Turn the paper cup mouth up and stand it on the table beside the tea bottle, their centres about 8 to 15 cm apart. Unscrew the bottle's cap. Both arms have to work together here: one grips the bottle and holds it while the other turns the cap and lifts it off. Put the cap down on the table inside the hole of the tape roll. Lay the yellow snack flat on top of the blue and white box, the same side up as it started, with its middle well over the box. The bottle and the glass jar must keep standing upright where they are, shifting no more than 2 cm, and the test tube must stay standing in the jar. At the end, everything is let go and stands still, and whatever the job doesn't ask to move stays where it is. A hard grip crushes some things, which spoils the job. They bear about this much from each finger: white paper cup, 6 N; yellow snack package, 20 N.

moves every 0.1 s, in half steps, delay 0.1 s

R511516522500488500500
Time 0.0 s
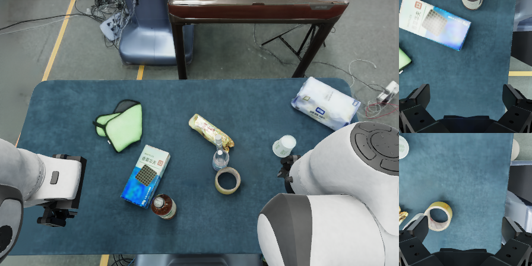C567 R548642268500600497502497400085e551556152 L424639269498600501501501400085e426557150

R526532544500476500500
R528536550500478500500
R527532548500478500500
R524526548501472501500
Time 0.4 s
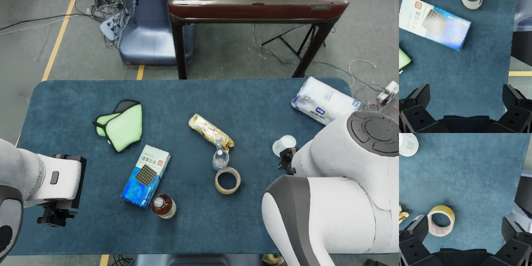C567 R552647274500600497514497401085e552553160 L424639269498600501501501400085e426557150

R524528543501478501500
R528536547500478500500
R527532548501474499500
R523528544500478500500
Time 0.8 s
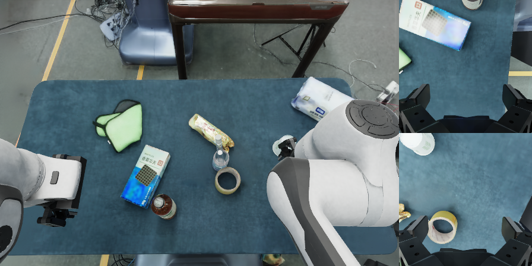C567 R558654284500600499534498406085e553550172 L424639269498600501501501400085e426557150

R527532546499478501500
R525532550500474500500
R524530545500478500500
R525534547500478500500
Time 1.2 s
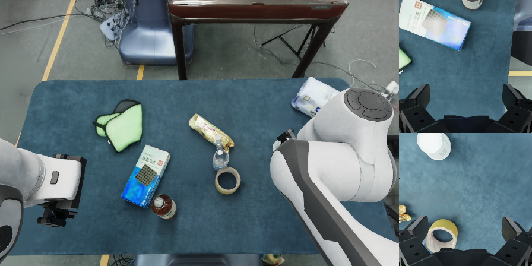C567 R563660293500600498549498413085e554549185 L424639269498600501501501400085e426557150

R524532548501474501500
R524528545501478501500
R527534546500478500500
R525532550501474501500
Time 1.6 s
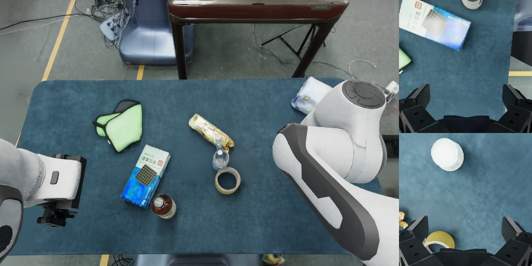C567 R568667302501600499564499423085e554550198 L424639269498600501501501400085e426557150

R521530545501478501500
R524534545499478501500
R523528544500476500500
R524528545501480501500
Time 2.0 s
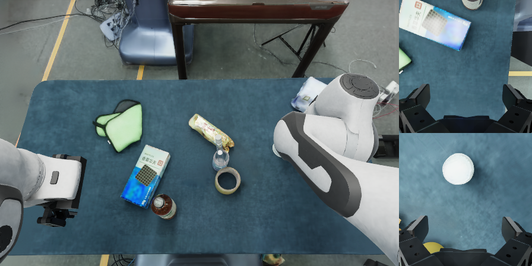C567 R573673311501600499576499435085e554552209 L424639269498600501501501400085e426557150

R515518526501490501500
R509512519501490501500
R509510519500488500500
R511518522500490500500
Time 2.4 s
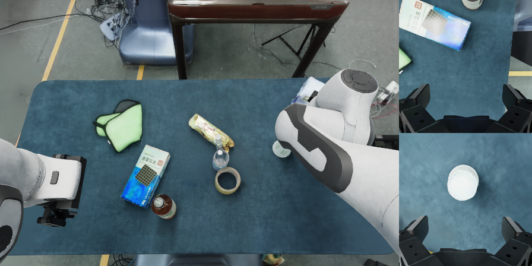C567 R576677316500600500582500443085e554554216 L424639269498600501501501400085e426557150

R510518520499492501500
R506510516501492501500
R506506513500494500500
R505508512500494500500
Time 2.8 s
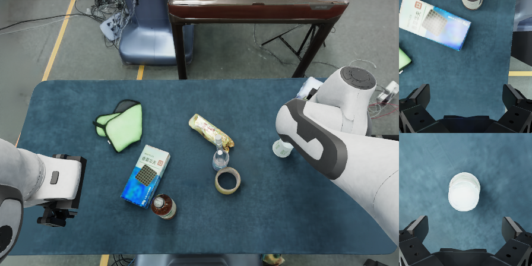C567 R578679320500600500586500448085e555556221 L424639269498600501501501400085e426557150

R506510513500494500500
R508510515500494500500
R505506509
R500504506
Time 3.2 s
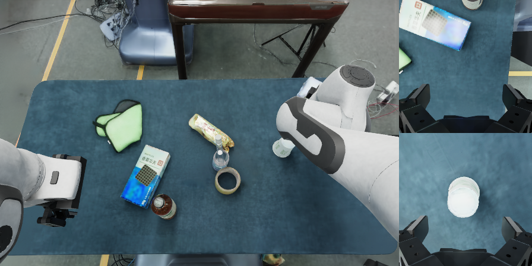C567 R579681322501600500588499452085e555557223 L424639269498600501501501400085e426557150

hold
hold
hold
hold
R500530503501500501487
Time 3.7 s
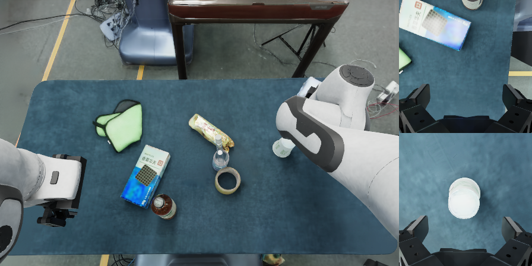C567 R579681322501600500588499452085e555558224 L424639269498600501501501400085e426557150

R500560506500500500487
R501580507500500500490
R500548506
R500528506
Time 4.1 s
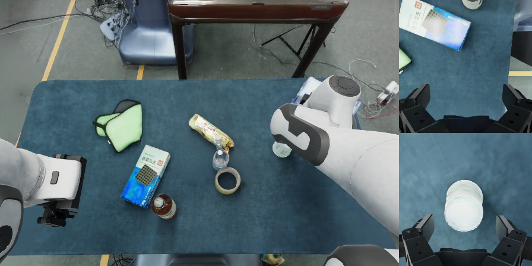C567 R579691323500600499588499452072e555561230 L424639269498600501501501400085e426557150

R501526501
R499542499
R499530501
R500516503500500500489
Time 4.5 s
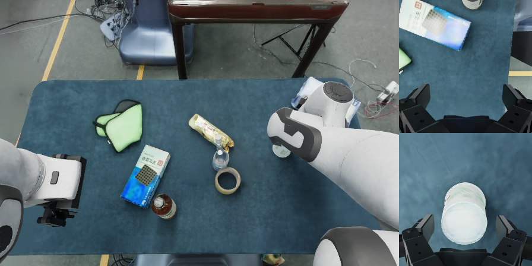C567 R579698323500600499588500452072e555564234 L424639269498600501501501400085e426557150

R501512501500500500489
R501520499500500500493
R500520500
R499514501
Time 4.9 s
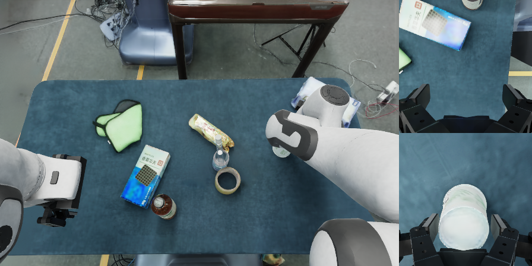C567 R579703323500600499588500452061e555566236 L424639269498600501501501400085e426557150

R500512500
R500514500
R500512500
R499506501
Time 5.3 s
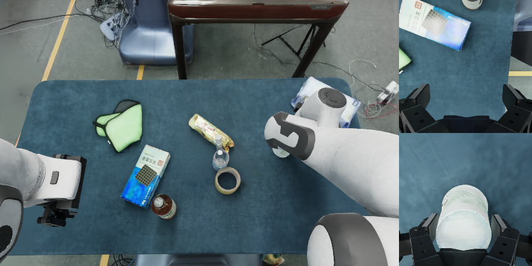C567 R579705323500600499588500452062e555567238 L424639269498600501501501400085e426557150

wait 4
R500506500
R500512500
R500512500
R501504501
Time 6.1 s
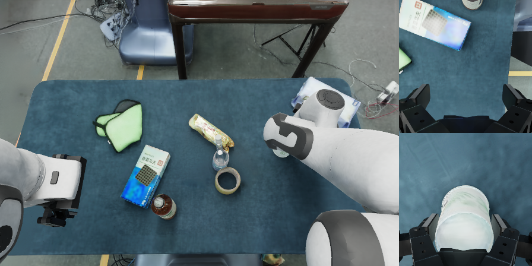C567 R579707323500600500588500452062e556568239 L424639269498600501501501400085e426557150

hold
hold
hold
hold
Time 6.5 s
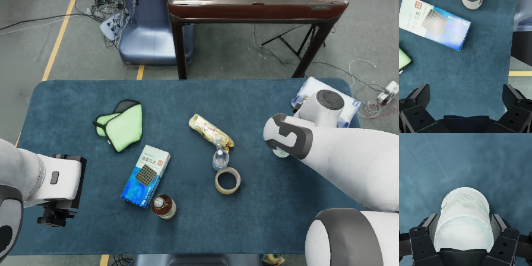C567 R579707323500600500588500452062e556568239 L424639269498600501501501400085e426557150

R499500499
R499502499
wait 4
R501502501
R500504500
R500504500
hold
hold
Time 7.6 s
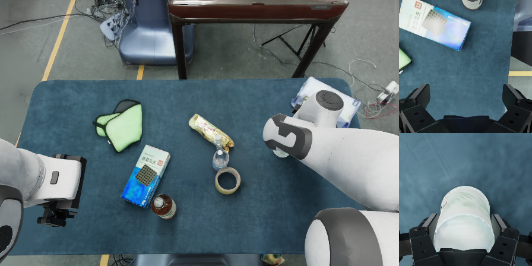C567 R579708323500600500588500452062e556568239 L424639269498600501501501400085e426557150

hold
R500502500
R500504500
R500504500
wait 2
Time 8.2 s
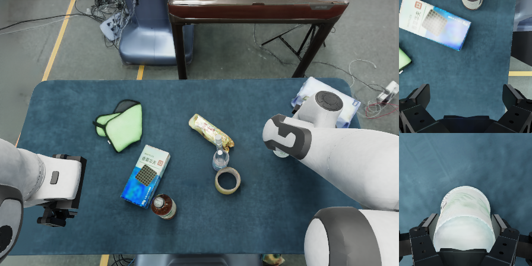C567 R579708323500600500588500452062e556568239 L424639269498600501501501400085e426557150

hold
R501500501
R500502500
hold
hold
hold
hold
R500502500
R500504500
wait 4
R500454500
R500406500
R500414497
R502462493
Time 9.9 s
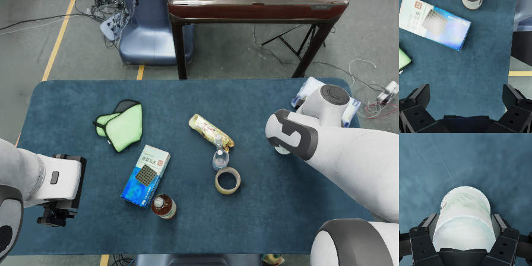C567 R579698324500600500588501452062e556566236 L424639269498600501501501400085e426557150

R503516495
R503510500
R501486501
R501486499
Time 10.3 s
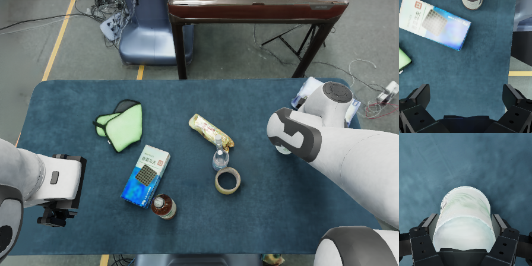C567 R579698324500600500588500452062e555564234 L424639269498600501501501400085e426557150

R503498497
hold
hold
hold
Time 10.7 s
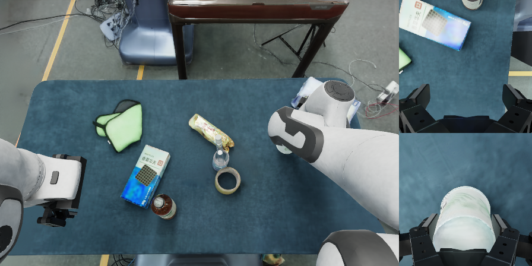C567 R579697323500600500588500452062e556563232 L424639269498600501501501400085e426557150

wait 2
R480482483509496513500 L515504508500506484500
R461466465518492527500 L532508518498510470500
R470470466514494522500 L525508516497506476500
R475474466513494521500 L524508518498508480500
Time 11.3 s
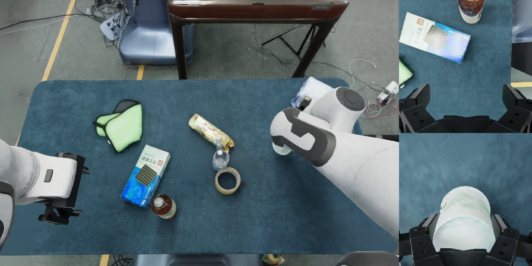C567 R575693319490599506588512455062e557560227 L427640270511599500497500400085e424556152

R461474474517492528500 L536506516500510473500
R468476473516494524500 L526506514500506476500
R475468466516496521500 L520510517499508477500
R460470466517492525500 L534506518499512472500
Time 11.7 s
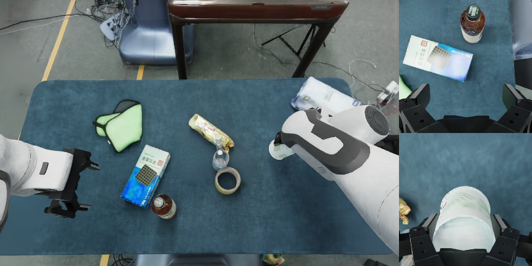C567 R570688313475596515587529461062e557555217 L432642273526597498492500400085e420554157

R465476472514494522500 L526506514497508476500
R475470469516494521500 L520508517497508479500
R462468469517492525500 L533504519499510472500
R468474473514494522500 L529504515497506476500
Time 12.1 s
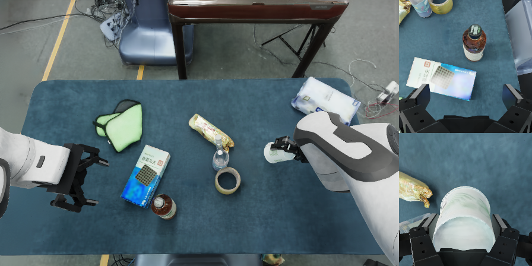C567 R564683309462590522584543467062e557553211 L436643275539592495486501401085e418552163

R472470469514494519500 L523510517499508477500
R461468471518492527500 L533502519500512470500
R467476475514496522500 L523504514499506477500
R475474474514496519500 L522512518497506479500
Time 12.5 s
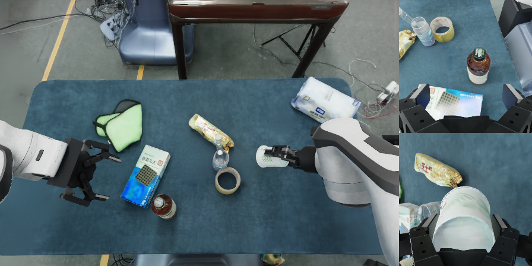C567 R555676301444577530575563478062e555550202 L443644279558581491479504402085e415551172

R456468477518492527500 L534502518500510470500
R442458471523490535500 L540508524498512462500
R451462469524492533500 L535516528498514464500
R445464477524492533500 L541508525497514463500
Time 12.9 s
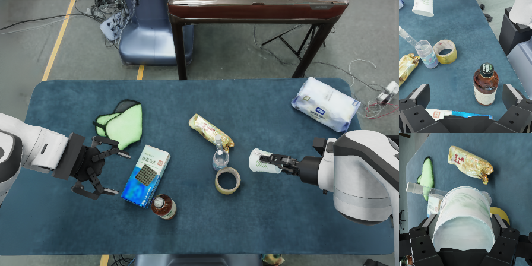C567 R547670296428560535562578491062e555549197 L450646282573567485474508404085e416549185

R442466479524492533500 L538506525497512463500
R442466482524492533500 L535508525498512464500
R441466488521492532500 L535508525499512463500
R437470495521492532500 L538508525499512463500
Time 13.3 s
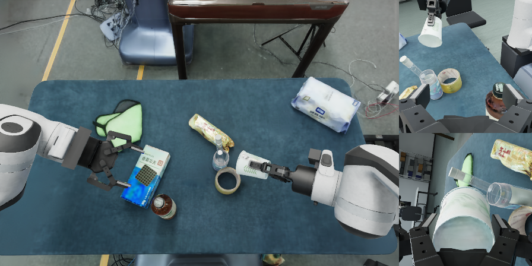C567 R534662291414536537541591508062e556549197 L458648286586545477467514406085e421551204

R435472496524492533500 L535510525498512464500
R435474499524492533500 L535510525498512464500
R435474502524492533500 L535506525498512464500
R463484506513496518500 L519504518499506477500
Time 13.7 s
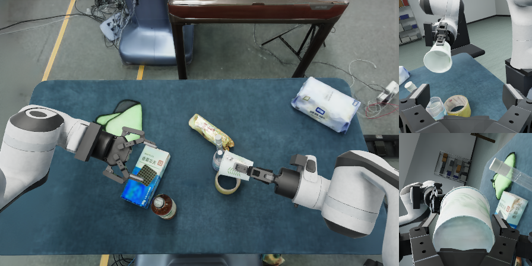C567 R522657290407512535521595523062e558551203 L465649290592524469464520409085e427557222

R460486506513496518500 L520506517500508479500
R450474507518494524500 L526500517499508472500
R453482504514494522500 L522506515497508479500
R457494509513496521500 L523518520499508477500
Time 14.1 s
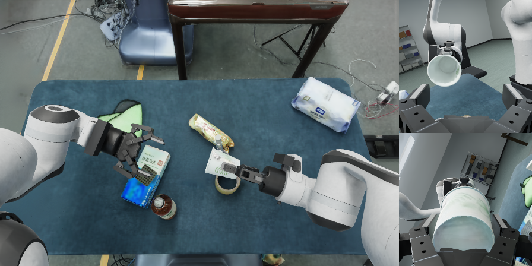C567 R511652290405490530502594535062e558554213 L471650293593504463463527411085e429565235

R457476509517496525500 L523498517500508473500
R456480504514494522500 L520500517499506477500
R461496508510496515500 L519516515498506483500
R471482507512498516500 L516500512500506482500
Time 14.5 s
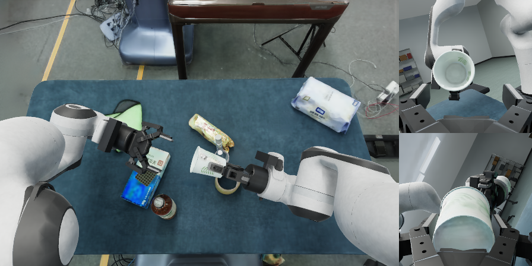C567 R502650290406474524487589543062e558559225 L476652296590490458463532413085e431574245

R469482504512498516500 L513500515500506482500
R471496504509498513500 L513510512498506486500
R484494506508500509500 L508504506499504490500
R495494507 L508500509501502489500
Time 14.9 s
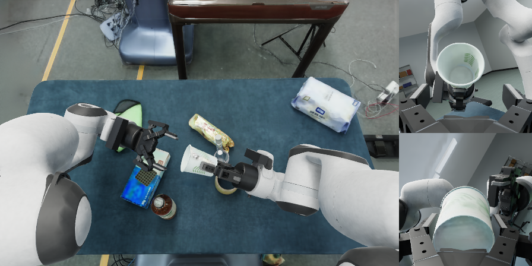C567 R496647291409464520477584548062e558562230 L479653297587480454463535414085e431581251

R500496503 L509500510499502487500
R501496501 L512506511498504486500
R501496501 L514508509499504487500
L511504509499504487500
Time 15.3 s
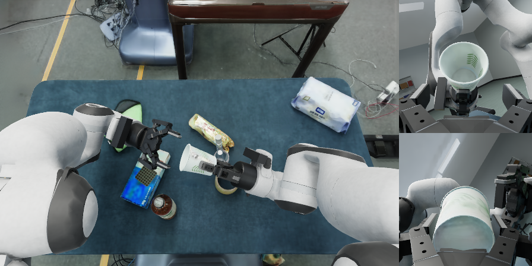C567 R496647291409463520476584549062e558562231 L481653299583472452464538415085e431585254

L508502509499504490500
L504502507499502493500
L501500504
hold
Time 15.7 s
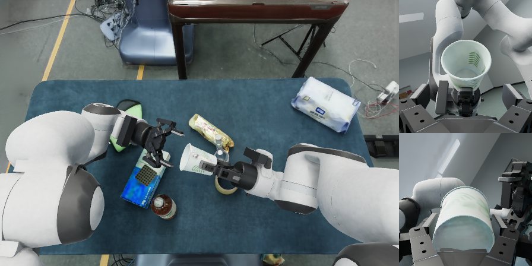C567 R496647291409463520476584550062e558562231 L482654300581467451464540415085e431589257

hold
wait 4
L525492486
L550482472
L548486473
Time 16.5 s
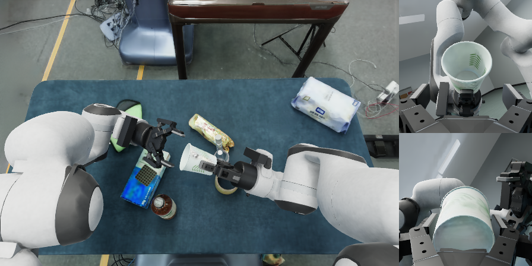C567 R496647291410462520476583550062e558562231 L485652298580466451465540415085e432588256

L538488480
L524490484
L534486478
L538486477
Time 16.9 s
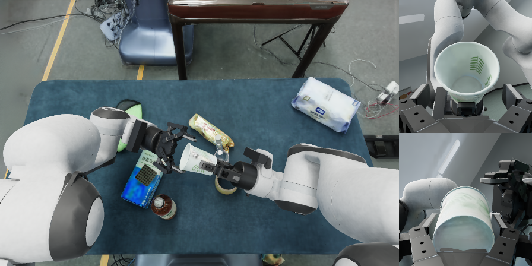C567 R496647291410462520476583550062e558562231 L491650295580466451465540415085e434584253

L529492485
L509498495
L499500501
L496500501501500501481
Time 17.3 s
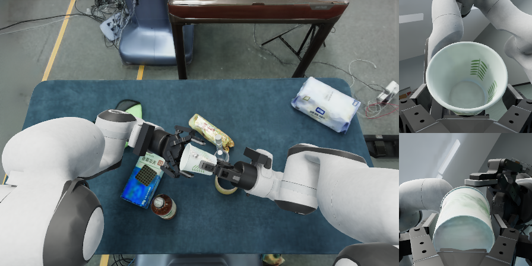C567 R496647291410462520476583550062e558562231 L497648291581467451465540415085e436580250

L496500501501500501481
L496500501501500501484
L496500501500502500494
L493498501
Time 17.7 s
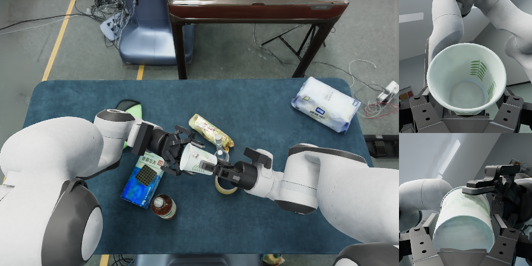C567 R496647291410462520476583550062e558562231 L496647291581467451465540415066e436580250

L490496501
L487498503
L487496503
L489496502
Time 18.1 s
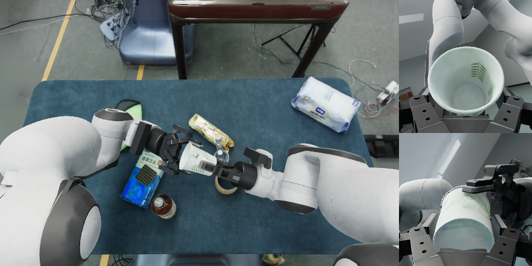C567 R496647291410462520476583550062e558562231 L495647292581467451465540415066e435580250

L486496502
L486496502
L486496502
L493498501
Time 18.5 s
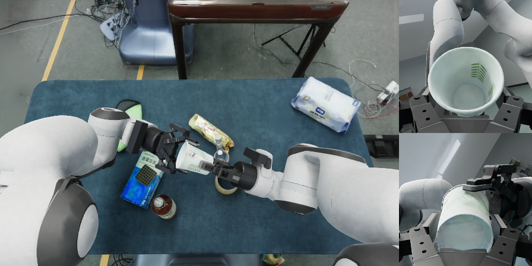C567 R496647291410462520476583550062e558562231 L492646292581467451465540415066e434580250

hold
hold
hold
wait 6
R525512492499500499524 L486506502501498507500
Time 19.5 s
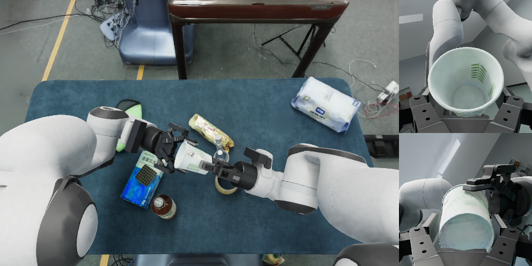C567 R496647291410462520477583550062e558563231 L492646292580467450464540416066e434580250

R551524482499500499524 L470512505503498516500
R568530477500500500520 L463512506503496519500
R539518481497500487511 L479528500504496526500
R504508489492498470500 L496552496504494534500
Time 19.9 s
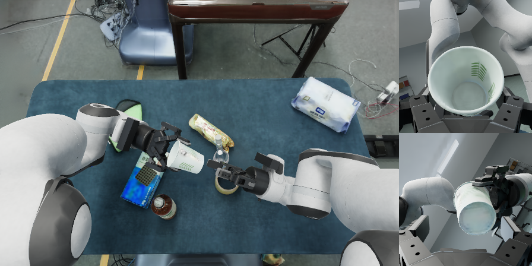C567 R505651288409465521478584549084e561563230 L486648294584477451461537416066e433578248

R482494492491500460500 L503564495506496540500
R488492489491500463500 L499556496506494540500
R494504490489502464500 L495558497506494540500
R491504490489502464500 L496558496505494539500
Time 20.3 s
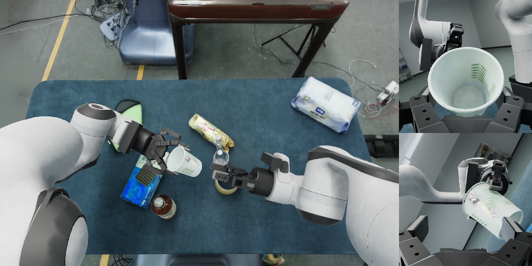C567 R504652286403491521501590544085e557554213 L486661294589504454455529416066e435573244

R484498488491502463500 L498560494505496539500
R481498485491502463500 L499560496506496540500
R482500486491500463500 L496558496506494540500
R484500488491500463500 L496558496505494539500
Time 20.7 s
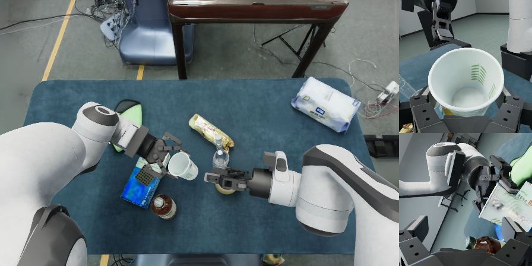C567 R501651284404518522526589538085e552549193 L485674293585531457450518415066e438569238

R485498486488500462500 L496560496505494539500
R485500486488502462500 L495560497506494540500
R485500486491502463500 L493560495508494539500
R485500486491502463500 L495558494508496539500
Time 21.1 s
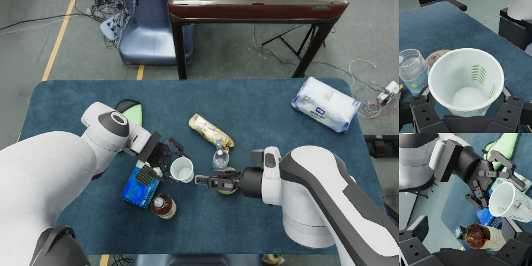C567 R499651282411542520546582533085e548549177 L484685293576552461450508414066e441566234

R485500486491502463500 L496556496504496531500
R487500488491502463500 L497552497503496524500
R487500488489500464500 L496548498502498511500
R488500489491500465500 L496544498
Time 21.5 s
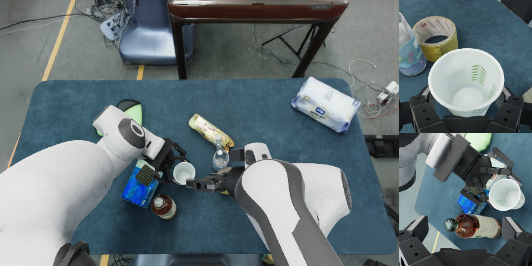C567 R495651279428567517569567528085e544552165 L483698292562570465451500413066e445566232

R493498495493502477500 L500526500
R495500494495502483500 L501518504
R499504493495500483500 L503516503
R496500496495502483500 L501520501
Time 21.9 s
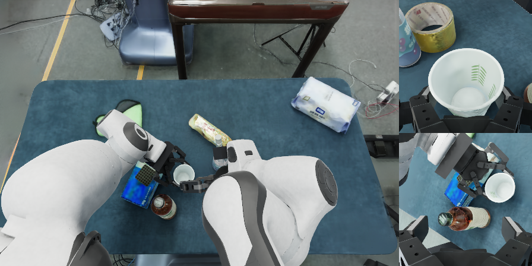C567 R494651277440579514579556525085e542553161 L482703292561571465451500413066e447569235

R493498495497502484500 L501520501
R499500496498500489500 L501512501
R498502494495500483500 L501506501
R492498494494502476500
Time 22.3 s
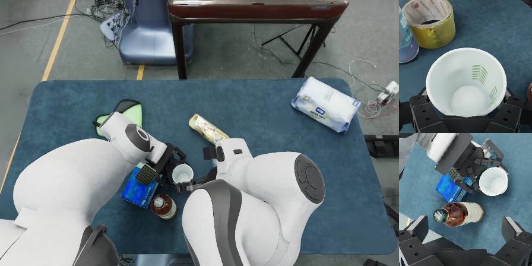C567 R493650276449585512585547524085e540554159 L482707292561571465451500413066e448570237

R489498491493502474500
R493498495495502486500
R504502499
R505502503
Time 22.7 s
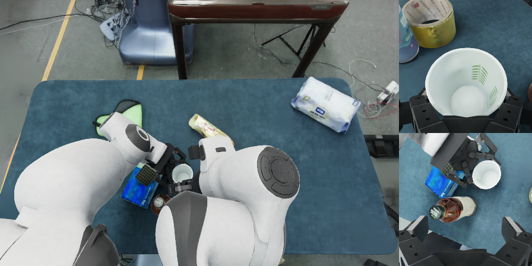C567 R491650275461591510590537522085e537555158 L482707292561571465451500413066e448570237

hold
hold
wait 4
L497496503500500500519
L493492504500500500519
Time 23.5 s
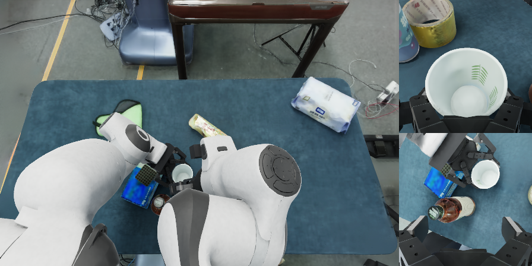C567 R491650275461591509590537521085e537555158 L482707292562571466451500413067e447570237

L475470514500500500516
L459452520497500500507
L453444523
L447456512496498496500
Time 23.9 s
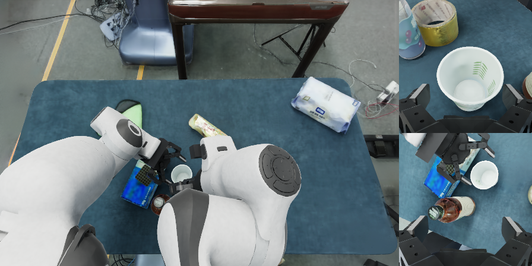C567 R491650275461591509590537521085e537555158 L477701296562571466452500412085e444568236

L445468504496494493500
L436470500496494490500
R476504491498500489467 L431474494495490486500
R453508483496500477467 L434480486493488483500
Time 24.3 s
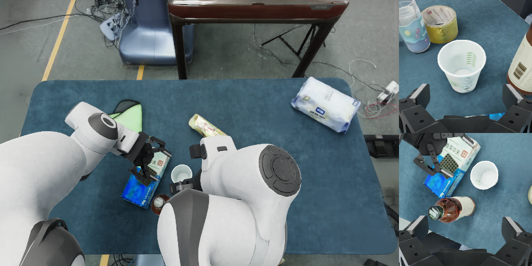C567 R491650275462592509591536521083e537555159 L465694297568566468457501410085e438566235

R443506481494500476471 L441490485494488481500
R446506484493500474480 L455490473493486480500
R451510484492502470490 L467490463491484478500
R451506487494502476500 L477494462495486483500
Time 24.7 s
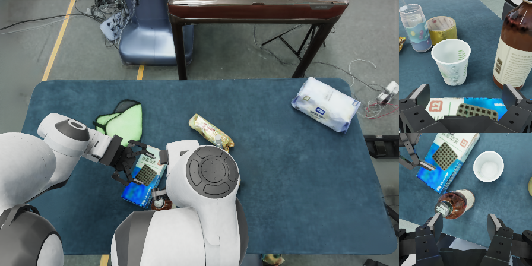C567 R480652271479598505596519520052e533555161 L454691293580554472466501406085e431566237

R453502486494500478500 L486494454495488483500
R464506486493500477500 L502488445493488483500
R468504491494500484500e487496530 L503494458495492488500e484490488
R469502492497502487500 L497496463498492491500
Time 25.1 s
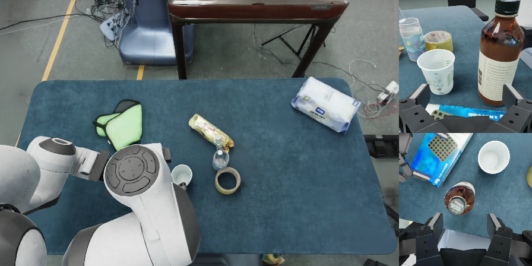C567 R470653267495600501598505520052e529554167 L451690283588542478475501403085e427565236

R496504496498502491500 L503492468498492491500
R492502497 L508498455496492490500
L508500464499494493500
R506500500 L507496478498496494500
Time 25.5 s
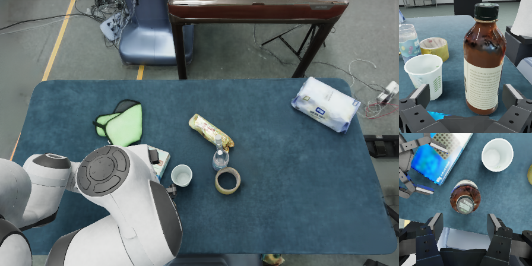C567 R467653267500600500598500519052e528554170 L452690275592536482481501402085e424564234

L505496482
L503498482499498496500
L502496485
L504496486499496496500
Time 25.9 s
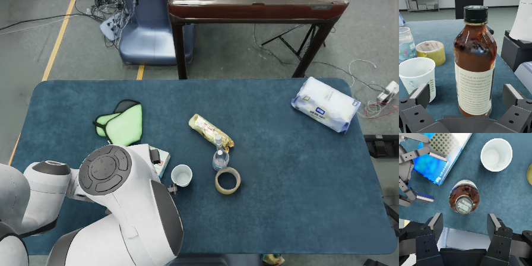C567 R468653267500600500598500519052e528554170 L453690272593533484483500402085e424563233

L504496486
L502498485499498496500
L501496492
hold
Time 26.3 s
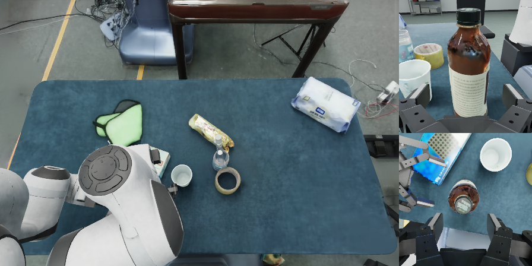C567 R468653267500600500598500519052e528554170 L454689269594531485484500401085e423563232

hold
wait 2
R499522499 L526508493
R496542498 L548516487
R496540501 L546518489
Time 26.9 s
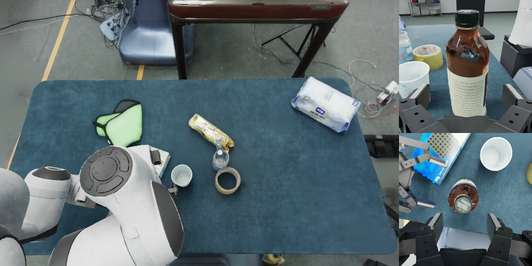C567 R468656266500600500598500519052e528554170 L456690268594530485484500401085e424563232

R497534505 L533516495
R497528505 L521510500
R496536501 L526510496
R497526503 L521510497
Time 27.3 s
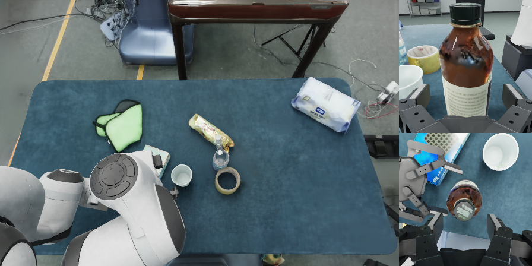C567 R468663266500600499598500519052e528553174 L463692267594530485484500401085e426563233

R498508504 L516508500
R497500503 L513506499
L517508498
L517508498
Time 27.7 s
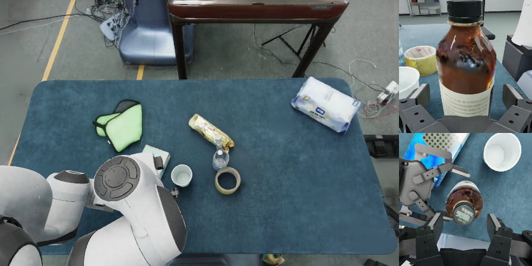C567 R468665266500600500598500519052e528553176 L467693266594530485484500401085e428564233

L516508500
L516508497
L511506498
L507504499499498501460
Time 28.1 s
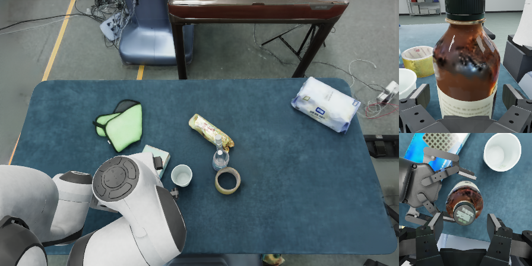C567 R467665266500600500598500519052e528553176 L469694266594530485484500401085e429564234

L501504501500498500460
L500502500500500500460
L501502499500500500460
L500502500500500500460
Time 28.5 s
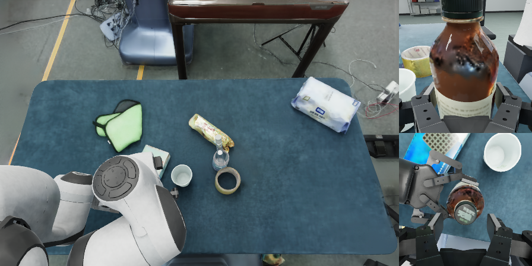C567 R467665266500600500598500519052e528553176 L470694266594530485484500401063e429564234

L500502500500500500460
L500502500500500500460
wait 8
R500506500
R500512500
R501516501
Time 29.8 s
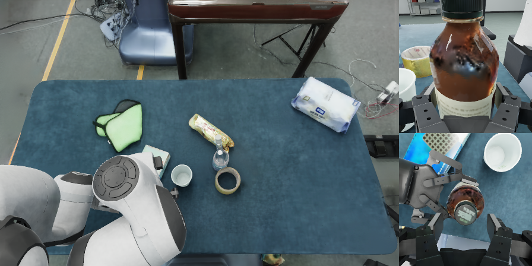C567 R467665266500600500598500519052e528552177 L470695266594530485484500401062e429564234

R501516501
R500514503
R499510501
R500504500500500500460
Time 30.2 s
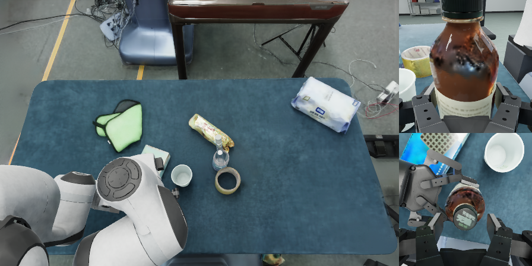C567 R467668267500600500598500519052e528552179 L470695266594530485484500401062e429564234

R500500500500500500460
R501500499500500500460
R501500499500500500461
R500500500500500500471
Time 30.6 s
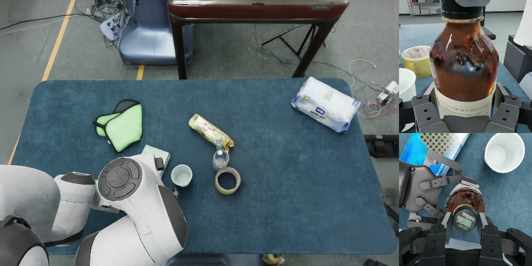C567 R467669267500600500598500519029e528552180 L470695266594530485484500401062e429564234

R501500499500500500472
R501500499500500500472
R501500499500500500472
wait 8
R500500500500456500490
R500500500500414500490
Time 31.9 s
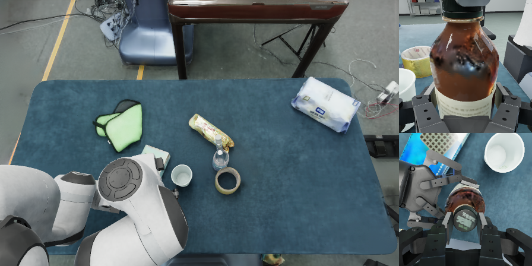C567 R468669267500600500597500526028e529552180 L470695266594530485484500401062e429564234

R499500501500402500490
R499500501499402501490
R499500501500402500490
R499500501499402501490
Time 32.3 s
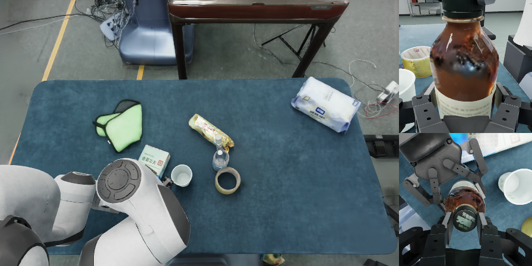C567 R468669267500600500555500583028e532551183 L470695265594530485484500401062e429564234

R499500501500430500490
R499500501499456501490
R497498500500464500490
R497496500500464500490
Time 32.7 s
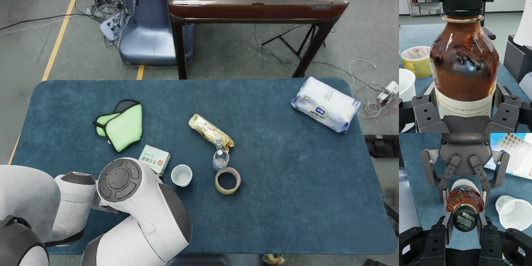C567 R468668267500600500510500599028e534550184 L470695265594530485484500401062e429564234

R497494500500464500490
R497494500500462500490
R497492500500462500490
R497490500500464500490
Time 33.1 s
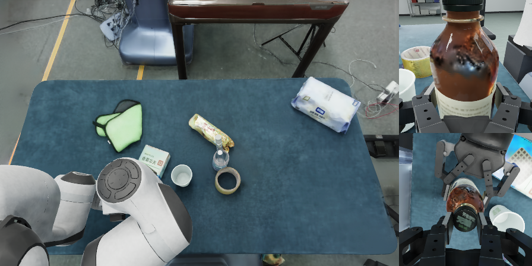C567 R468668267500600500482500598028e534550184 L470695265594530485484500401062e429564234

R499494501499480501490e509498508
Re508498509
hold
hold
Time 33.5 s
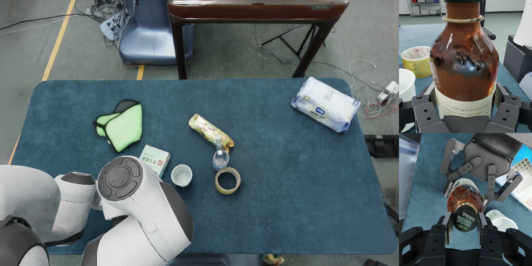C567 R468666267499600500470500596028e536550184 L470695265594530485484500401062e429564234

hold
hold
hold
hold
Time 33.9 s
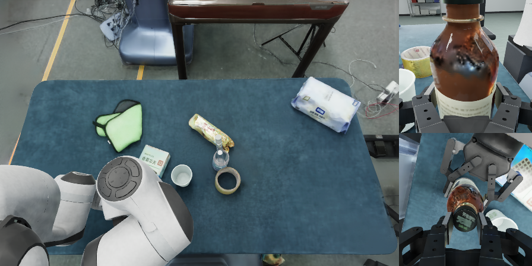C567 R468667267499600500470500596028e536550185 L470695265594530485484500401062e429564234

hold
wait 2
R508476503500508500490
R518452508500514500490
R537466515501526499490 L494500502500500503523
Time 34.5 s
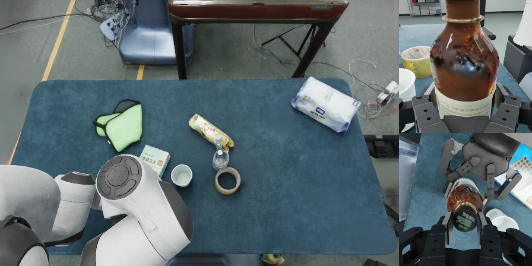C567 R468664267499600500474500597028e536550184 L470695266594530485484500401062e429564234

R546504516500534500490 L490498504500500503523
R544532517500532500490 L461488508501500501523
R537524518501526501490 L440472508500500497516
R529512515500524500490 L429464507499500496507
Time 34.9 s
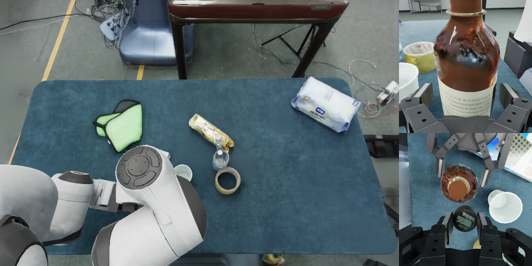C567 R476664270500600499494501600028e535550181 L468695266593532485485500401078e429564234

R532516512500524500490 L435462505
R533518513501524501490 L442460504
R532518515501524501490 L439456503
R519510510500514500490 L459468499
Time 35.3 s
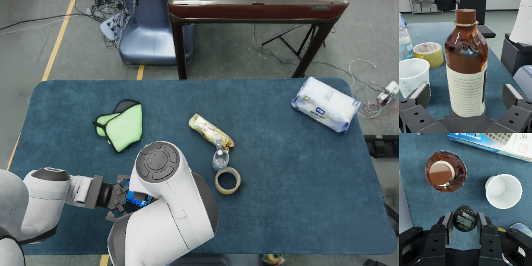C567 R483668273500600499514501599028e535550182 L452689269594532486485500401085e423563232

R519510510501514499490 L463464495
R525512513501520499490 L461458495
R536518514501524499490 L441442496
R523512511501514501490 L458458495
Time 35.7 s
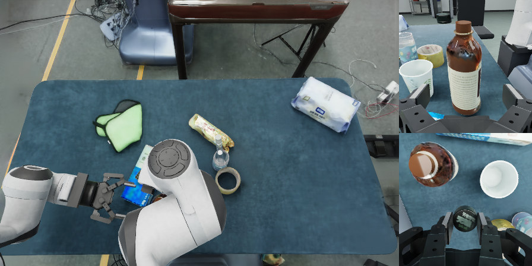C567 R487670275500600499528501596028e535550183 L443683269594532486485500401085e420561228

R519512510501514501490 L465464491
R525514510501520501490 L462462493
R536520514500524500490 L441444496
R523512511500514500490 L458456495
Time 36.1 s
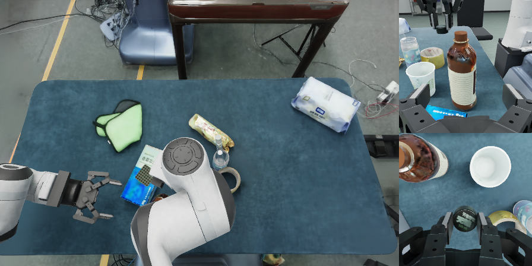C567 R492673277500600499541501591028e535550184 L434676269594531486485500401085e417559224

R518510511501514499490 L466464492
R523510511503520500490 L464462492
R536518514501524499490 L439446495
R525514510500514500490 L456456493
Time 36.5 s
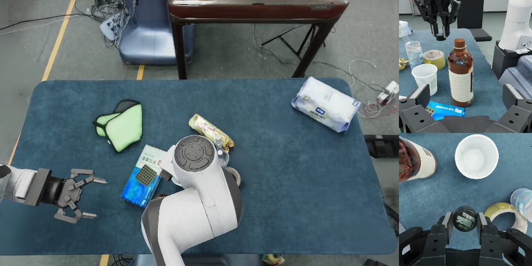C567 R497675279500600500553500585028e536550186 L425669269594531486485500401085e414557221

R521512511500514500490 L466462492
R523512511503520500490 L464462492
R535518515501524499490 L441446494
R522514510500514500490 L458458492
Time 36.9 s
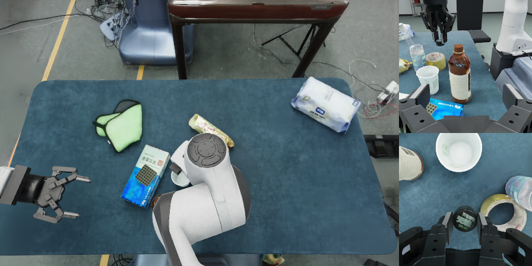C567 R502678281500600500564500577028e536550189 L416662269594531486485500401085e412557219

R526514512500520500490 L491482492
R540518518503532500490 L510498494
R554528522501536499490 L503498495
R551532522500536500490 L498492494
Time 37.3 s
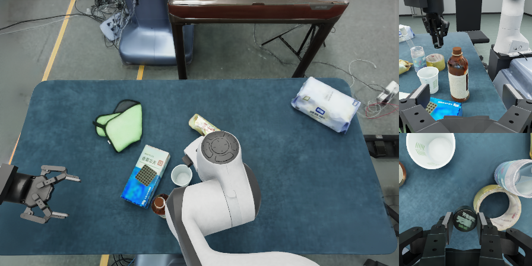C567 R507681283500600500575500566028e537550192 L413659269594531485484499401085e411557218

R526516514500520500490 L500492494
R523510511501516499490 L502494496
R525512510501522499490 L502496496
R535516512501522499490
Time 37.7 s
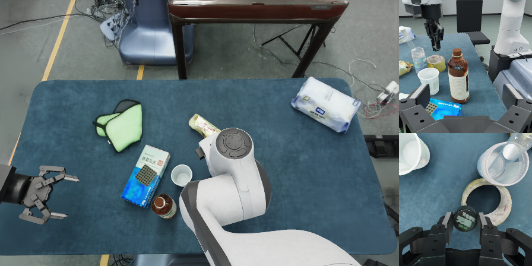C567 R514685286500600499588500548028e540550198 L412658268594531485485500401085e411556218

R522514510501512501490
R514508507501510499490
R514506507501512499490
R518508505500510500490
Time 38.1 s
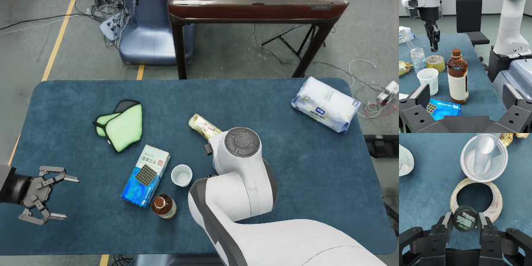C567 R518688288500600500593500538028e542551202 L413658268594531485485500401085e411556217

R519508507500510500490
R517506507501510499490
R514506507501508499490
R515508505500508500490
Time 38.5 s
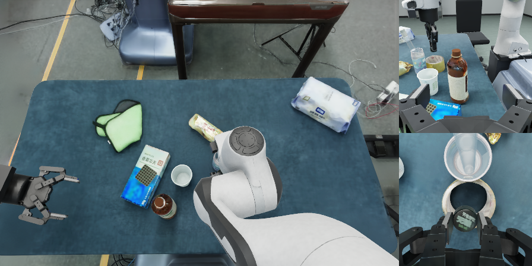C567 R521689289500600500595500531028e544551203 L413658268594531485485500401085e411556217

R512506505
R505502503
hold
hold
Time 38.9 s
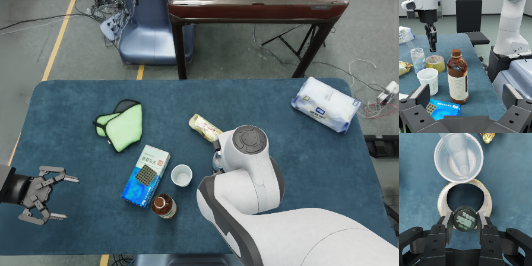C567 R522690290500600499596500528028e545551205 L413658268594531485485500401085e411556217

hold
hold
hold
hold
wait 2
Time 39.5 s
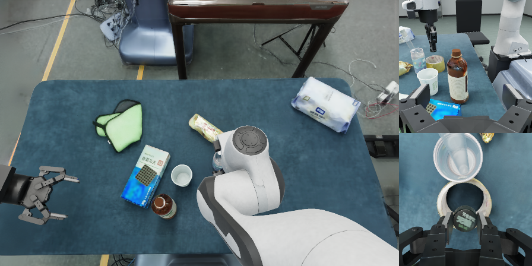C567 R523690290500600500596500528028e545551206 L413658268594531485485500401085e411556217

hold
R499528501
R497550500
R494560500
R500546503
R500528506
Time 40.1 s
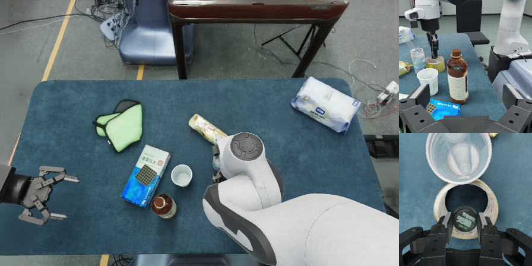C567 R522699289500600499596500528028e550554214 L413658268594531485485500401085e411556217

R496526504
R497518503
R500514503
R500512503
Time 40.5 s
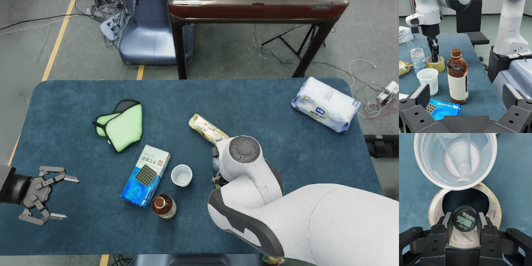C567 R522703289500600500596500528028e553556219 L413658268594531485485500401085e411556217

R497516503
R500518503
R500516503
R499514501
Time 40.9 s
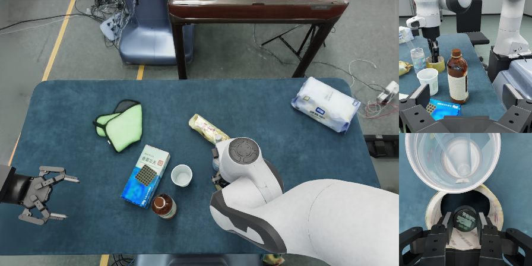C567 R522706289500600500596500528028e554557222 L413658268594531485485500401085e411556217

R497510503500502500514
R498504504
hold
R499500501500500500496
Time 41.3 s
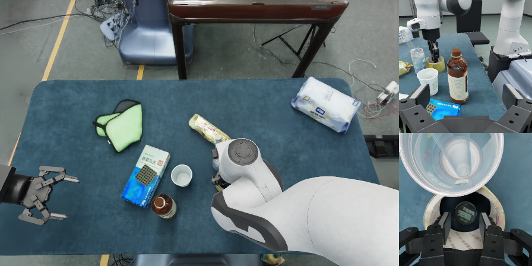C567 R522707290500600500596500528037e555558223 L413658268594531485485500401085e411556217

R499500501500500500493
R499502501500500500493
hold
hold
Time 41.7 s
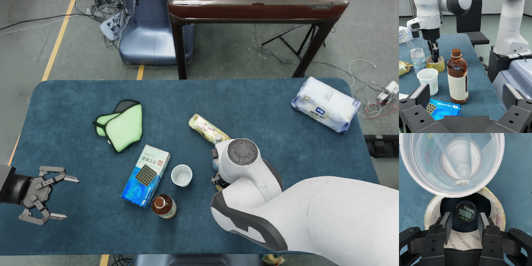C567 R522707290500600500596500528032e555558223 L413658268594531485485500401085e411556217

hold
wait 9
R500494500500500500493
R500490500500500500493
R500448500500500500495
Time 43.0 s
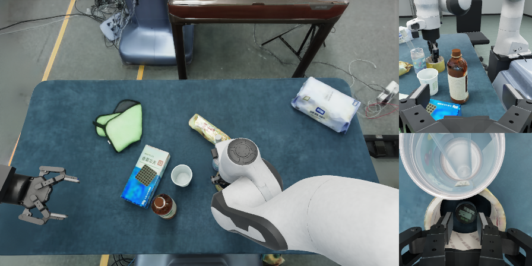C567 R522707290500600500596500528028e554557222 L413658268594531485485500401085e411556217

R501408499
R501380504500492500500
R494386508497484500500
R493394517497484503500
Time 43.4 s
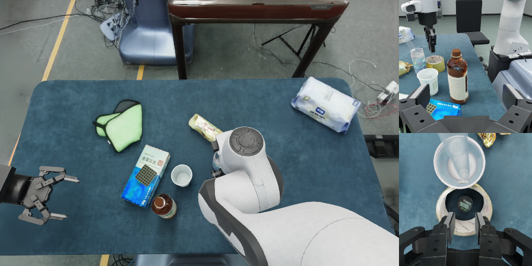C567 R522689291501600501595499531025e545551206 L413658268594531485485500401085e411556217

R497394521499484501500
R494394521499484501500
R490396522499486501500
R489402539499484501500
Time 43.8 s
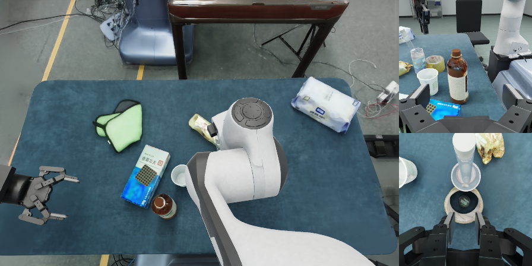C567 R521670296501600501591499541025e538550193 L413658268594531485485500401085e411556217

R487408552499482501500
R482440558497482500500
R482468564497484500500
R485486564497484500500
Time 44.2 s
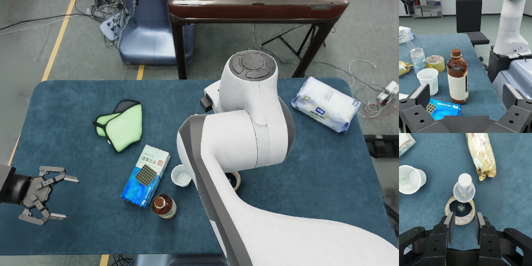C567 R517651308500600501585500553025e540550196 L413658268594531485485500401085e411556217

R483502566500484500540
R482514564500484500540
R481530563500486500540
R484544554500486500540
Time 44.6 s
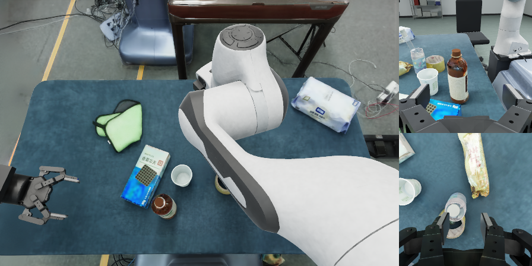C567 R514652321500600500578500563042e548553211 L413658268594531485485500401085e411556217

R486548544499488499539
R486558539499488499530
R491534526500492500521
R494536521501494501512
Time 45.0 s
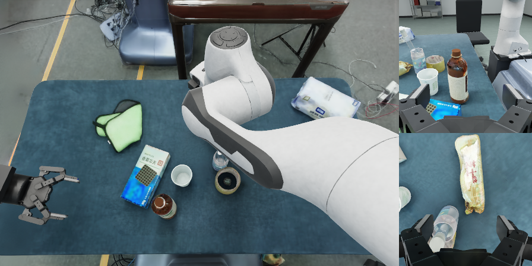C567 R511663330500600499572500569078e554559226 L413658268594531485485500401085e411556217

R496544517501492499500
R489564523500490500500
R493548519
R500526516501496501500
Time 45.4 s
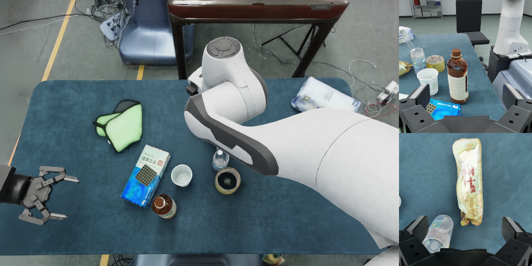C567 R510674334500600499568500573085e556564234 L413658268594531485485500401085e411556217

R497520508501494499500
R493532507
R497530508500496500500
R499516508
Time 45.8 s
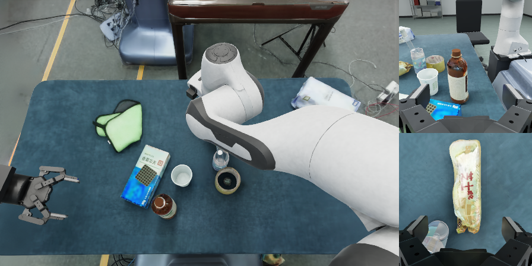C567 R510679336500600500566500575085e557567238 L413658268594531485485500401085e411556217

R498510504
R496512504500496500500
R497514505
R498512507
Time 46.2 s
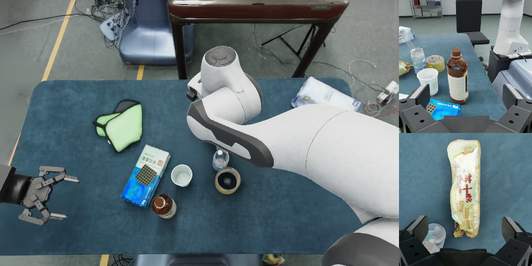C567 R510683337501600500565500576085e557569240 L413658268594531485485500401085e411556217

R497512505500498503500
R497506503
hold
R500494500
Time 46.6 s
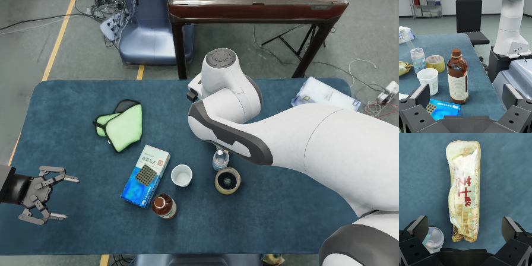C567 R510685338500600500564500577085e557571241 L413658268594531485485500401085e411556217

R499496499
R497498497
R500498497
hold
hold
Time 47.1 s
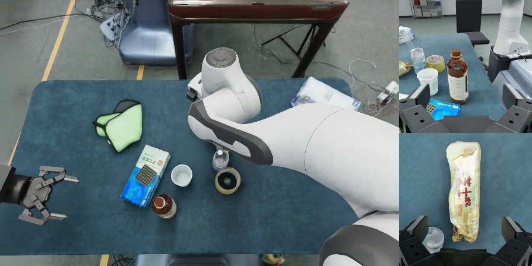C567 R510684338500600500564501577085e557570241 L413658268594531485485500401085e411556217

hold
hold
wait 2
R497530503494498490483
R496560504487498482483
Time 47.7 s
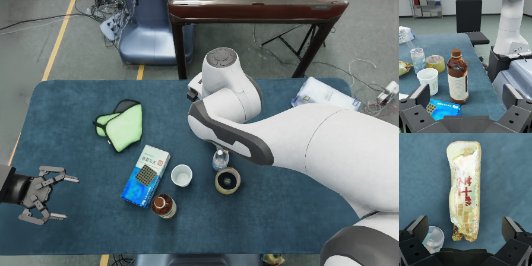C567 R510685337500600499564501577083e557571242 L413658268594531485485500401085e411556217

R491574508486498481487
R494570511491498487500
R505556509492498488500
R501540504496498493500
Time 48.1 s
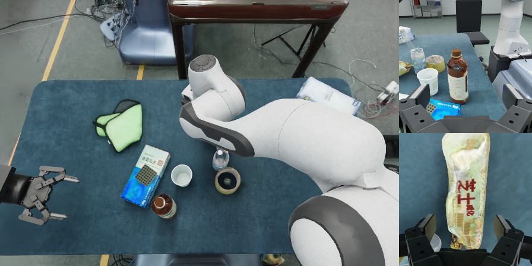C567 R509698337511599490562501578068e553580251 L413658268594531485485500401085e411556217

R497538505
R501532504
R503538503
R500528503
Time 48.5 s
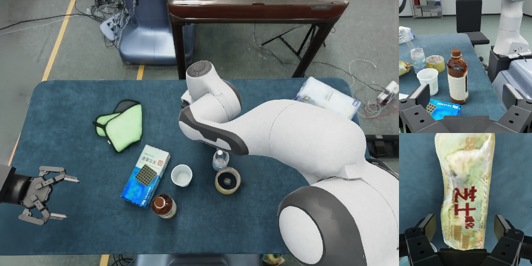C567 R509706338513598489562501579068e551585254 L413658268594531485485500401085e411556217

R498518504
R501514504
R501520501
R500522503
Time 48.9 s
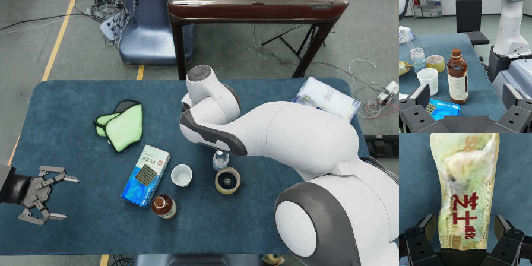C567 R508710338513598489562501579068e551587255 L413658268594531485485500401085e411556217

R500518506
R500516506
R500518503
R501512501
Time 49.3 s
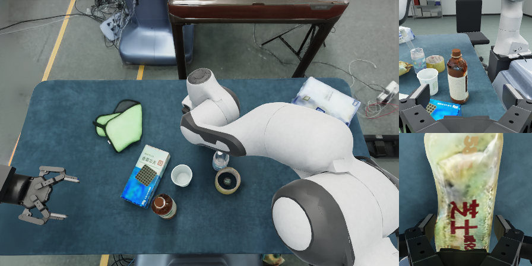C567 R508713338513598489562501579068e551589256 L413658268594531485485500401085e411556217

R500506503501500499482
R500502503501500499482
R500502503500500500485
R501502501500500500494
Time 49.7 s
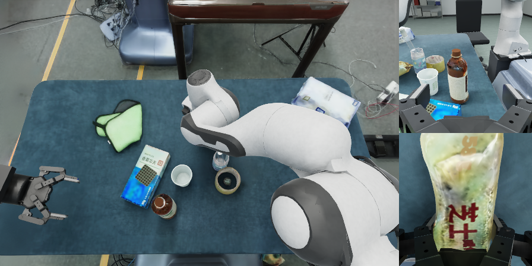C567 R508714338513599489562500579052e551589257 L413658268594531485485500401085e411556217

hold
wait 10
R500452500
R500404500
R500414497
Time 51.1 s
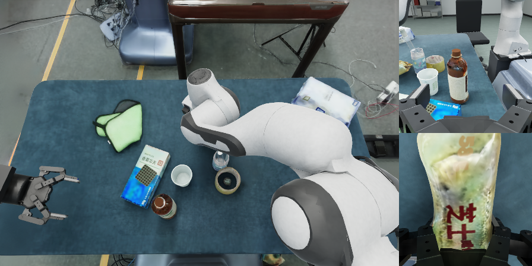C567 R509710339513599490562500579049e551588256 L413658268594531485485500401085e411556217

R499464493
R499520493
R500512500
R500488503
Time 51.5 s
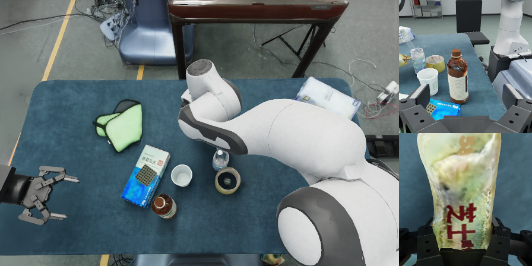C567 R509704338513599489562501579049e551584253 L413658268594531485485500401085e411556217

R497488497
R499500496
R501504499
hold
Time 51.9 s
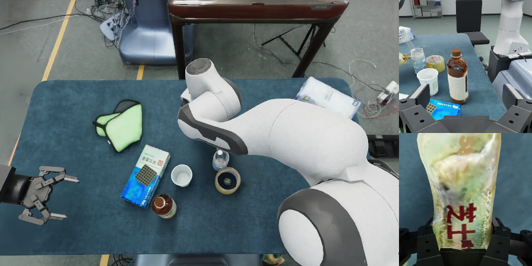C567 R509702338513598489562500579049e551583253 L413658268594531485485500401085e411556217

hold
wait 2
R470492502500512500500
R442482506500524500500
R432480507499524499500
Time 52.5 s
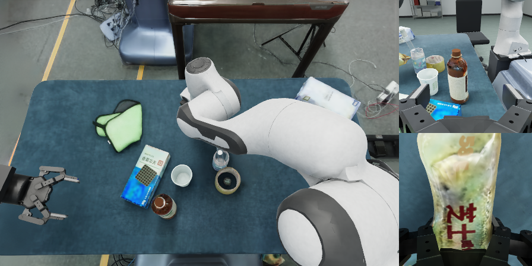C567 R505701338512599489567501575049e550584253 L413658268594531485485500401085e411556217

R437482508499524499500
R443484508499528499500
R446486508500524500500
R439484498499524499500
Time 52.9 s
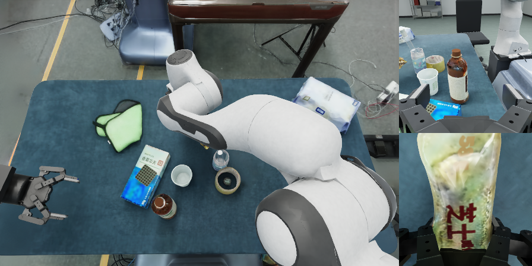C567 R493698339510599486578501562049e544586255 L413658268594531485485500401085e411556217

R440484492500530500500
R454488493499524499500
R451488487500524497500
R446490478499530499500
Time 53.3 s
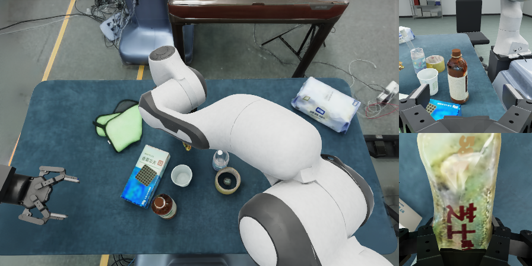C567 R481694338508598485588501547049e538588255 L413658268594531485485500401085e411556217

R456492480500522500500
R461490474501522499500
R461490465501530499500
R464492468500522500500
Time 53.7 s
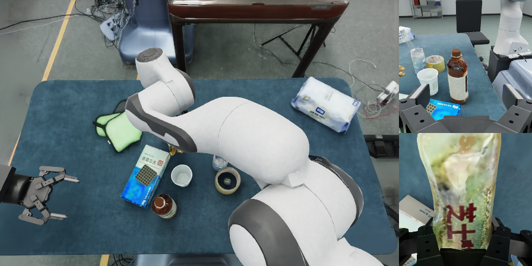C567 R470692333505598483596500527049e534587253 L413658268594531485485500401085e411556217

R464494460500522500500
R470498457500530500500
R474498456501524499500
R471496449501522499500
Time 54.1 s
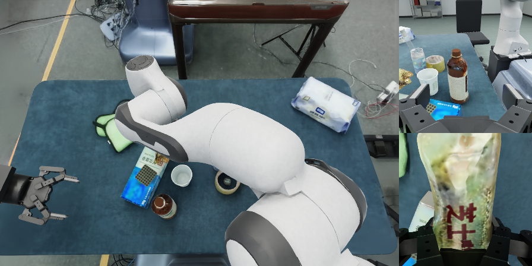C567 R462691325502598482600500509049e532583250 L413658268594531485485500401085e411556217

R472498444500526500500
R478500445501524501500
R475500442503524500500
R473498439501526499500
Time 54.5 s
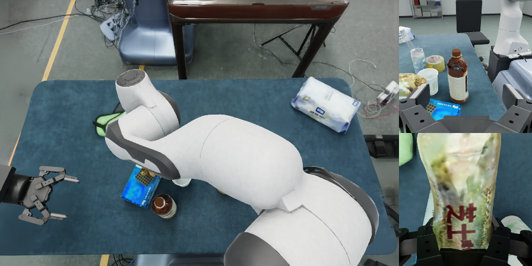C567 R456691314498598482600500491049e531578245 L413658268594531485485500401085e411556217

R474498440500524500500
R472504442500526500500
R476508446501528501500
R480510451501524499500
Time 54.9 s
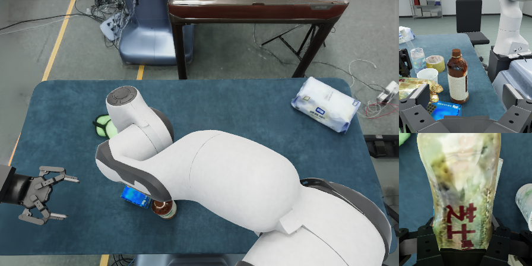C567 R450691302495598482596500473049e529573240 L413658268594531485485500401085e411556217

R486518467503514500500
R495524483500506500500
R498530491
R498520494
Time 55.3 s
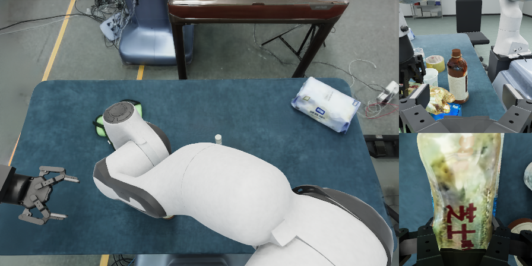C567 R447694295494598483593500464049e528571238 L413658268594531485485500401085e411556217

R496514498
R500514500
R503518500
R501518501
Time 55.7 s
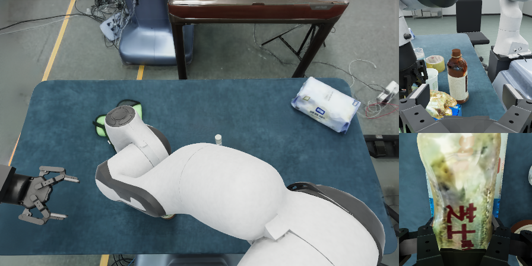C567 R447698294493598483593500464049e527573239 L413658268594531485485500401085e411556217

R501516501
R500516500
R500514500
R501508501
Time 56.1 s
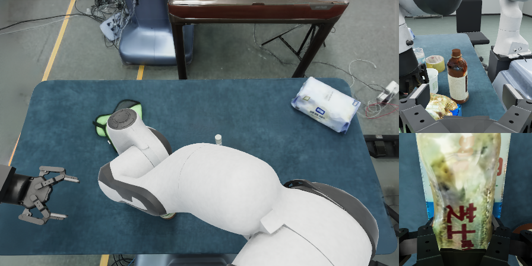C567 R447701294493598483593500464049e527574240 L413658268594531485485500401085e411556217

hold
hold
hold
hold
hold
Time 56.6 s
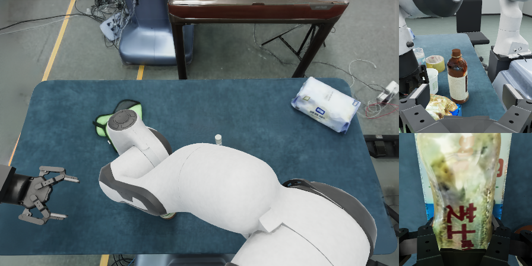C567 R447701294494598483593500464049e526574240 L413658268594531485485500401085e411556217

R500500500501502499521
R500498500500502500521
R500496500500500500518
R501496501500500500509
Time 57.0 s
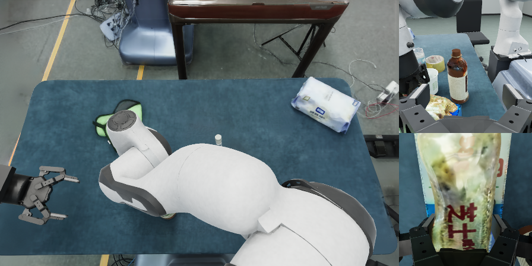C567 R447701294494598484593500463066e526574240 L413658268594531485485500401085e411556217

R502460506
R505424512
R508390515
R509388513
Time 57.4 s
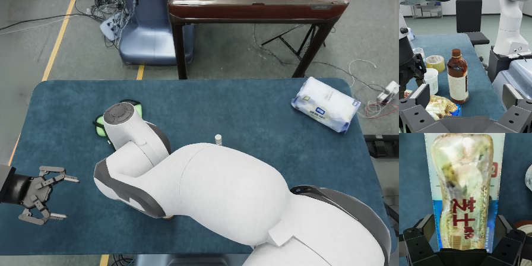C567 R447691296494599485593500463070e528571237 L413658268594531485485500401085e411556217

R504442504
R500486500
R499514496
R497506500
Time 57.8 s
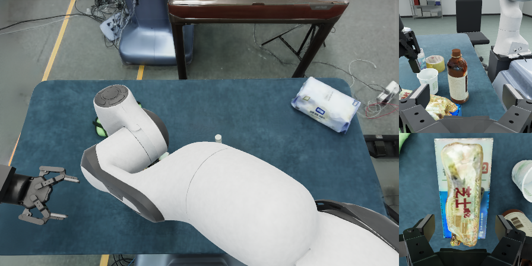C567 R448680298494598484593500463070e530566232 L413658268594531485485500401085e411556217

R499496501
hold
hold
hold
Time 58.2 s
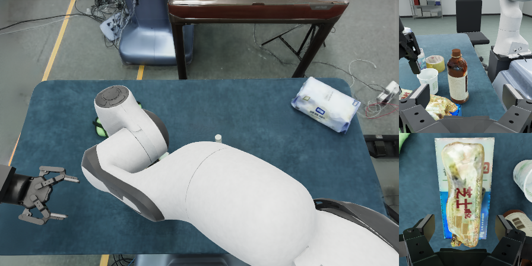C567 R448680298494598484593500463070e530567233 L413658268594531485485500401085e411556217

hold
hold
hold
hold
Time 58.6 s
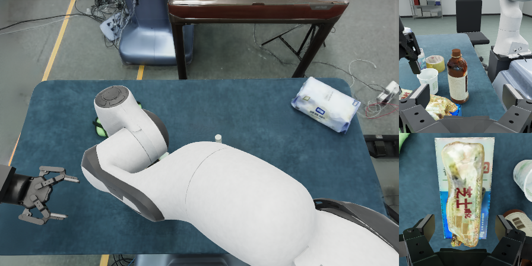C567 R448680298494598484593500463070e530567233 L413658268594531485485500401085e411556217

hold
hold
hold
hold
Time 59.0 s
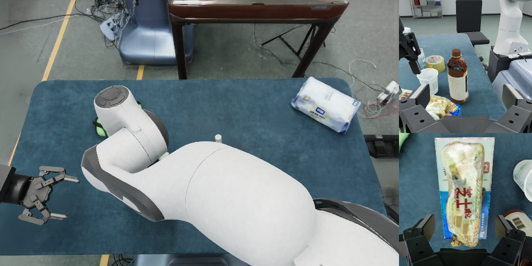C567 R448680298494598484593500463070e530567233 L413658268594531485485500401085e411556217

hold
hold
hold
hold
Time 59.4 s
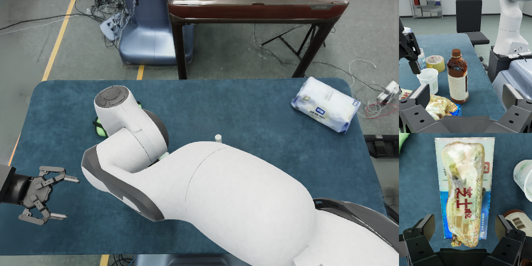C567 R448680298494598484593500463070e530567233 L413658268594531485485500401085e411556217

done
